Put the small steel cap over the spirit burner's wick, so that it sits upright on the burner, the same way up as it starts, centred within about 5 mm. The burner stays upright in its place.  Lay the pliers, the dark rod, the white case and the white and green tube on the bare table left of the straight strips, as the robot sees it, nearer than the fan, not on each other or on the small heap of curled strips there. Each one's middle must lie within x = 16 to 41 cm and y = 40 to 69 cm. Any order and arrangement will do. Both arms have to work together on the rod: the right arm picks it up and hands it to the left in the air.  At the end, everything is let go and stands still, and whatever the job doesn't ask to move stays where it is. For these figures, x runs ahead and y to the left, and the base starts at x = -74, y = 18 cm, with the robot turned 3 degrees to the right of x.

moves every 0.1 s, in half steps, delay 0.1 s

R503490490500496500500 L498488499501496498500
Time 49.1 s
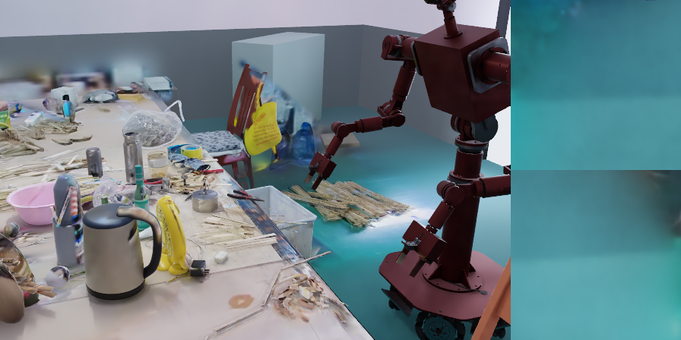C520 R564729829450585484470500596074e667657865 L623728640449585486471498596074e730657665 E500540

R498474485502496501500 L496474499501492498500
R508450461503488499496 L492446500503482497495
R517430440503480497495 L490424499506474494495
R520418429503476497494 L485402500507468490491
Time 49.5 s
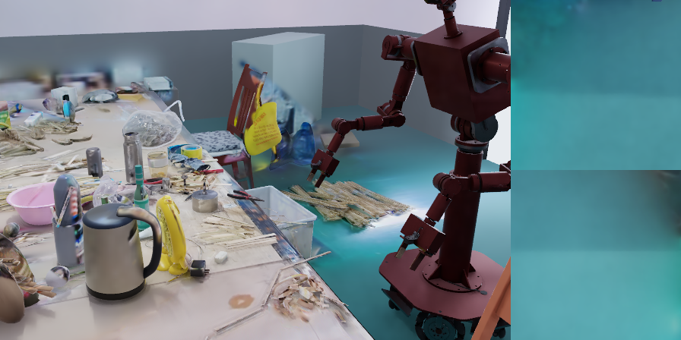C520 R567721821455587481461499592070e665658863 L622718640455588483459497591071e724657668 E500540

R523410421503474497495 L484390499508464488492
R522408417504474495493 L482384498507462490491
R521410419506474495495 L482386498507462490492
R524408417505474497494 L482384498507462490491e390478484
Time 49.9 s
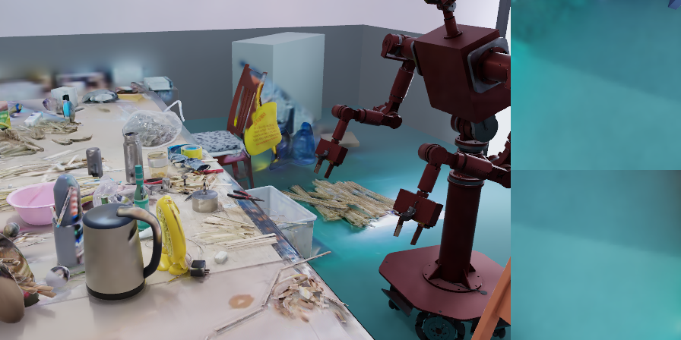C520 R574703803464590476442498581062e658658856 L620695640470593478435497576058e705656671 E500540

R524408417503474497495 L482384498507462490492e385468472
R522408417503474497493 L485396495505468491492
R522408415503474497494 L484408497504472493494
R522406415504474495494 L490438497504480495500
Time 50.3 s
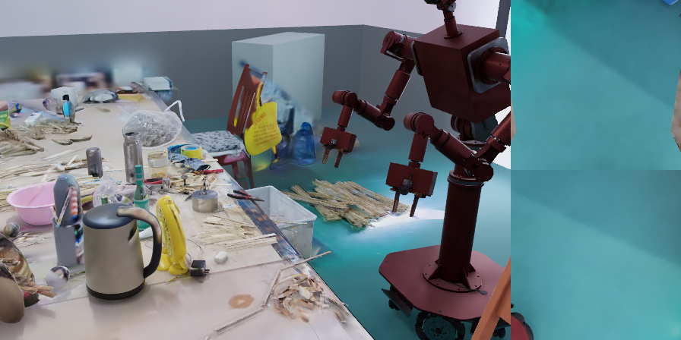C520 R581685784473592472426499567054e646656843 L617673639483596476418500557048e685650668 E500540

R524406415504474495495 L492460498503486499500e464480474
R520414422503476497494 L498482499501492498500e489492469
R518422428503478497495 L501494496
R511444451503486499500
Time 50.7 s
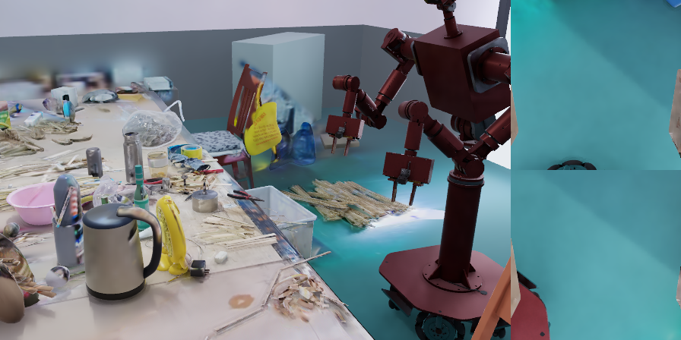C520 R587667768483594471414500552046e635650829 L615668640486596477415500552047e678646665 E500540

R505464470500492500500
R500482487 Le507502485
R494492498 Le507502485
R493496502
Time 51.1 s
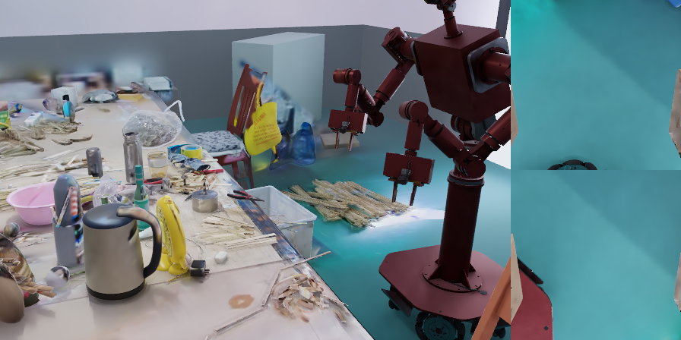C520 R588663764484594471412500548046e631646823 L616668639486596476415500552047e678646664 E500540

R495496503e506500495
R495496503e506500495
R495496503
R495498503
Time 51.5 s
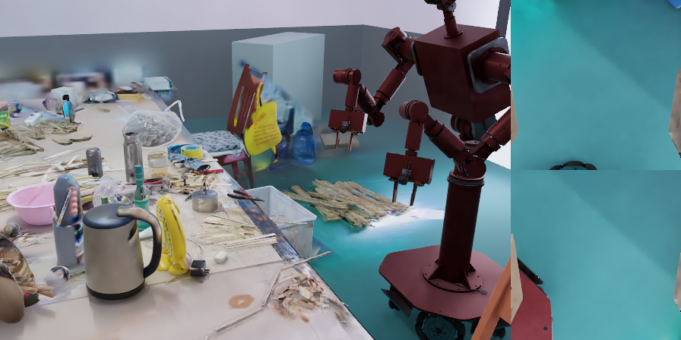C520 R588663763484594470412500548046e631646822 L616668639486596476415500552047e678646663 E500540

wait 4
B505498501
B510497501
B514495501
B517494501
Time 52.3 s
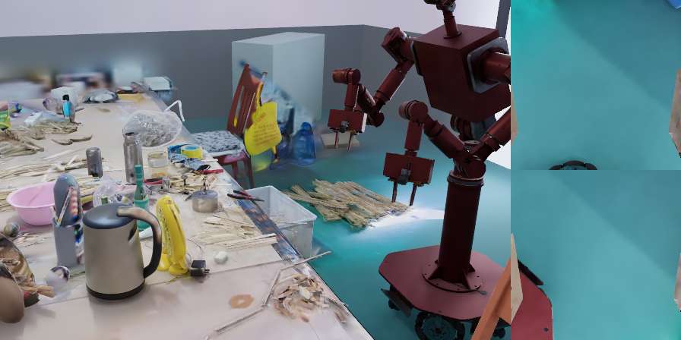C520 R586663763484594470412500548046e630646822 L615668639486596476415500552047e677646663 E500540

B518493501
B518493501
B518493501
B519493501
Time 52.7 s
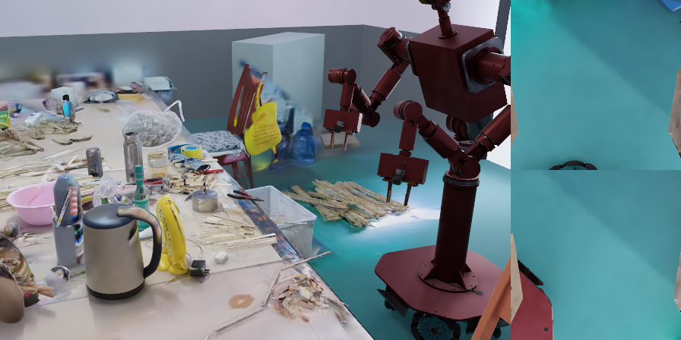C520 R582663763484594470412500548046e625646822 L610668639486596476414500552047e672646663 E500540

B519493501
B519493502
B518493502
B518493502
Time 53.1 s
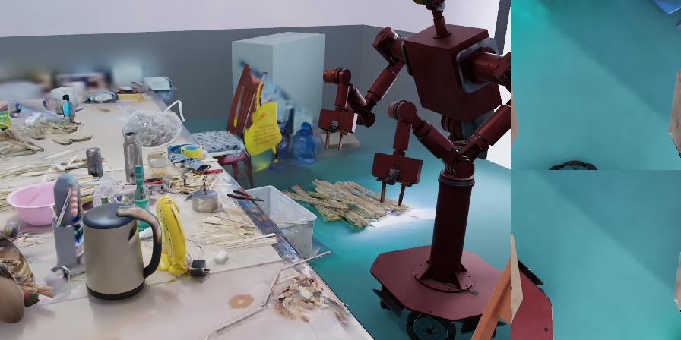C520 R577663763484594470412500548046e620646822 L605668639486596476414500552047e668646663 E500540

B518493501
B518493501
B518492501
B518492501
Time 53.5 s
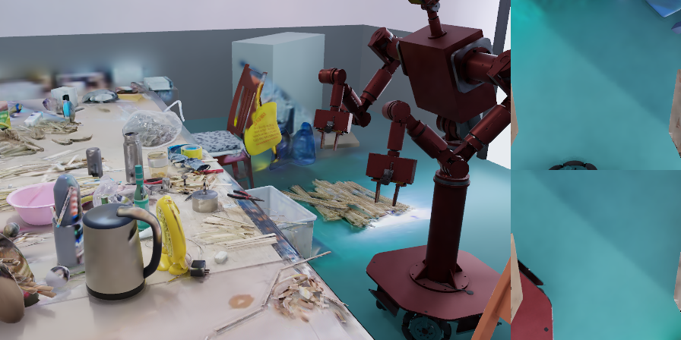C520 R572663763484594470412500548046e615646822 L601668639486596476414500551047e663646663 E500540

B518493501
B518493502
B518493502
B518493502
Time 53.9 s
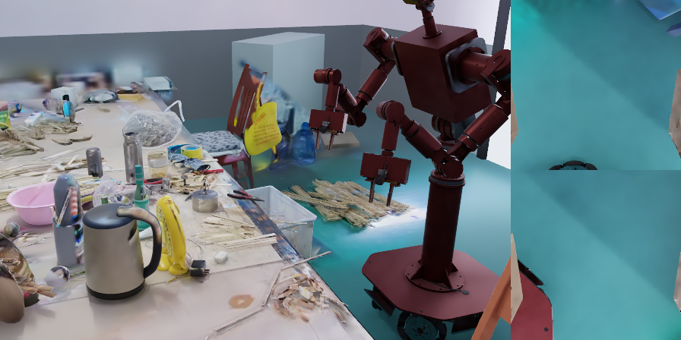C520 R567663763484594470412500547046e610646822 L596668639486596476414500551047e658646663 E500540

B518493501
B519493501
B519493501
B519493501
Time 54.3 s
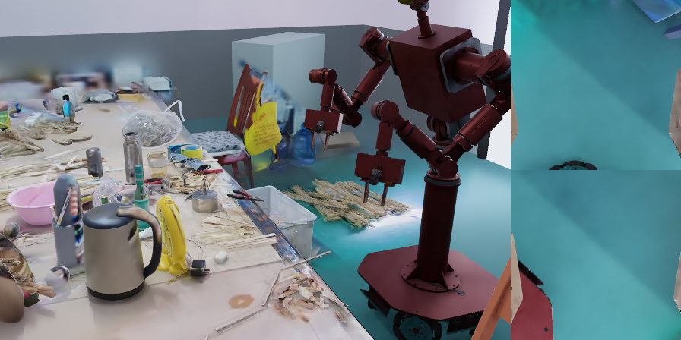C520 R562663763484594470412500547046e605646822 L592668638486596476414500551047e654646663 E500540

B518493501
B518493502
B518493502
B518493502
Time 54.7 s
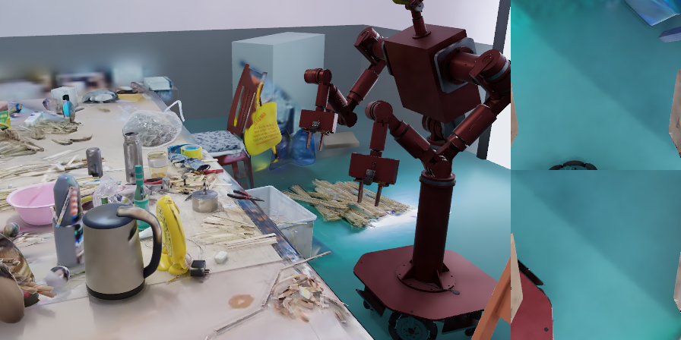C520 R557663762484594470412500547046e600646821 L587668638486596476414500551047e649646663 E500540

B518493501
B518492501
B518492501
B518492501
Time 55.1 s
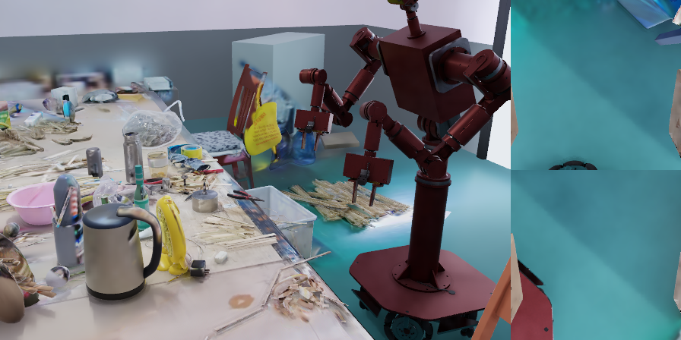C520 R553663762485594470412500547046e595646821 L583668638486596476414500551047e645646663 E500540

B519493502
B519493502
B518493501
B518493501
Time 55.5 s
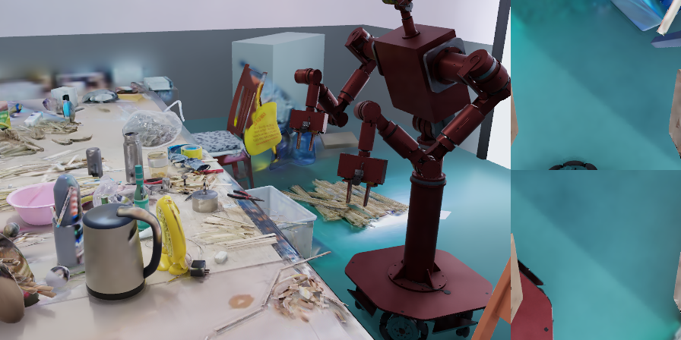C520 R548663762485594470411500547046e590646821 L578668638486596476414500550047e640646663 E500540

B518493501
B518493501
B518493502
B518493502
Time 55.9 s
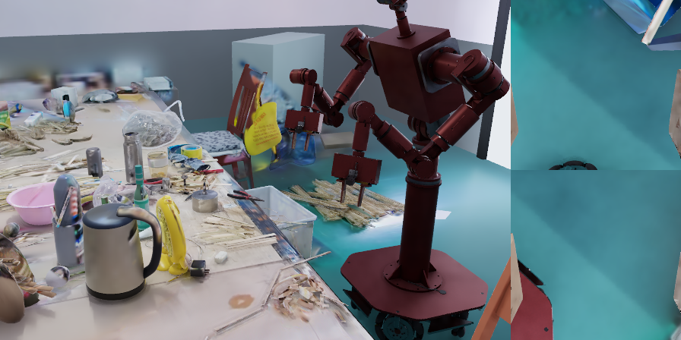C520 R543663762485594470411500546046e585646821 L574668638486596476414500550047e635646663 E500540

B518493502
B518493501
B519493501
B519493501
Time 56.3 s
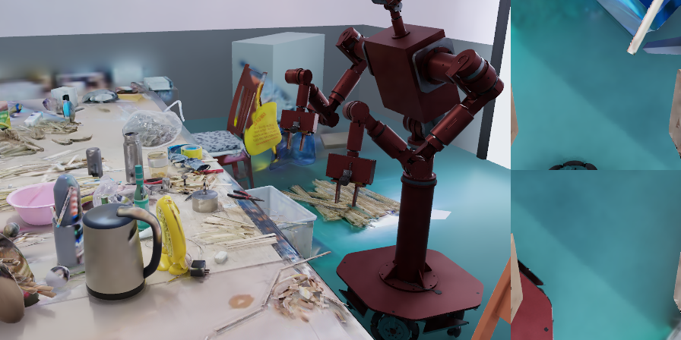C520 R538663761485594470411500546046e580646821 L569668638486596476413500550047e631646663 E500540

B519493501
B518493502
B518493502
B518493501
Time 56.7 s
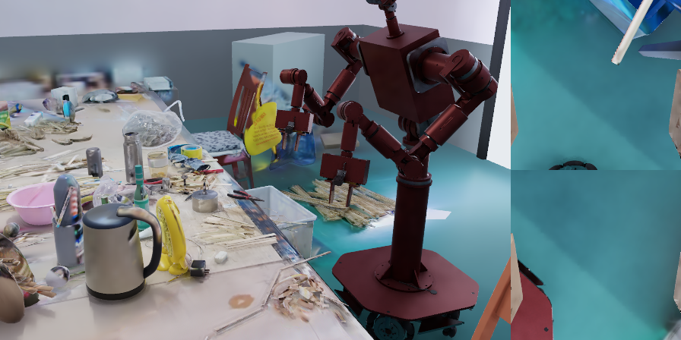C520 R533663761485594470411500546046e575646821 L565668637486596476413500550047e626646663 E500540

B518493501
B518492501
B518492501
B518493502
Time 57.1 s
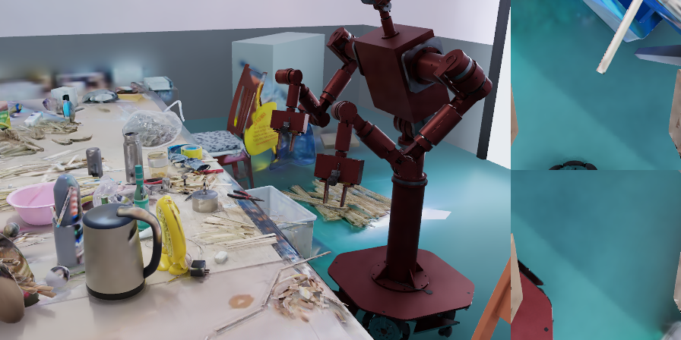C520 R528663761485594470411500546046e570646820 L560668637486596476413500550047e622646663 E500540

B518493502
B518493501
B518493501
B518493502
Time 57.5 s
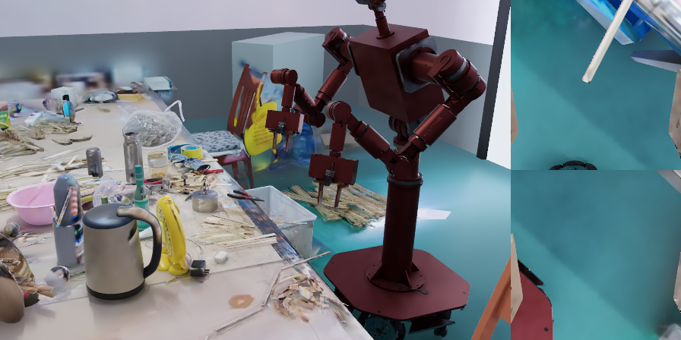C520 R524663760485594470411500546046e565646820 L555668637487596476413500549047e617646663 E500540

B518493502
B518493502
B519493501
B519493501
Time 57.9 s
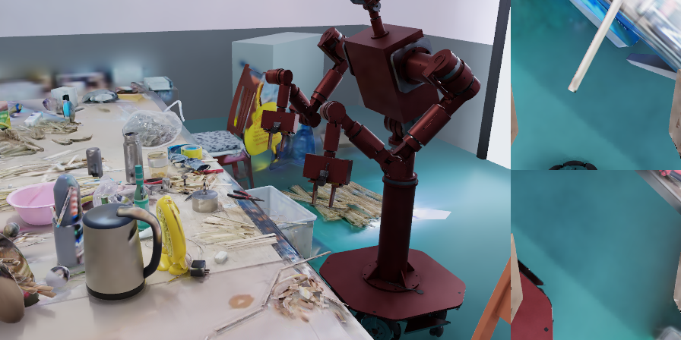C520 R519663760485594470411500545046e560646820 L551668637487596476413500549047e613646663 E500540

B519493501
B518493501
B518493501
B518492501
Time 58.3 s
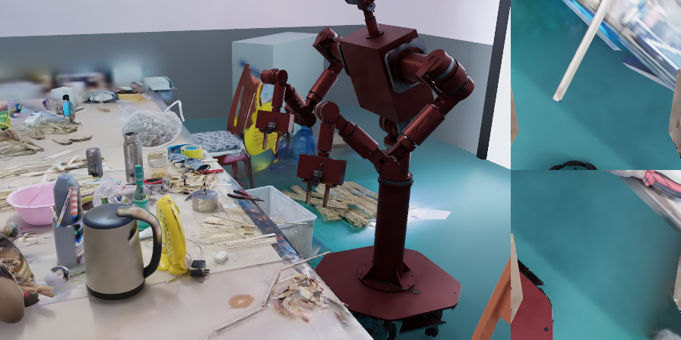C520 R514663760485594470411500545046e555646820 L546668636487596476413500549047e608646662 E500540

B518492502
B518492502
B518493502
B518493501
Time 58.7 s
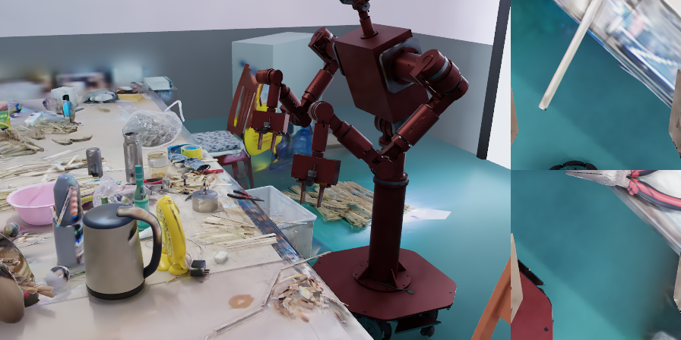C520 R509663759485594470411500545046e550646820 L542668636487596476413500549047e603646662 E500540

B518493501
B518493501
B518493501
B518493501
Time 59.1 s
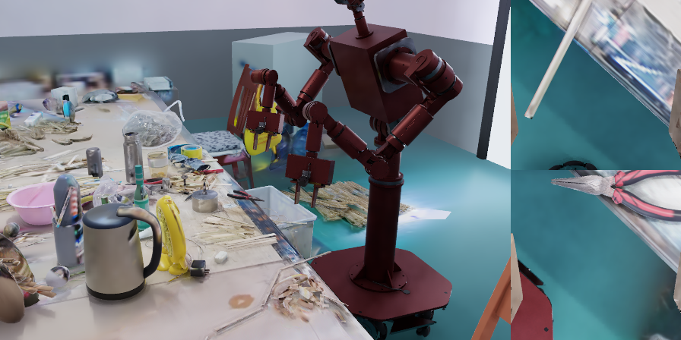C520 R504663759485594470411500545046e546646819 L537668636487596476413500549047e599646662 E500540

B518493502
B518493502
B518493502
B519493501
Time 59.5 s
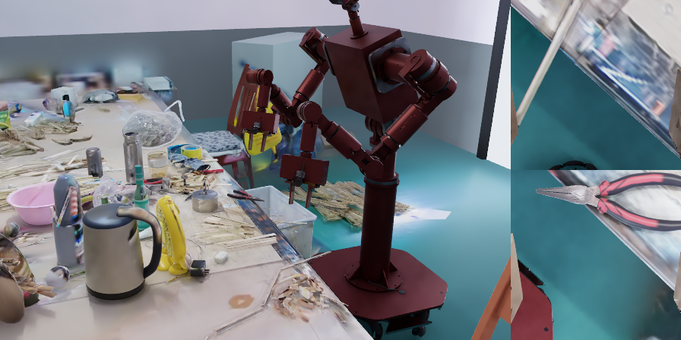C520 R499663759485594470410500544046e541646819 L533668636487596476412500548047e594646662 E500540

B519493501
B519493501
B518493501
B518493501
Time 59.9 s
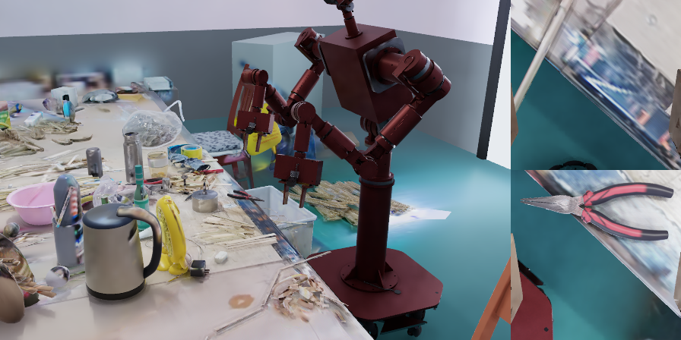C520 R494663758485594470410500544046e536646819 L528668635487596476412500548047e589646662 E500540

B518493502
B518493502
B518492501
B518492501
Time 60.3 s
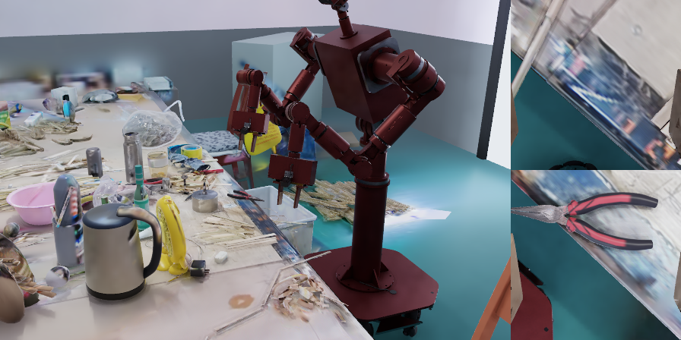C520 R490663758485594470410500544046e531646818 L524668635487596476412500548047e585646662 E500540

B518492501
B518493502
B518493502
B518493501
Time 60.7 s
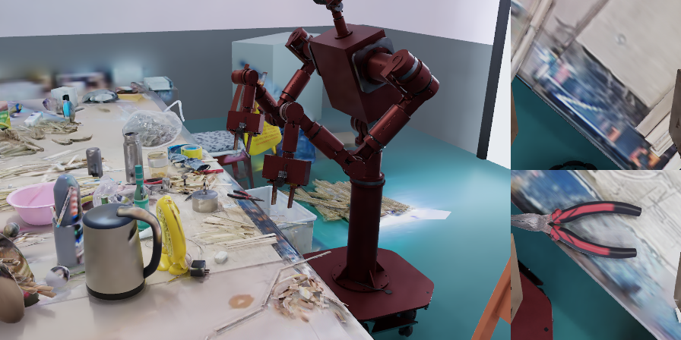C520 R485663758486594470410500544046e526646818 L519668635487596476412500548047e580646662 E500540

B518493501
B518493501
B518493501
B518493502
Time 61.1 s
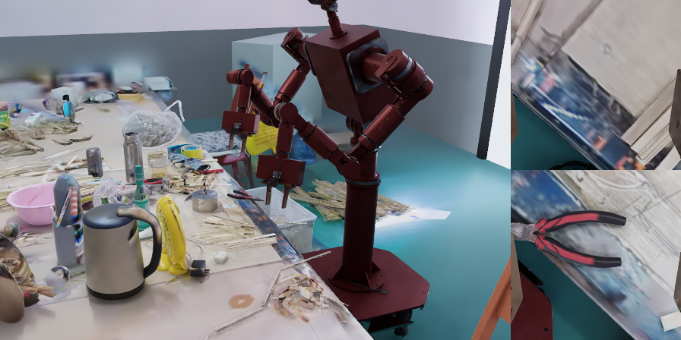C520 R480663757486594470410500544046e521646818 L515668634487596476412500548047e576646661 E500540

B519493502
B519493502
B519493501
B518493501
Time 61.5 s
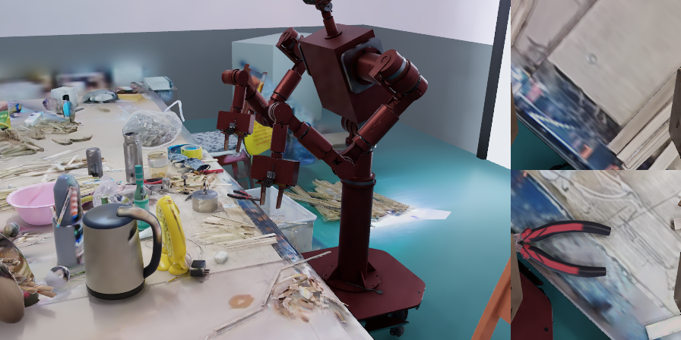C520 R475663757486594470410500543046e516646818 L510668634487596476412500547047e571646661 E500540

B518493501
B518493501
B518492502
B518492502
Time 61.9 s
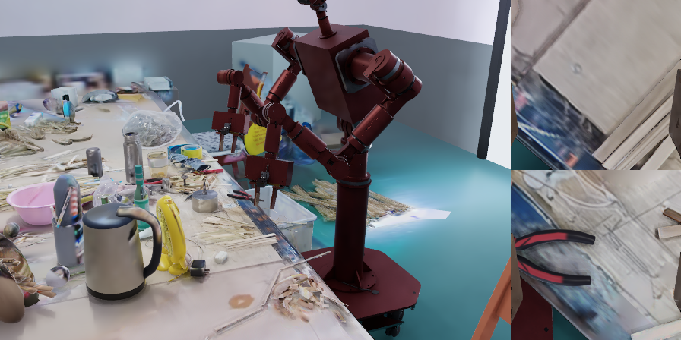C520 R471663756486594470410500543046e511646817 L506668634487596476412500547047e567646661 E500540

B518492502
B518493501
B518493501
B518493501
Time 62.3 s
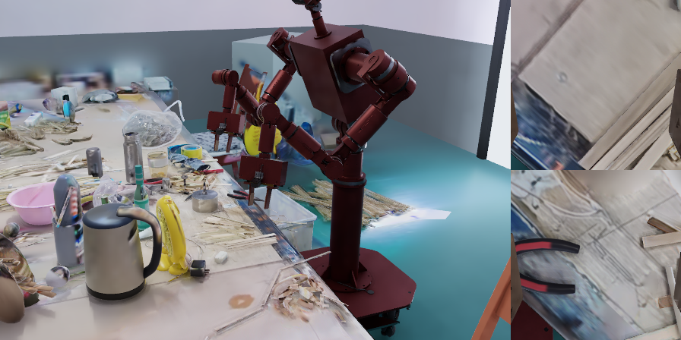C520 R466663756486594469410500543046e506646817 L501668633487596476412500547047e562646661 E500540

B518493501
B518493501
B518493501
B518493502
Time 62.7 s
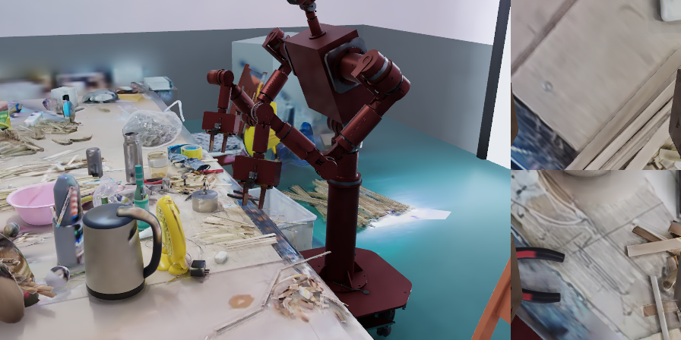C520 R461663756486594469410500543046e501646817 L496668633487596476412500547047e557646661 E500540

B519493502
B519493502
B519493502
B518493501
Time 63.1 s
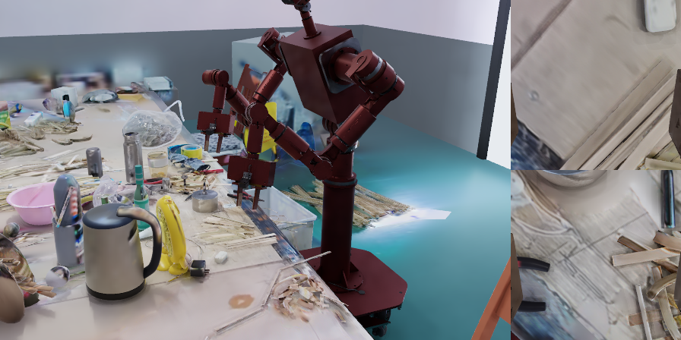C520 R456663755486594469410500543046e496646816 L492668632487596476411500547047e553646660 E500540

B518493501
B518493501
B518492501
B518492501
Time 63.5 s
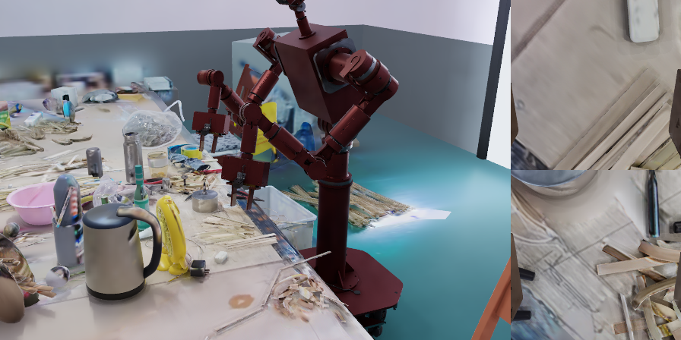C520 R451663754486594469409500542046e491646816 L487668632487596476411500546047e548646660 E500540

B518492502
B518493502
B518493501
B518493501
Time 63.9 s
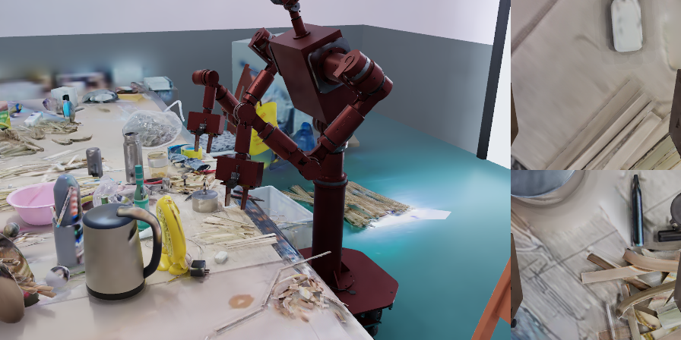C520 R446663754486594469409500542046e486646816 L483668632487596476411500546047e544646660 E500540

B518493501
B518493502
B518493502
B518493501
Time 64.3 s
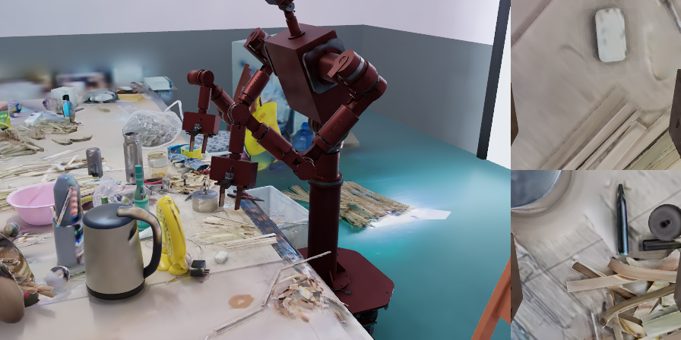C520 R442663754486594469409500542045e481646815 L478668631488596476411500546047e539646660 E500540

B514494501
B509496501
B504497501
hold
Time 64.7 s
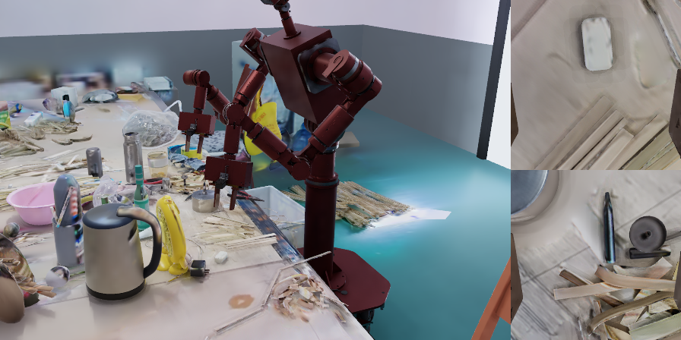C520 R439663753486594469409500542045e478646815 L475668631488596476411500546047e536646660 E501542

hold
hold
E528629
E528629
E512587
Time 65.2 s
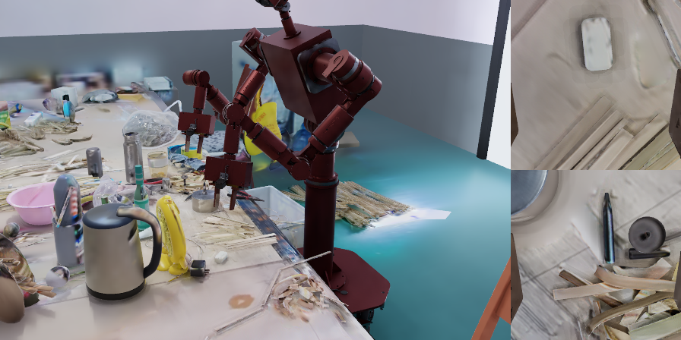C520 R438663753486594469409500542045e478646815 L476668631488596476411500546047e536646660 E504553

E502525
hold
hold
R498512495505498498500 L498514495502500501500
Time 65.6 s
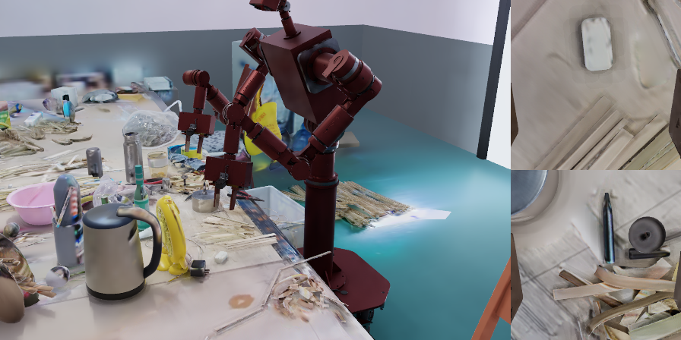C520 R439663753486594469409500542045e477646814 L476668631488596476411500546047e536646659 E506566

R496526491510496498500 L496526491504498500500
R488552483520490496493 L491552482509494496495
R482572478528486494493 L486572475512492495495
R480580472530484493493 L487580473512490495500e512502472
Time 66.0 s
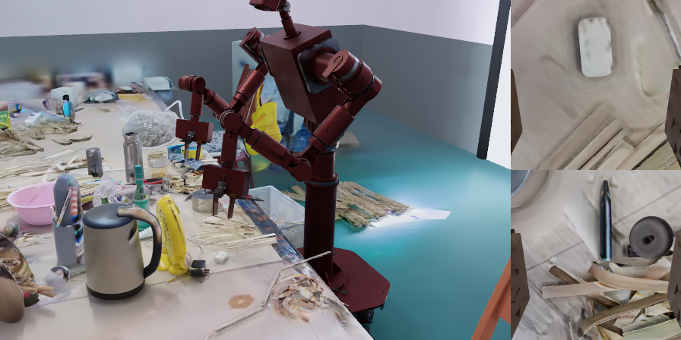C520 R436674751491598482407498536040e475643811 L474679628491598481410500543044e538647658 E506566

R482586473533484492494 L487578473512490495500e509498469
R480582472533484492493 L491558478508494497500
R480578472530484493495 L494534486505496498500
R488554479521488495500 L496516494
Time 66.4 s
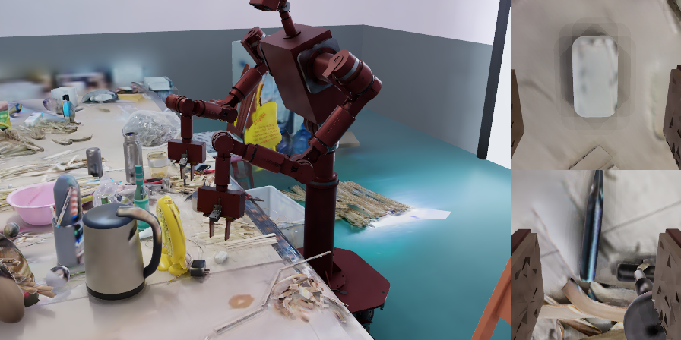C520 R430691746497600506403496523031e474635800 L472692624494599487408500538044e539647654 E506566

R502534483512492495500
R503518490507496499500
R500504496
hold
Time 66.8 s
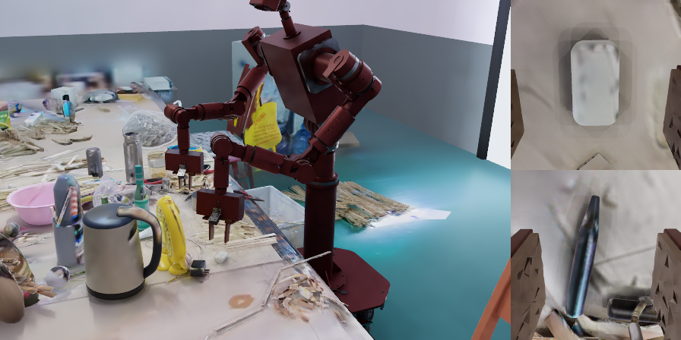C520 R431696743498599510402496519031e480628789 L472692623495599487407500538044e539647653 E506566

hold
R501512503500500500500 L501514503
R502524505 L502526505
R504542509 L502550510
R507554513 L502568514
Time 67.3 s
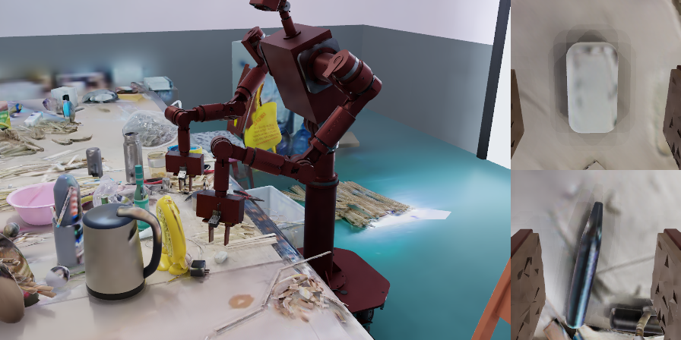C520 R432701744497600510402496518031e480629790 L471697624494599487407499537044e540647654 E506566

R506548510 L504562511
R502538505e487512516 L502550505
R499522502e487508513 L501532503
R496512503 L502520501
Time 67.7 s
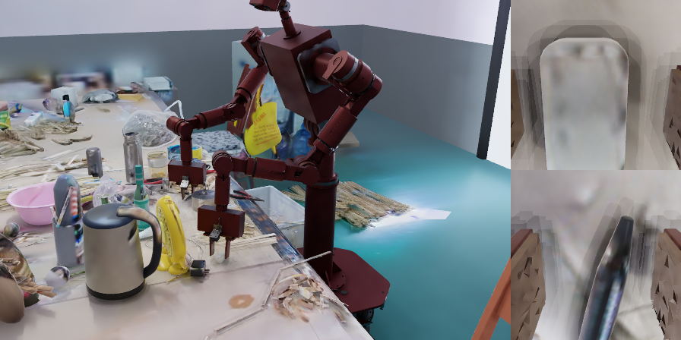C520 R433709745498600510402496518031e480631793 L472708625495599487407500537044e543649656 E506566

R499506502500500500469 L500508500500500500460e505500489
R499502502500500500469 L500502500500500500460e504500491
R500500500500500500490 L501500498500500500475
R500500500500500500490 L500500500500500500475
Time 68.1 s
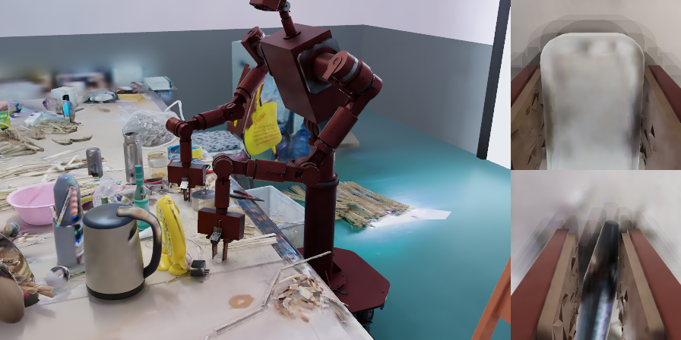C520 R433710745498600510402496518010e479632793 L472709626494599487407499537026e543649655 E506566

R500500500500500500490 L500500500500500500475
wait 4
R500484500 L500492500
R500470500 L500482500
R513448493 L500464500
R524432488 L500452500
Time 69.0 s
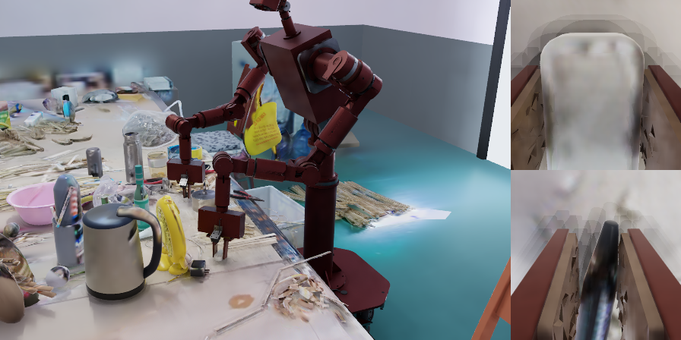C520 R433703745498599510402496519010e480632793 L472706626495599487407500537026e543649655 E506566

R526446488 L498462499
R520464492e499504502 L500474500
R511482496e492504507 L500488500
R501494498
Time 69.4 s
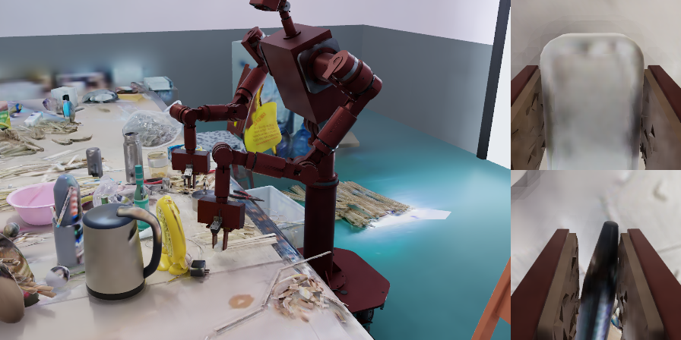C520 R438695743498600509402496518010e483632792 L472700626494599487407499537026e542648654 E506566

hold
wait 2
R503488499495504497491 L513498493500502500490
R504474500492506494491 L526498484500506500490
R508446497482514487491 L556498468500510500490
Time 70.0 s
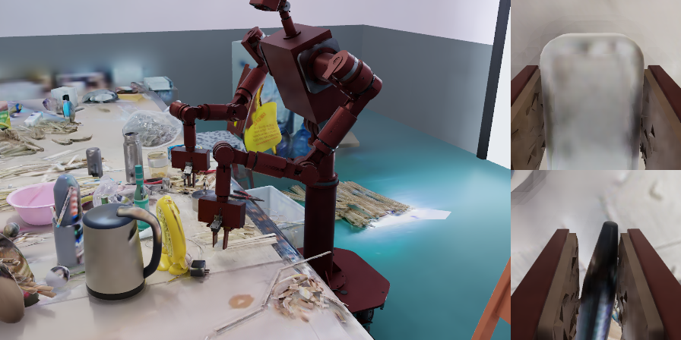C520 R438692743500600507402499521010e482632793 L474699624494599487408499539026e545649653 E506566

R511424492472522479491 L581496456500512500490
R518426482467526477491e483506516 L595498449500514500490
R524434470463528475491e487510518 L599496447500516500490
R529452461464526473491 L592508450498514499490
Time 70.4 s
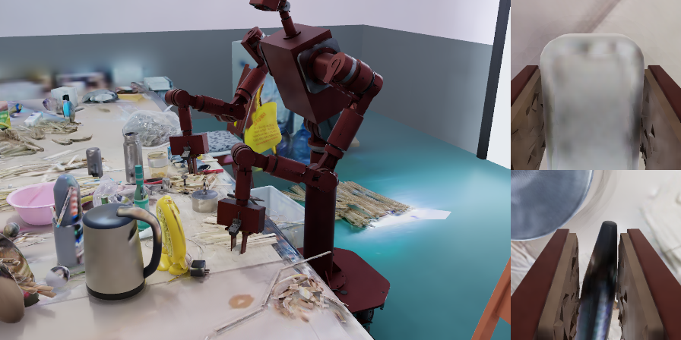C520 R441676738516597481409521536010e481633794 L492698614492599488413498550026e559652648 E506566

R533466452464528473491 L583520455498512499490
R536474446464528473491 L549542473501506498490
R540476442464528473491e530524515 L516558490
R540476442464528473491e534528522 L502546501
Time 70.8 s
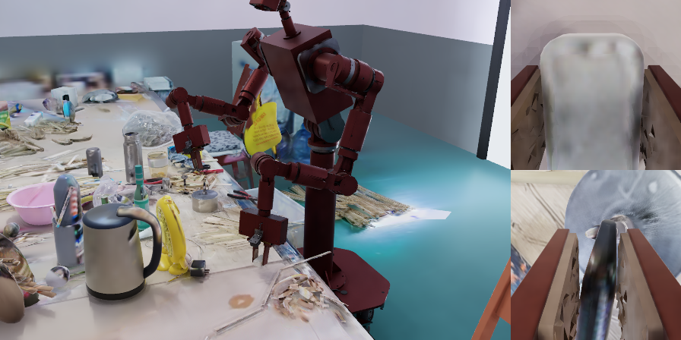C520 R450670726527583452425550544010e487636795 L503706607492599489415499553026e571654645 E506566

R539478446465526476491 L501530503
R538476443465528476491 L500514500
R537476445464528473491e560522515
R531482457472520479491e540524523 L500500500500500500517
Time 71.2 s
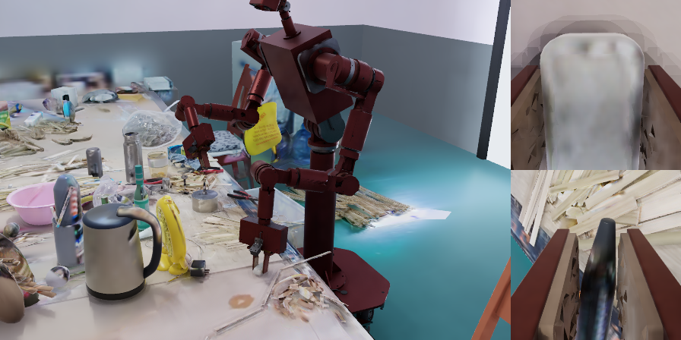C520 R457664714529562427447574541010e497640797 L503710608492599489415499553026e572654646 E506566

R520490474482514486491 L500500500500500500517
R509496487492506494491 L500500500500500500509
R504500496e501506507
Re496506507
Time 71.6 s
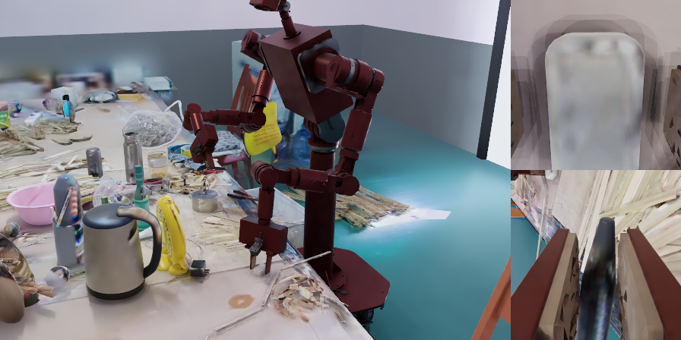C520 R460663711528554421453580538010e502642799 L503710608492599489415499553044e572654646 E506566

hold
hold
hold
L500486500
L500472500
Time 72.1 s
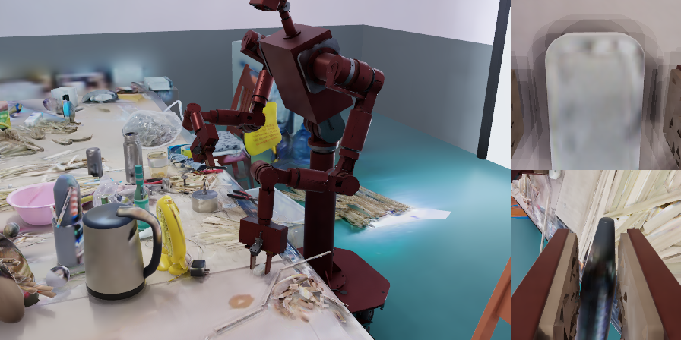C520 R460663711528554421453580538010e501642800 L504709608492599489415499553044e571654645 E506566

L497444510501502503500
L494418517503504504500
L484420546511510510500
L474428574516516517500
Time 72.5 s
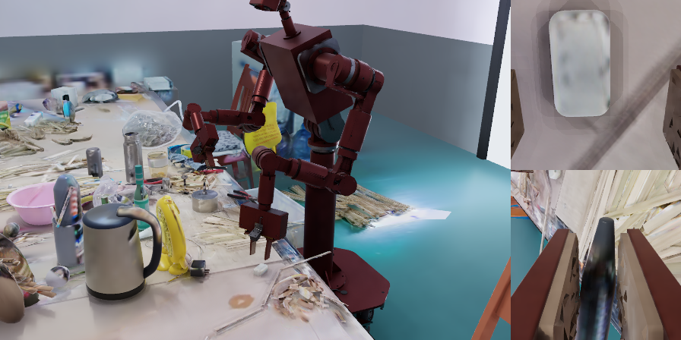C520 R460663711528554421453580538010e501642800 L501694613488599493418494557044e569654646 E506566

L467444596520522522495
L464456612524524523495
L464460616526524524500
L464462616526524524500
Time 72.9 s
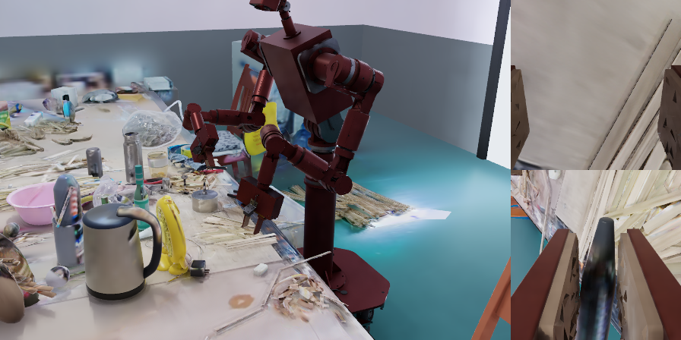C520 R460663711528554421453580538010e501642800 L494683635471595513432471567040e567655652 E506566

L465462614526524524495
L465460614524526523495
L465460614524524523495
L465460614526524524500
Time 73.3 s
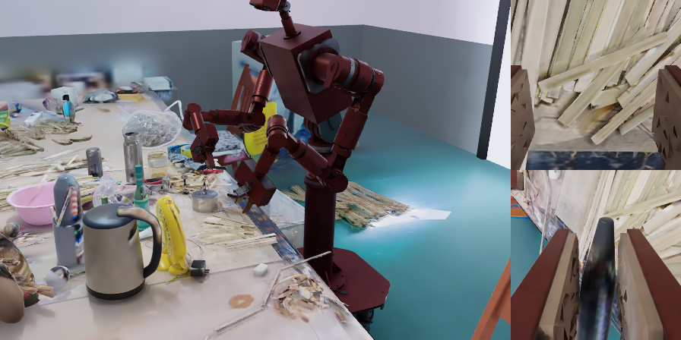C520 R460663711528554421453580538010e501642800 L487675659460584536452448570034e565657661 E506566

L465460614526524524500
L465458614526524524500
L465458614526524524495
L465460614524524523495e504500515
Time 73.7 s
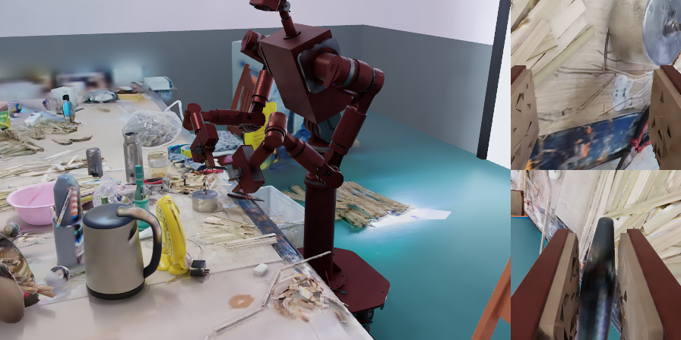C520 R460663711528554421453580538010e501642800 L479666683454567558476428565031e564657670 E506566

L469462605522522522500e506500501
L474468592520520519500
L481478564514514512500
L489484539509510509500e502500483
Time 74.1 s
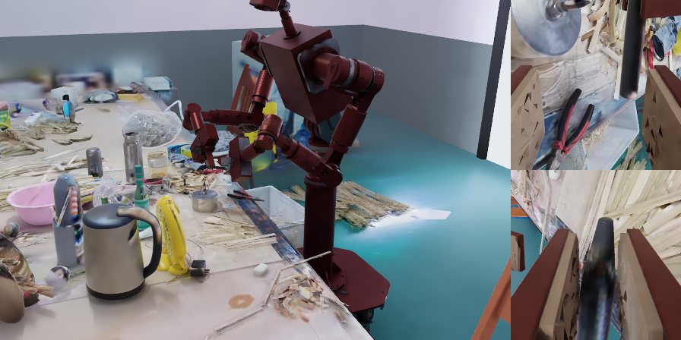C520 R460663711528554421453580538010e501642800 L474659703456552573496417556030e564657672 E506566

L494492517504504504500e507502477
hold
hold
hold
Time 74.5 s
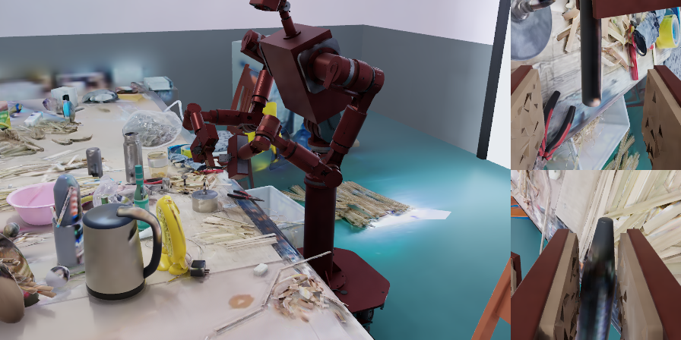C520 R460663711528554421453580538010e501642800 L473658705456550575499416555030e564657671 E506566

L498506508
L495512518
Re486516522 L493522532500500500494
Re480520530 L490528542500500500494e519502494
L488526541e516502481
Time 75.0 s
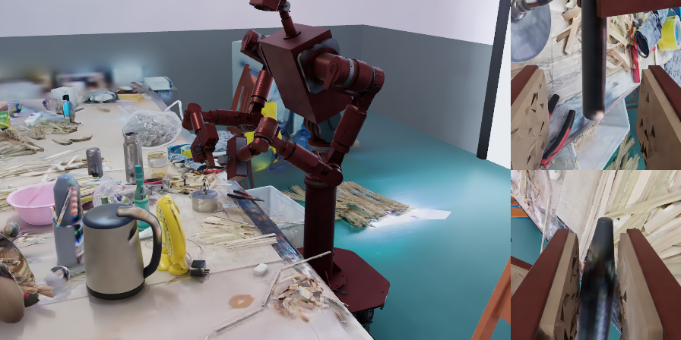C520 R460664711528554421453580538010e500644802 L471662711456549575499416555025e565657673 E506566

L488526532
L489518526
Re474522538 L490512520
Re475520537 L495506511500500500476e501500480
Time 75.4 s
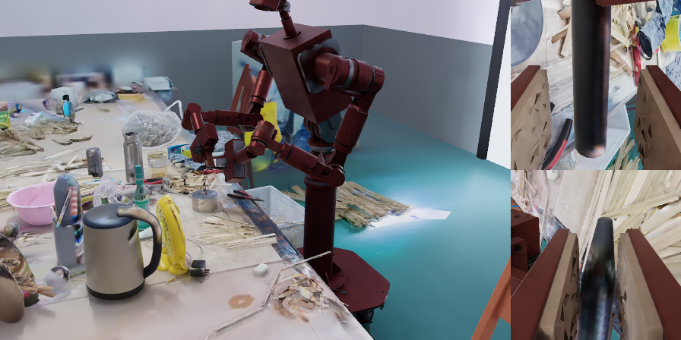C520 R460663711528554421454580538010e499645803 L468666717456550575498416555025e566657672 E506566

R498504504 L499502502500500500476e503500477
L501502498500500500491
L500500500500500500492
L500500500500500500492
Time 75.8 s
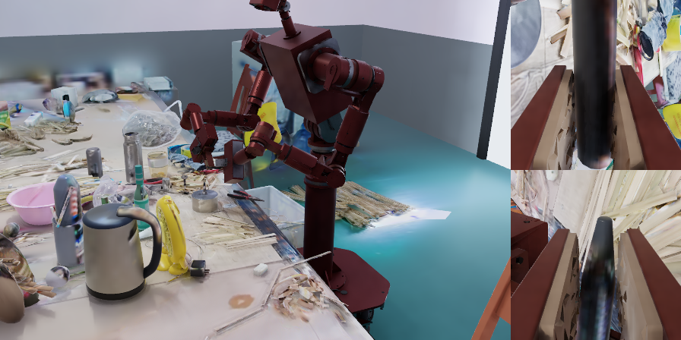C520 R459664711527555421454580539010e496646806 L468667717456550575498416555010e567657670 E506566

hold
hold
hold
hold
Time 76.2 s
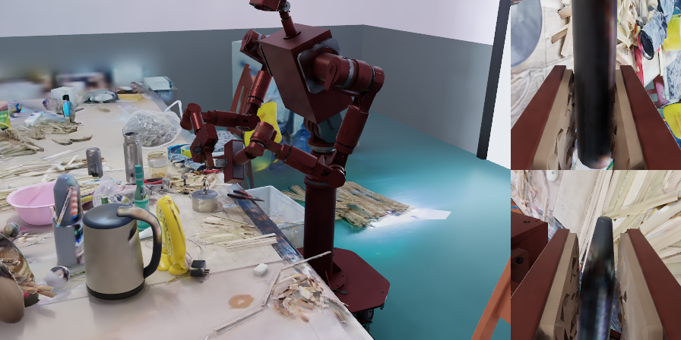C520 R460664711527554421454580539010e496646807 L469667717456550575498416555010e567657670 E506566

R500500500500500500517
R500500500500500500517
R500500500500500500506
hold
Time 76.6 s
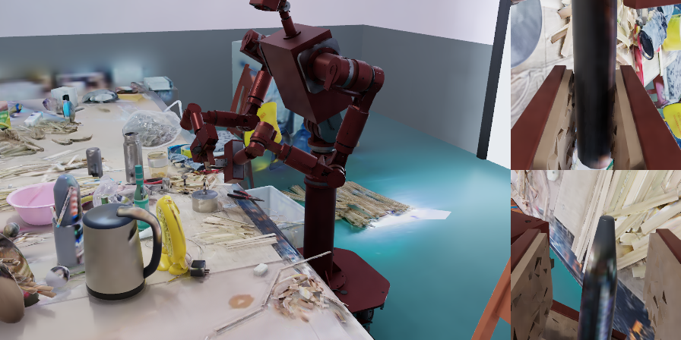C520 R460664711527554421454580539026e496647807 L468667717456550575498416555010e567657670 E506566

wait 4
R496492512 L507492490
R494486521 L513486479
R480476544501500503500 L522480453496500498492
R468468562504500506500e456516547 L531478430493500496492e508498439
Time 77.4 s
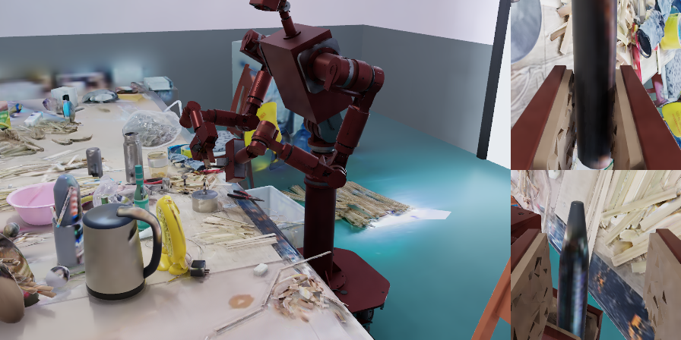C520 R458661716527555421453579539026e493647810 L471664713457551575498417555010e567657666 E506566

R451480576511500514500e436514555 L526494408486498493492e502494425
R437494585518498522500 L521514392479498489492
R421508586526498529506 L516526385473498486492
R413520584529498535506 L513532381470496485492
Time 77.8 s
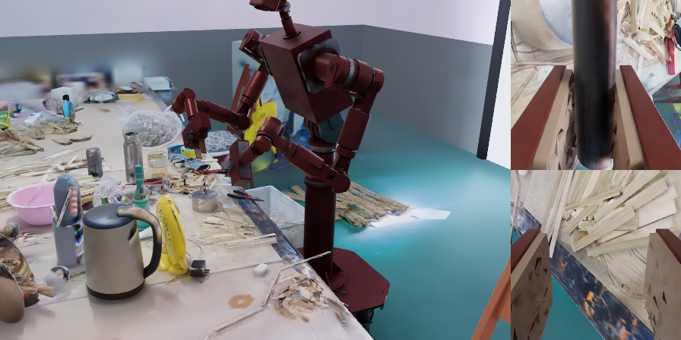C520 R445658733519567429442567547030e481648819 L476666691460564566491426566010e567655652 E506566

R408522584530498538506 L513532381470496485492
R408522584530498538505 L514534379470498485492
R410522585531498536505 L514534379470498485492
R410522585531498536500 L514532379470496485492
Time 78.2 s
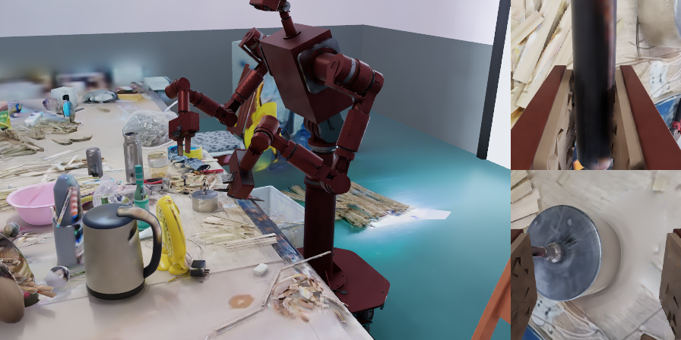C520 R426664751499584446426536557039e469646827 L479673666467581549481444581010e564650638 E506566

R411524583529498535505e478496531 L513532381470496485492
R411528583528498537505e487500529 L513532381470496485492
R436548560520500526500 L513532381471496486492
R457568541516500517500 L514532379471498486492
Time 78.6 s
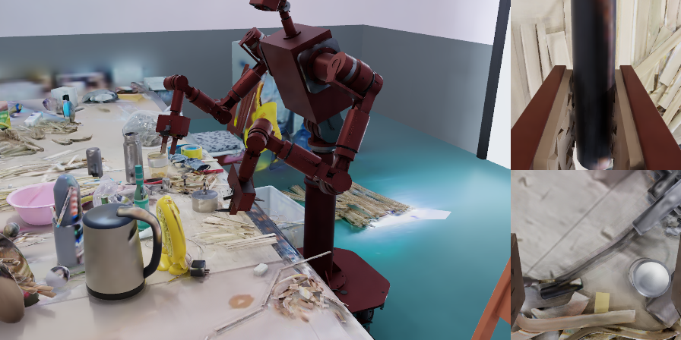C520 R409670766478590463420505560044e465646834 L482681641476593529474465590010e563645628 E506566

R478558520507500508500 L516532380470498485492
R495540506e526514497 L516532380470496485492
R499520502e522508488 L514538388471496486492
R501506498 L510544395473496486492
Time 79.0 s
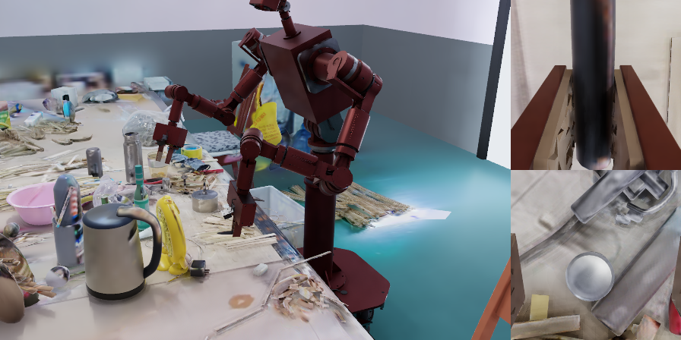C520 R406680770475591466420500560044e469649837 L485689616487599507469489595010e562640621 E506566

L507560429482498491492
L505570460491500495492
L505558482
Re510502485 L502538496e501512516
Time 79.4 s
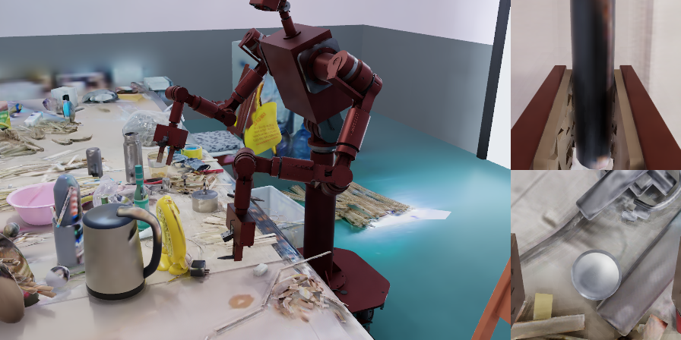C520 R406680770475591466420501560044e470649836 L487701605491600498468499595010e562639620 E506566

Re510502485 L500518500e500510513
L500506500
hold
hold
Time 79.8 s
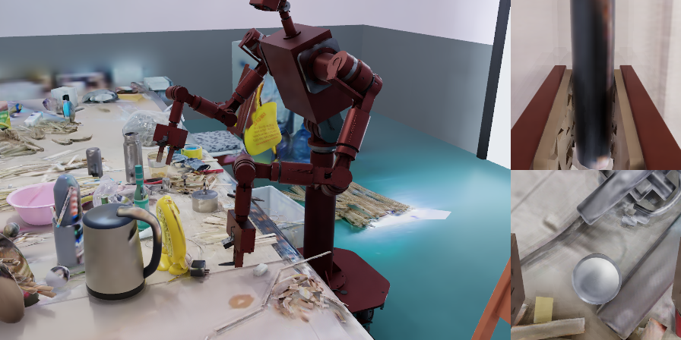C520 R406679769475591466420500560044e471649835 L487704605491600498468499595010e562640622 E506566

hold
hold
hold
hold
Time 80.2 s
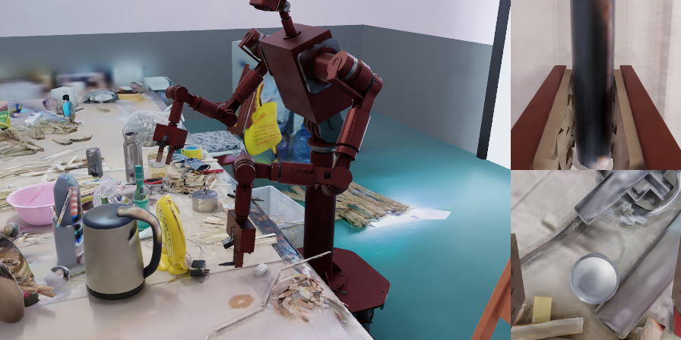C520 R406679769475591466420500560044e471650835 L487704605491600498468499595010e562640622 E506566

hold
R501514503 L500508500
R503530504 L500516500
R506558505 L500524500
R506578505 L500530500
R505574503 L499524502
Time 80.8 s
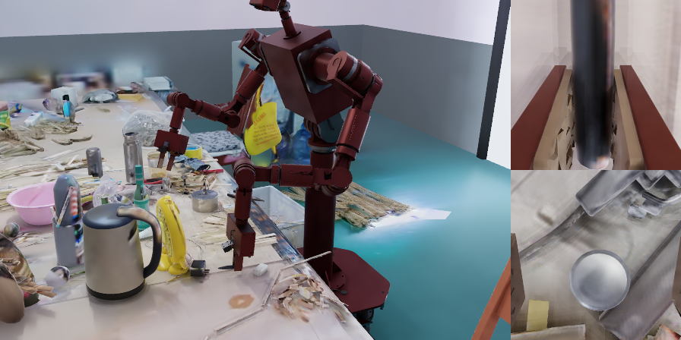C520 R407690770475590466420501560044e475651837 L486708605491600498468499595010e562641623 E506566

R504564502e527510500 L500516500
R502548501e520506497 L500508500
R503536499
R500516500500500500460 L500500500500500500516
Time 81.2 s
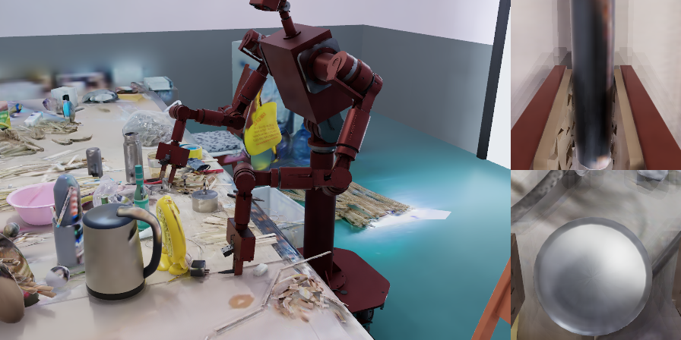C520 R407701771475591466420500560044e480653838 L486710605491600498468499595010e562641623 E506566

R500504500500500500460 L500500500500500500516
R500500500500500500470 L500500500499500502506
R500500500500500500470
R500500500500500500470
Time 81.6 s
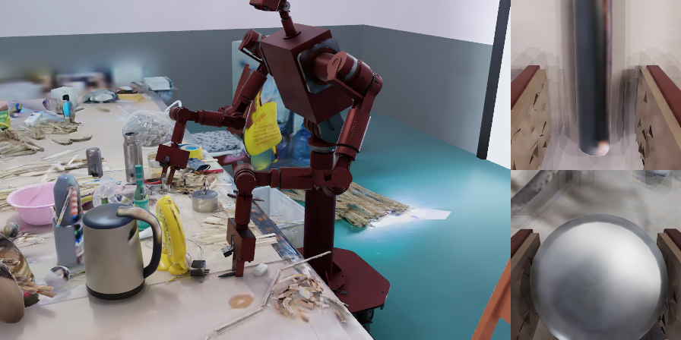C520 R407702771475591466420500560031e480653838 L486710605491600498468499595025e563641623 E506566

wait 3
L500486500
L500474500
R500486500 L499446502
R500472500 L498420504
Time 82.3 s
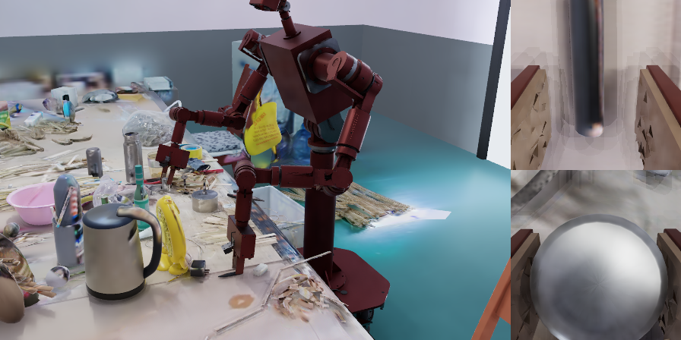C520 R407701771475591466420500560031e479653838 L486705606491600498469499595025e562641623 E506566

R500440500 L486414524497498505500
R499414502 L476416544495496511500
R499400502 L461442572492494516500
R500396500 L450466594490494520500
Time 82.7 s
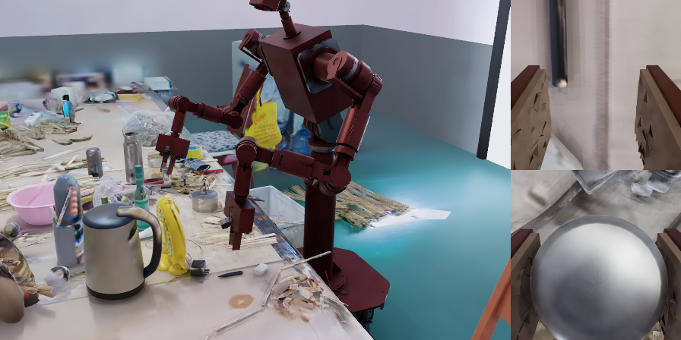C520 R408685771475591467420500560031e476651835 L481688614483598494465500594025e560641624 E506566

R525414472e489484452 L449482606489494521500
R551434447e510490436 L446486607488494523500
R572468429 L443490604490494524500
R582490414 L438492605490494524500
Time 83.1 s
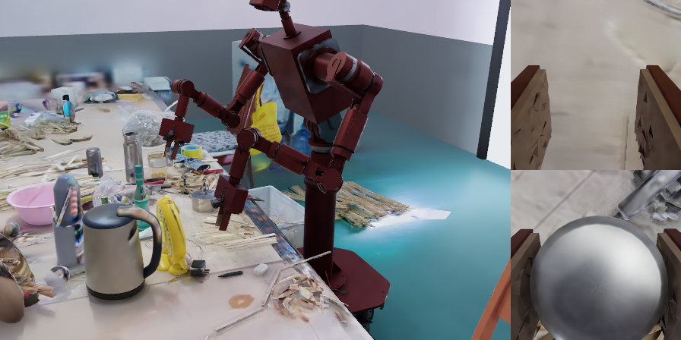C520 R416671761474591466420500560031e476649825 L469684636468593484460502591025e556647637 E506566

R587498412 L432492600490494524500e470522581
R587498412 L426492597490494524500e465516583
R587500412 L420496592489492521507
R588500410 L414498586489494521507
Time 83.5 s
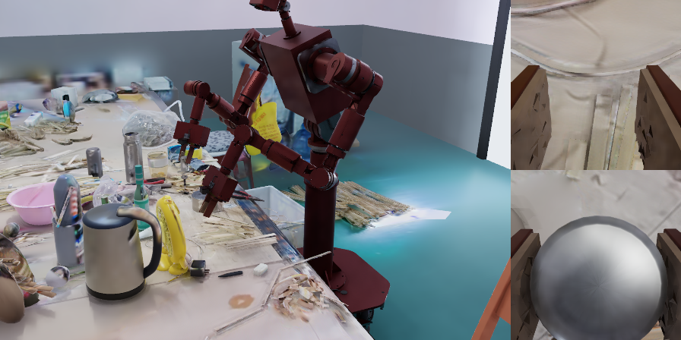C520 R435671743475591466420500560031e486648814 L454684656454585474454502589030e549650652 E506566

R580498417 L406496580491494522508
R571498426 L402500574491494522506
R550498449 L408500563490494520506
R529498470e494494490 L417500552492496516505
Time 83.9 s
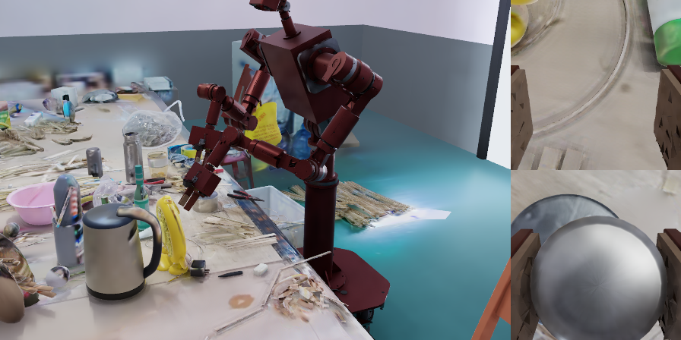C520 R450671727475591466420500560031e492646806 L435684671443575466449500586041e539647664 E506566

R514498485e479498501 L441498537495498511500
L464498522496500507500e467478503
L484498510e479486492
L496498500
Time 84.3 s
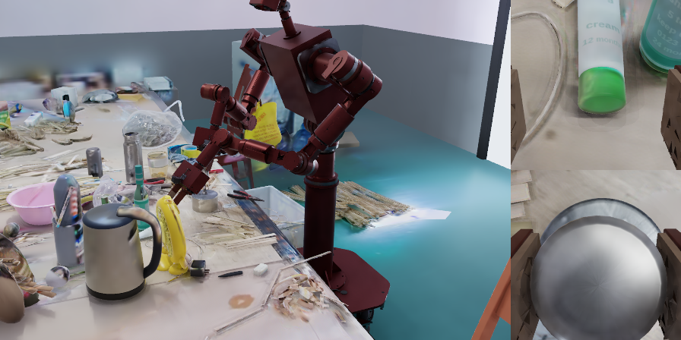C520 R452671726475591466420500560031e492646805 L426684677439570463448500586042e532643669 E506566

hold
hold
R497510501 L494512499
R495520502 L488526496
R496530503 L479548492500498500500
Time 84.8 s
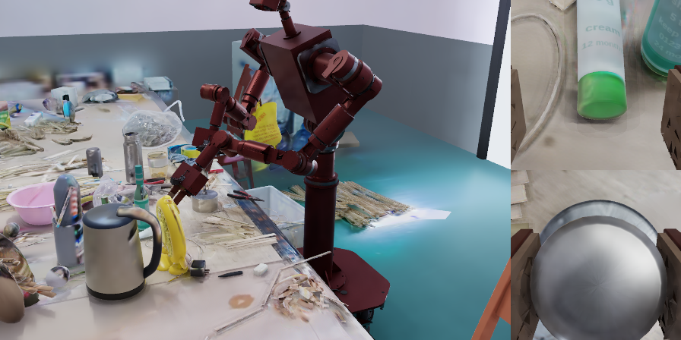C520 R451672726475591466420500560031e492646806 L424687676439570463448500586042e531642669 E506566

R500538500 L471566490
R500540500e492510521 L470564489e472480502
R500540500e489510521 L471556487e470476503
R497534501 L471542483
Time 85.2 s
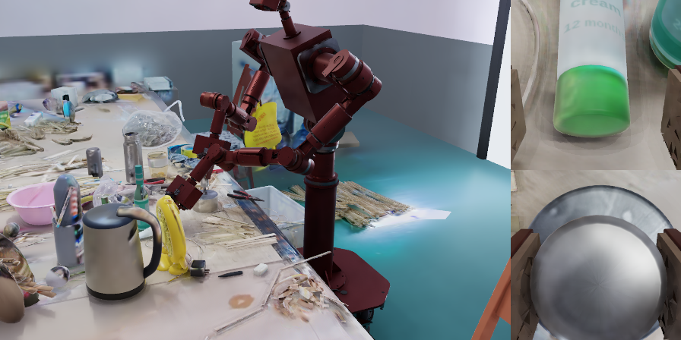C520 R451681726475591466420500560031e492648809 L418701674440570463447500585042e527639670 E506566

R500530500 L473534486
R500522500 L477524493
R500516500 L482518491
R500506500 L488508496500498500460
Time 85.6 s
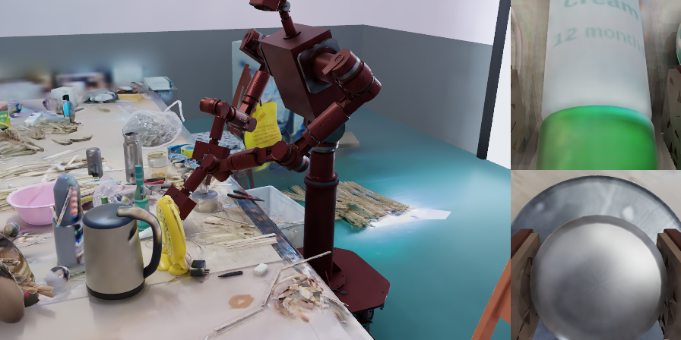C520 R451685726475591466420500560031e492649811 L414707671440570462447500585042e523636673 E506566

L496502500500498500460e490492497
L499500502502500501468e496496491
L499500497500500500468
L500500500500500500468
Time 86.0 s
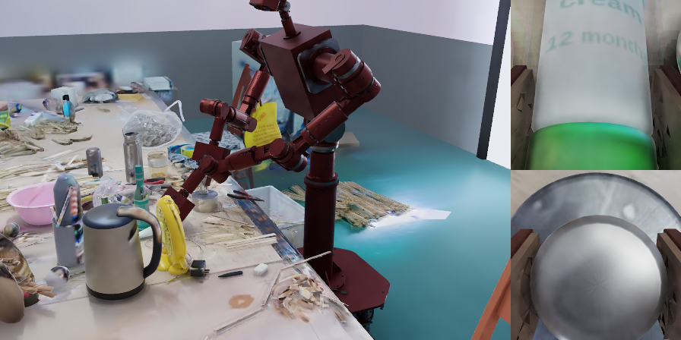C520 R451686726475591466420500560031e492649811 L413707671440570462446500584033e521635673 E506566

hold
hold
hold
hold
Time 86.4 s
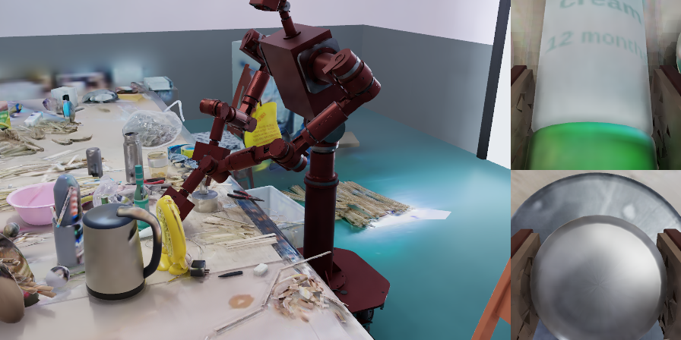C520 R451686726475591466420500560031e492649811 L413707671440570462447500585033e522635672 E506566

L503488499
L507474499
Re485500503 L517456493
Re484498505 L527444491
L522456491
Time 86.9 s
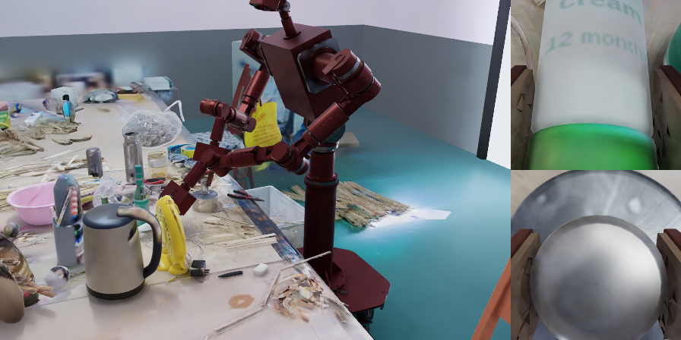C520 R451686726475591466420500560031e491649812 L416698671439570463447499585033e523637667 E506566

L517472493e504500466
L509486496e498496477
L502496496
hold
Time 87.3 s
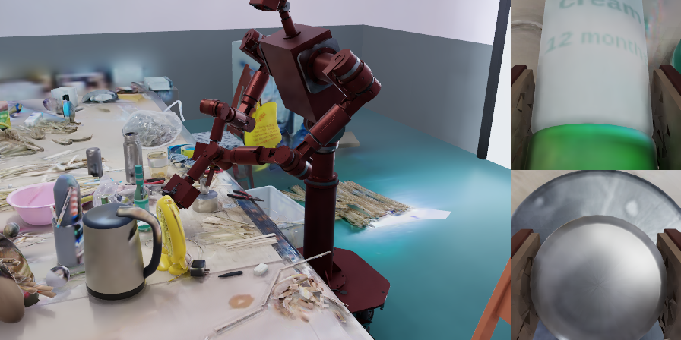C520 R451686726475591466420500560031e491649812 L419694670440570463447500585033e525638662 E506566

hold
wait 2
R500502500 L514498503500502500490
R500506500 L529498506500506500490
R500506500 L563498509500510500490
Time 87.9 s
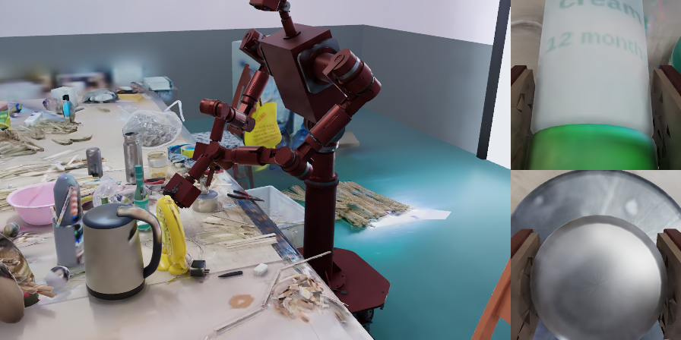C520 R451686726475591466420500560031e491649812 L421694671439570464449499586033e529640659 E506566

R500506500 L590494512500514500490
L612496509499518497490
L623496508498518499490
R500500500500500500518 L625498487500516500490
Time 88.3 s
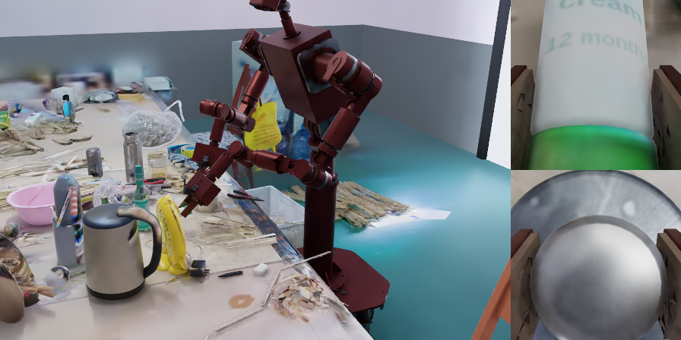C520 R451687726475591466420500560031e491650813 L442692674434570472460499592033e546646648 E506566

R500500500500500500518 L622498467501514498490
R500500500500500500510 L607498435500508500490
L594500415e615490432
R500484500 L573502396e603480438
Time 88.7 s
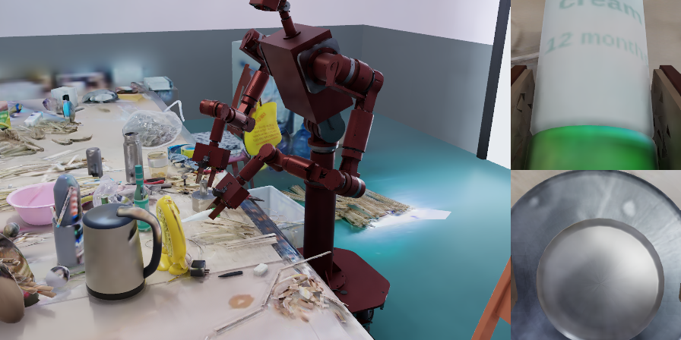C520 R451687726475591466420500560049e490649812 L465691662433570476466500594033e568647634 E506566

R500468500e484492492 L557504387499496497490
R499438506e478488487 L547502380499494497490
R497416514 L544502381500494500490
R486432554500506500500 L543502378500494500490
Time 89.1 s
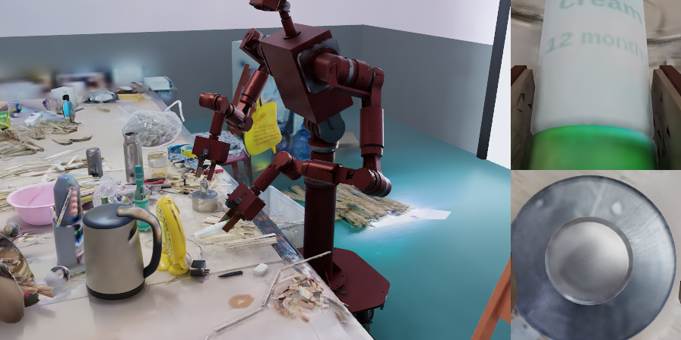C520 R450675728475591467420500561048e487649813 L476691638434570474464500593033e586639621 E506566

R477454591500510500500 L543504378498494499490e568452458
R469480619502510501500 L541502379498492499490e564454467
R468494625500510500500 L544504383500492500490
R468498630501512498500 L543502380
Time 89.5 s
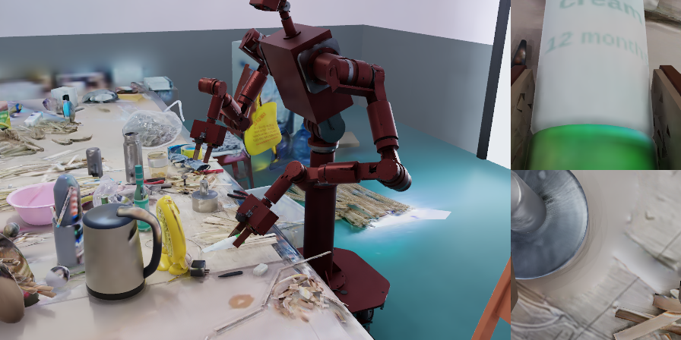C520 R445668750472590468425500566048e484651821 L484692612435570471459500591033e599629612 E506566

R468498630500512500500e509522576 L543502380500494500490
R469498619500512500500e510518573 L531526408500494500490
R473500612501512498500 L522550435
R480500579500508500500 L512560472
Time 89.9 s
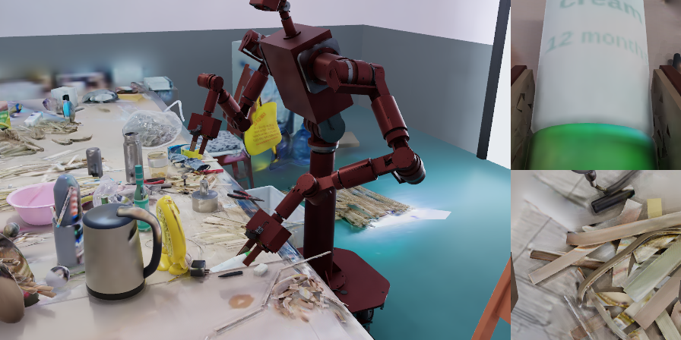C520 R438668775470591470431501572048e485655836 L491697592436570469456500590033e605623608 E506566

R489500548 L504562493e495542531
R495500522 L498546504e494536529
R499500506 L499530502
L499514502
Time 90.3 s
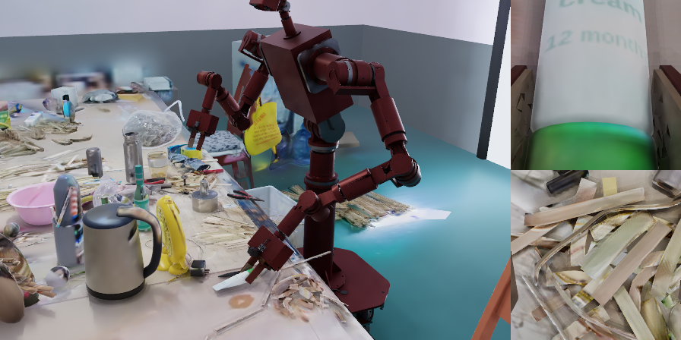C520 R437668781469591470432501573048e485655842 L492707591436570469456500590033e605627612 E506566

L499504502
L500500500500498500514
L500500500500498500514
L500500500500500500509
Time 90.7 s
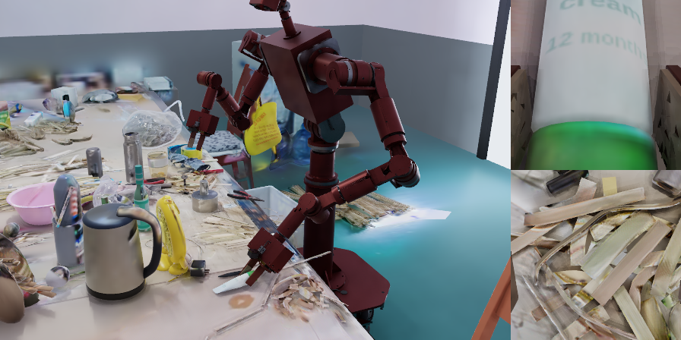C520 R437668781469591470432501573048e485655842 L492708591436570468455500589049e605628613 E506566

hold
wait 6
L504486502
L507472504
L512446513499502497500
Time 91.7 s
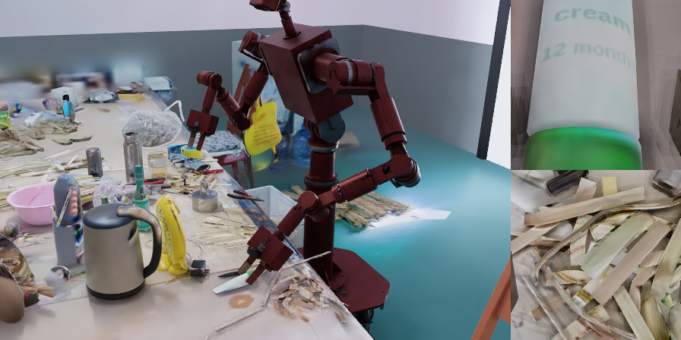C520 R437668781469591470432501573048e485655842 L492705592436570468455499589048e606626611 E506566

L515424523
L511434557499508493500
L506452590500516487500
L498474606499518484504
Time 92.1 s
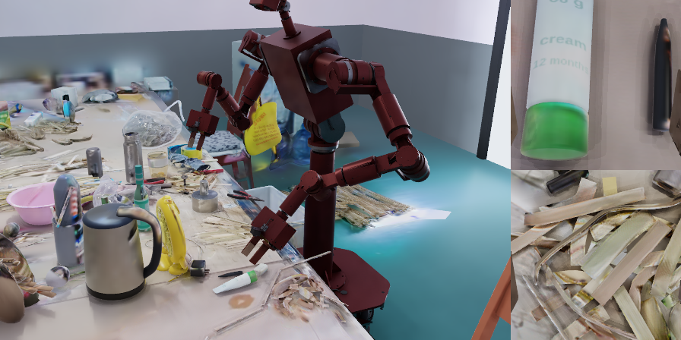C520 R437668781469591470432501573048e485655842 L494691604438574472461502592048e606621608 E506566

L492488617499520484500
L489494622501522485500e457550523
L489494622499522484500e450558533
L490494625499520484505
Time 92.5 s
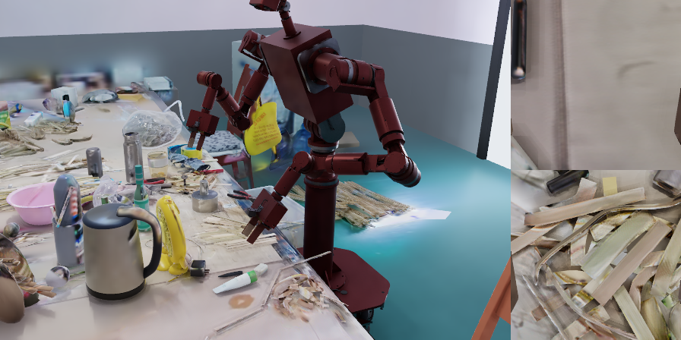C520 R437668781469591470432501573048e485655842 L493690629445581481477507597051e597628610 E506566

L489492624501522485505
L488492624501522485500
L488492624499522484500e418564568
L488492626499522484505e417564584
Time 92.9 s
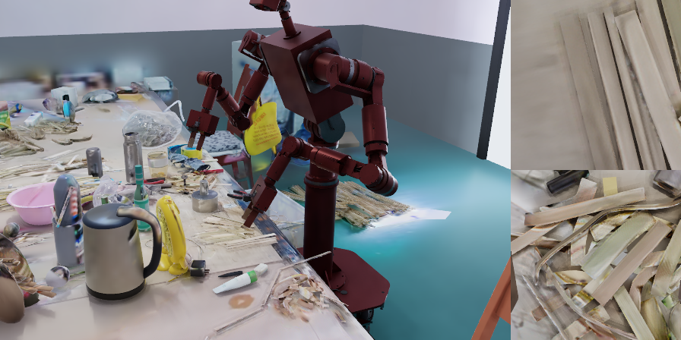C520 R437668781469591470432501573048e485655842 L491689655453587489495510599056e580639620 E506566

L489494622501520485505
L490494625499522484500
L488492624499522484500
L488492624499522484505e419526602
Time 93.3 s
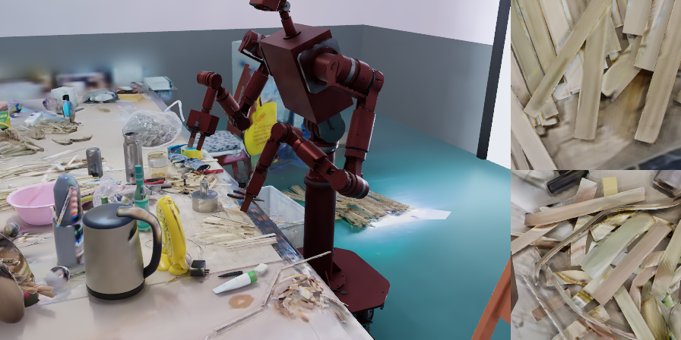C520 R437668781469591470432501573048e485655842 L490688682463593495511510599060e562648638 E506566

L489492627499522484505e428518611
L491492628502522483500
L490492625501522485500
L490492625499522484505
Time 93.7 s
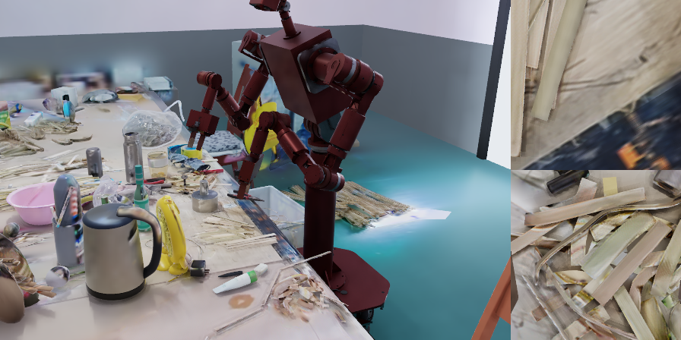C520 R437668781469591470432501573048e485655842 L488687708474597500528507596065e546649659 E506566

L490492625499524484505
L490490625499522484500
L490490625499522484500
L493490615501520485500
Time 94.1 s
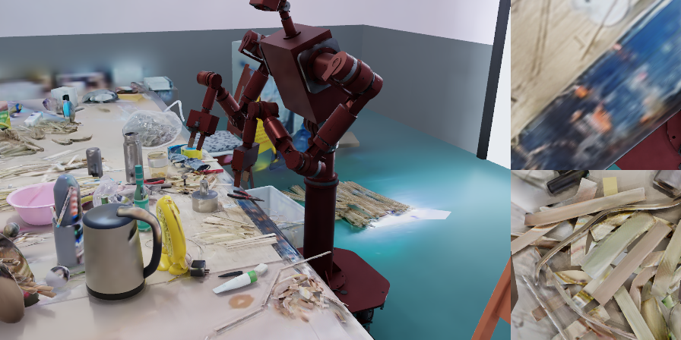C520 R437668781470591470432501573048e485655842 L486686734487599502545504589070e532642677 E506566

L494492605500518487500
L494494573500514491505e415426513
L493494541500508496505
L495496515
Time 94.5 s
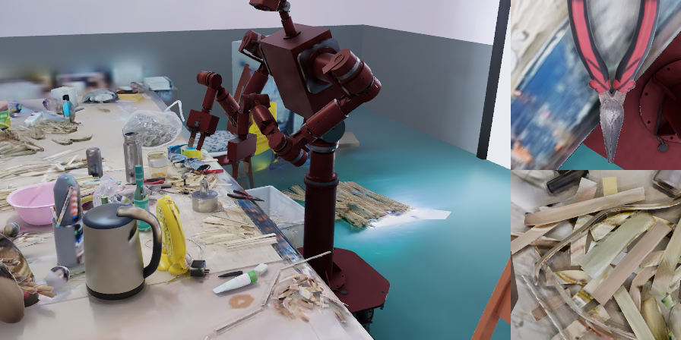C520 R437668781469591470432501573048e485655842 L486685751495600504554499584074e520631686 E506566

L496498500
hold
hold
L501514503
L500526504
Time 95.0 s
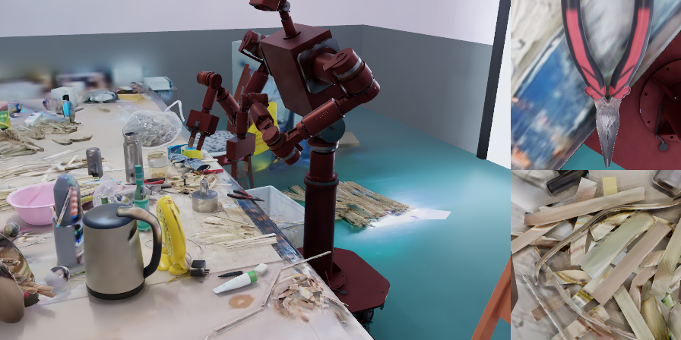C520 R437668781469591470432501573048e485655842 L485685751495600504554500584074e516628685 E506566

L500552509
L500574513500498500500e509508509
L501578512e509506509
L500574509
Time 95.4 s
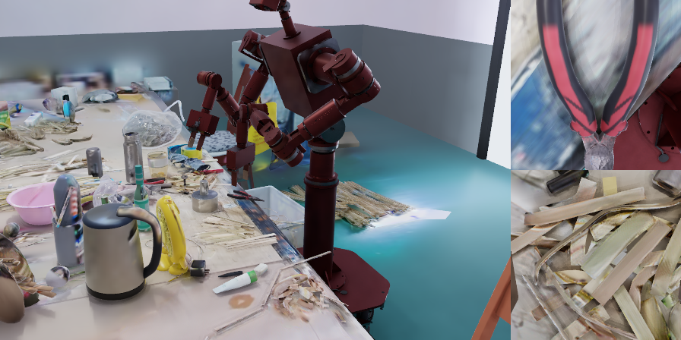C520 R437668781469591470432501573048e485655842 L485699754495600504553500585074e518630686 E506566

L502558505
L502544501
L500530500
L502520501
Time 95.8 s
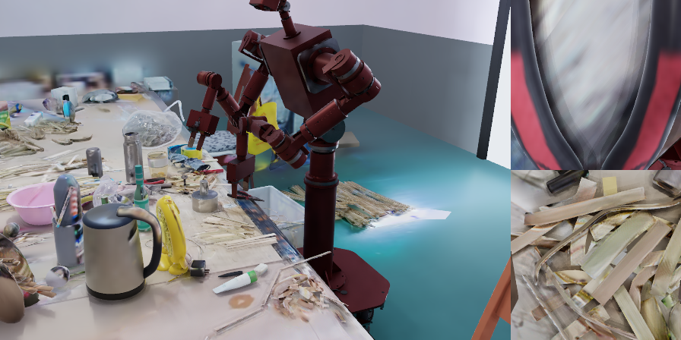C520 R437668781469591470432501573048e485655842 L485709754495600503553500585074e520631688 E506566

L500508500500498500460
L500502500500498500460e494494499
L500500500500500500460
L500500500500500500460
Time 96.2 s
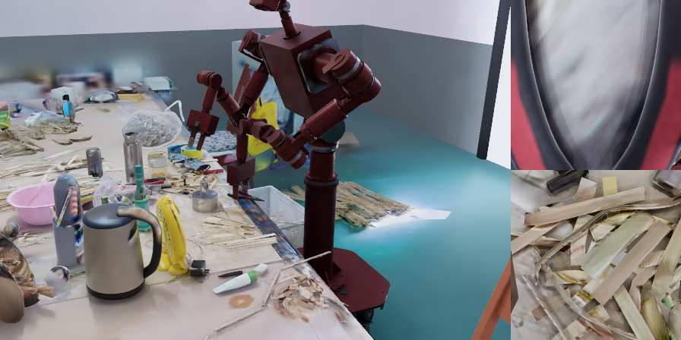C520 R437668781469591470432501573048e485655842 L485710754495600503552500585060e520631688 E506566

L500500500500500500460
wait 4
L500492500
L500482500
L500460500
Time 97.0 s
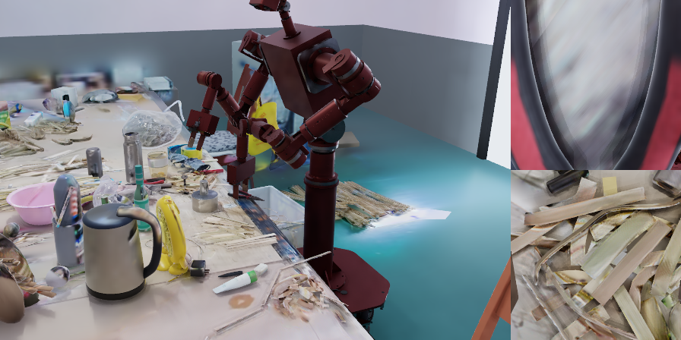C520 R437668781469591470432501573048e485655842 L485708754495600503553500585060e519630688 E506566

L500442500
L498436499
L498436499
L500454500
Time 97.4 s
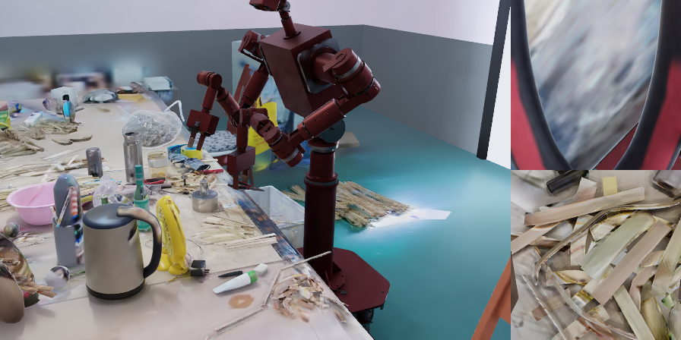C520 R437668781469591470432501573048e485655842 L485696754495600503552500585060e516627686 E506566

L498472499e473470491
L498486499e480478495
L498496499
hold
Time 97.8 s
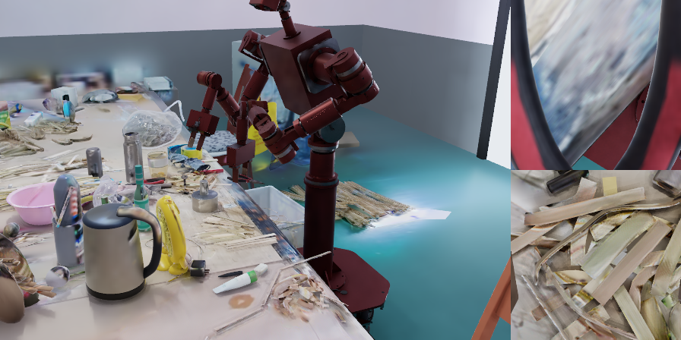C520 R437668781469591470432501573048e485655842 L485692754495600503553500585060e513624684 E506566

hold
L499500484500498500490
L498500468500494500490
L500500430500486500490
L499500401500480500490
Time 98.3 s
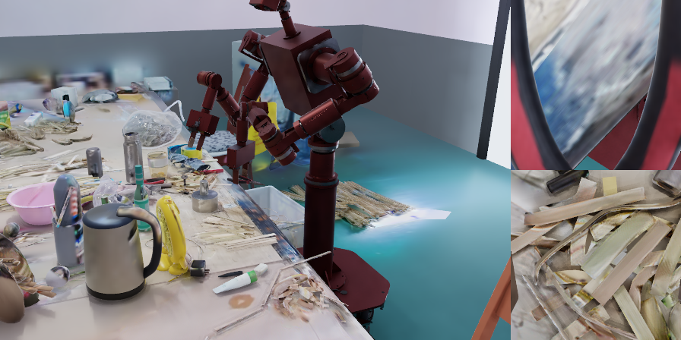C520 R437668781469591470432501573048e485655842 L485692747495600503548500588060e514625677 E506566

L499504378498476499490
L499504369498474499490
L499502365500472500490
L500502368500472500490
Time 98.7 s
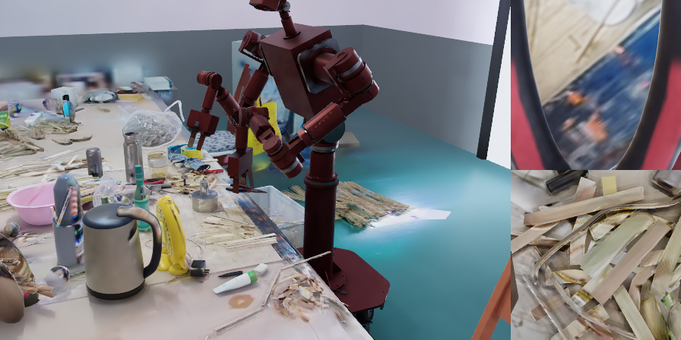C520 R437668781469591470432501573048e485655842 L485692721494600502531500595060e519629655 E506566

L500502368500472500490
L500502368500472500490
L501502366498474499490e564508414
L502502367498474499490e568506423
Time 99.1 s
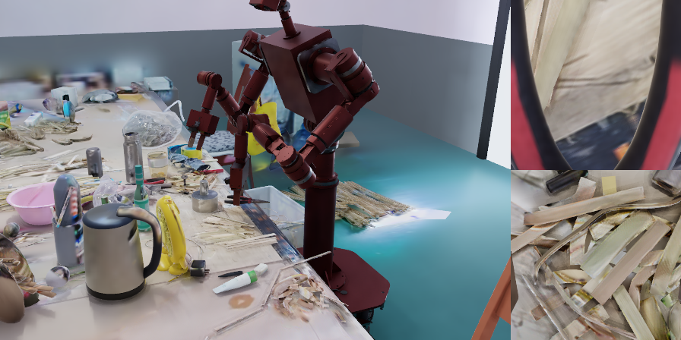C520 R437668781469591471432501573048e485655842 L484692693494600501511500599060e529630635 E506566

L504504368500472500490
L500502368500472500490
L500502368500472500490
L501502369500472500490
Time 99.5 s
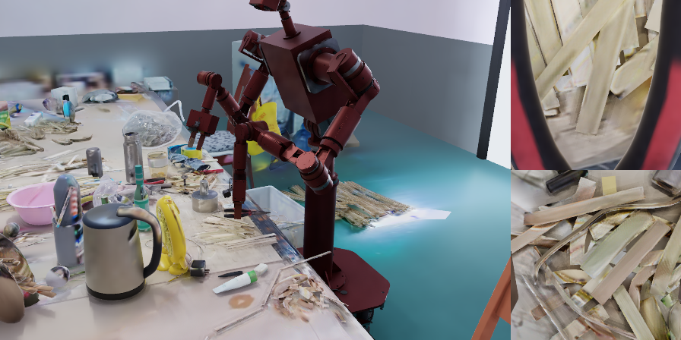C520 R437668781469591471432501573048e485655842 L484692665494600500491500600060e542629620 E506566

L501502369500474500490
L501500369500474500490e557488459
L501500369500472500490e550488467
L503502369500472500490
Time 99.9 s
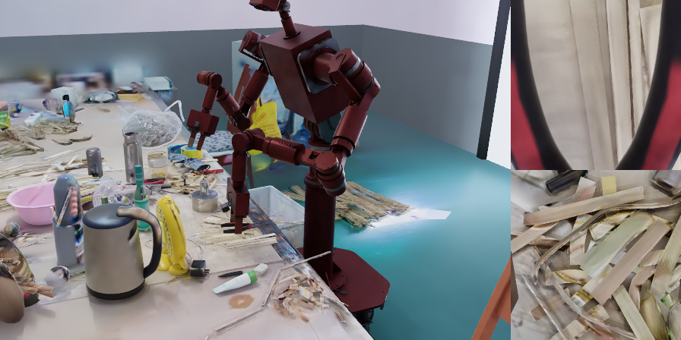C520 R437668781469591471432501573048e485655842 L485693637494600499471499596060e553625610 E506566

L501500369500472500490
L500502368500472500490
L500500368500474500490
L501498370500474500490
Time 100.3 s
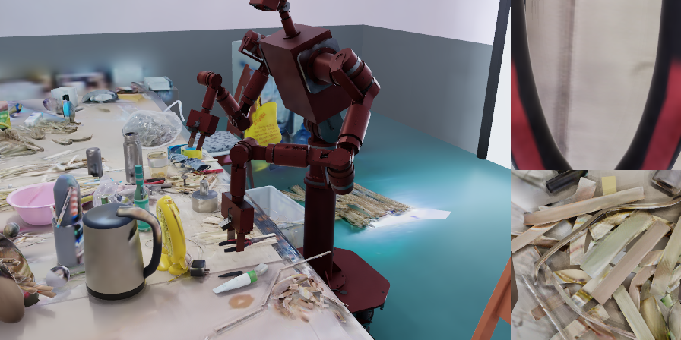C520 R437668781469591471432501573048e485655842 L485693609495600498453499588060e559621604 E506566

L501500370500472500490e497488492
L499500369500472500490e487490495
L499500374500474500490
L497498373499474502490
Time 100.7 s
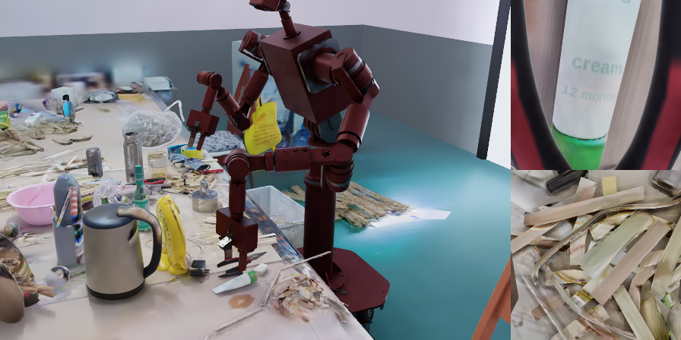C520 R437668781469591470432501573048e485655842 L485694581496600497436500577060e557617602 E506566

L497526404499480502490
L496552437500486500490
L497564474500494500490
L495564497
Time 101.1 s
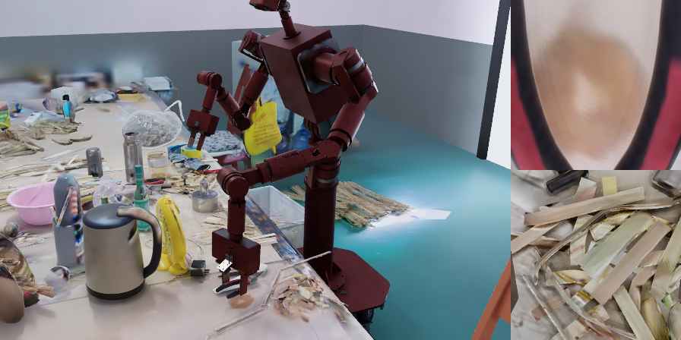C520 R437668781469591470432501573048e485655842 L485702566495600496428499569060e549616604 E506566

L499548502
L499530502
L499514502
L499504502
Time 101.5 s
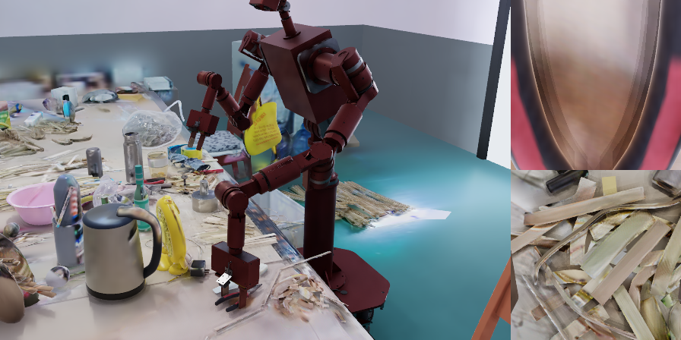C520 R437668781469591470432501573048e485655842 L485710566495600496428499569060e545618607 E506566

L500500500500500500514
L498500499500500500514
L498500499500500500508
hold
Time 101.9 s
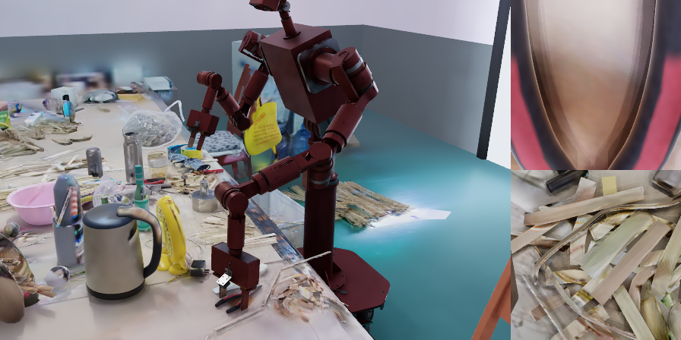C520 R437668781469591470432501573048e485655842 L485710566495600496428499569074e545618608 E506566

hold
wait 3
L500484500
L500468500
L504436496
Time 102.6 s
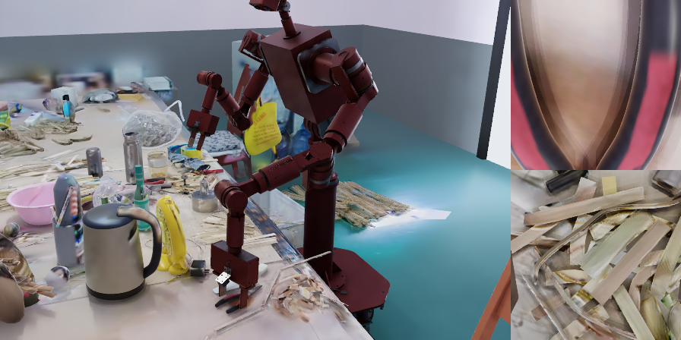C520 R437668781469591470432501573048e485655842 L484707567495600496428499570074e547617606 E506566

L508410493
L516400481
L521400477e526476475
L517428480e516484486
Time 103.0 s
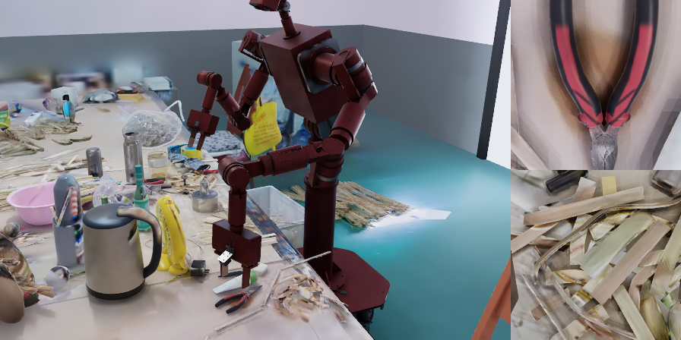C520 R437668781469591471432501573048e485655842 L487687564495600496428499570074e553612601 E506566

L513458487
L507480495
L501494498
hold
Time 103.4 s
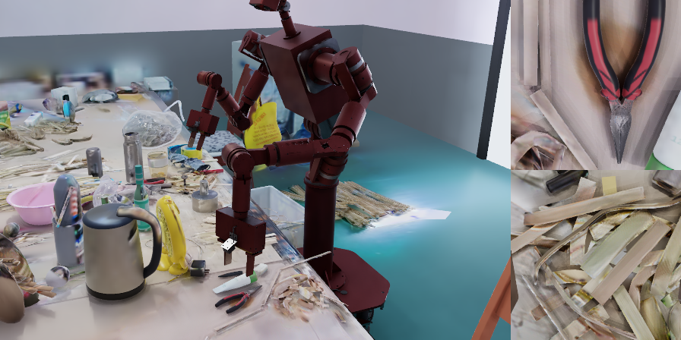C520 R437668781469591470432501573048e485655842 L488682562495600496428499570074e555611599 E506566

hold
hold
hold
hold
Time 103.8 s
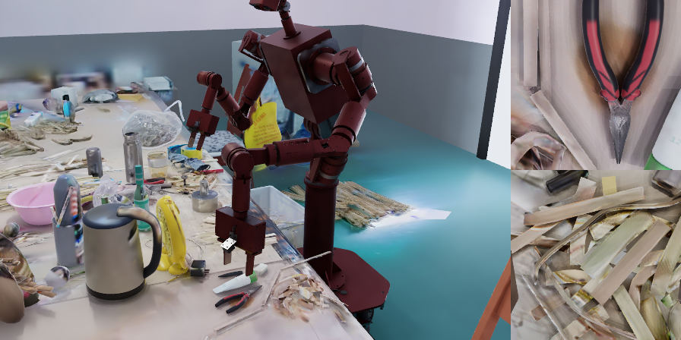C520 R437668781469591471432501573048e485655842 L488681562495600496428499570074e555610599 E506566

hold
hold
hold
hold
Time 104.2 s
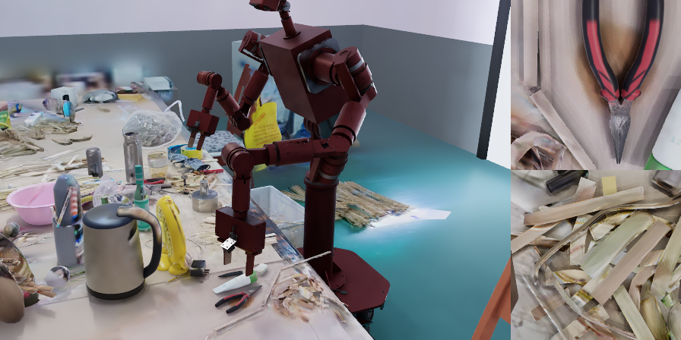C520 R437668781469591470432501573048e485655842 L488681562495600496428499570074e555610599 E506566

hold
hold
hold
hold
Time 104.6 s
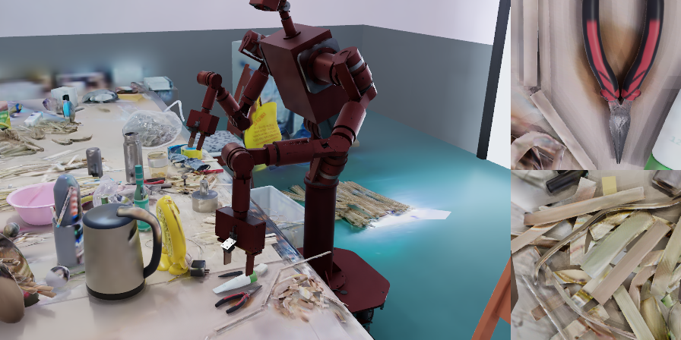C520 R437668781469591470432501573048e485655842 L488681562495600496428499570074e555610599 E506566

done
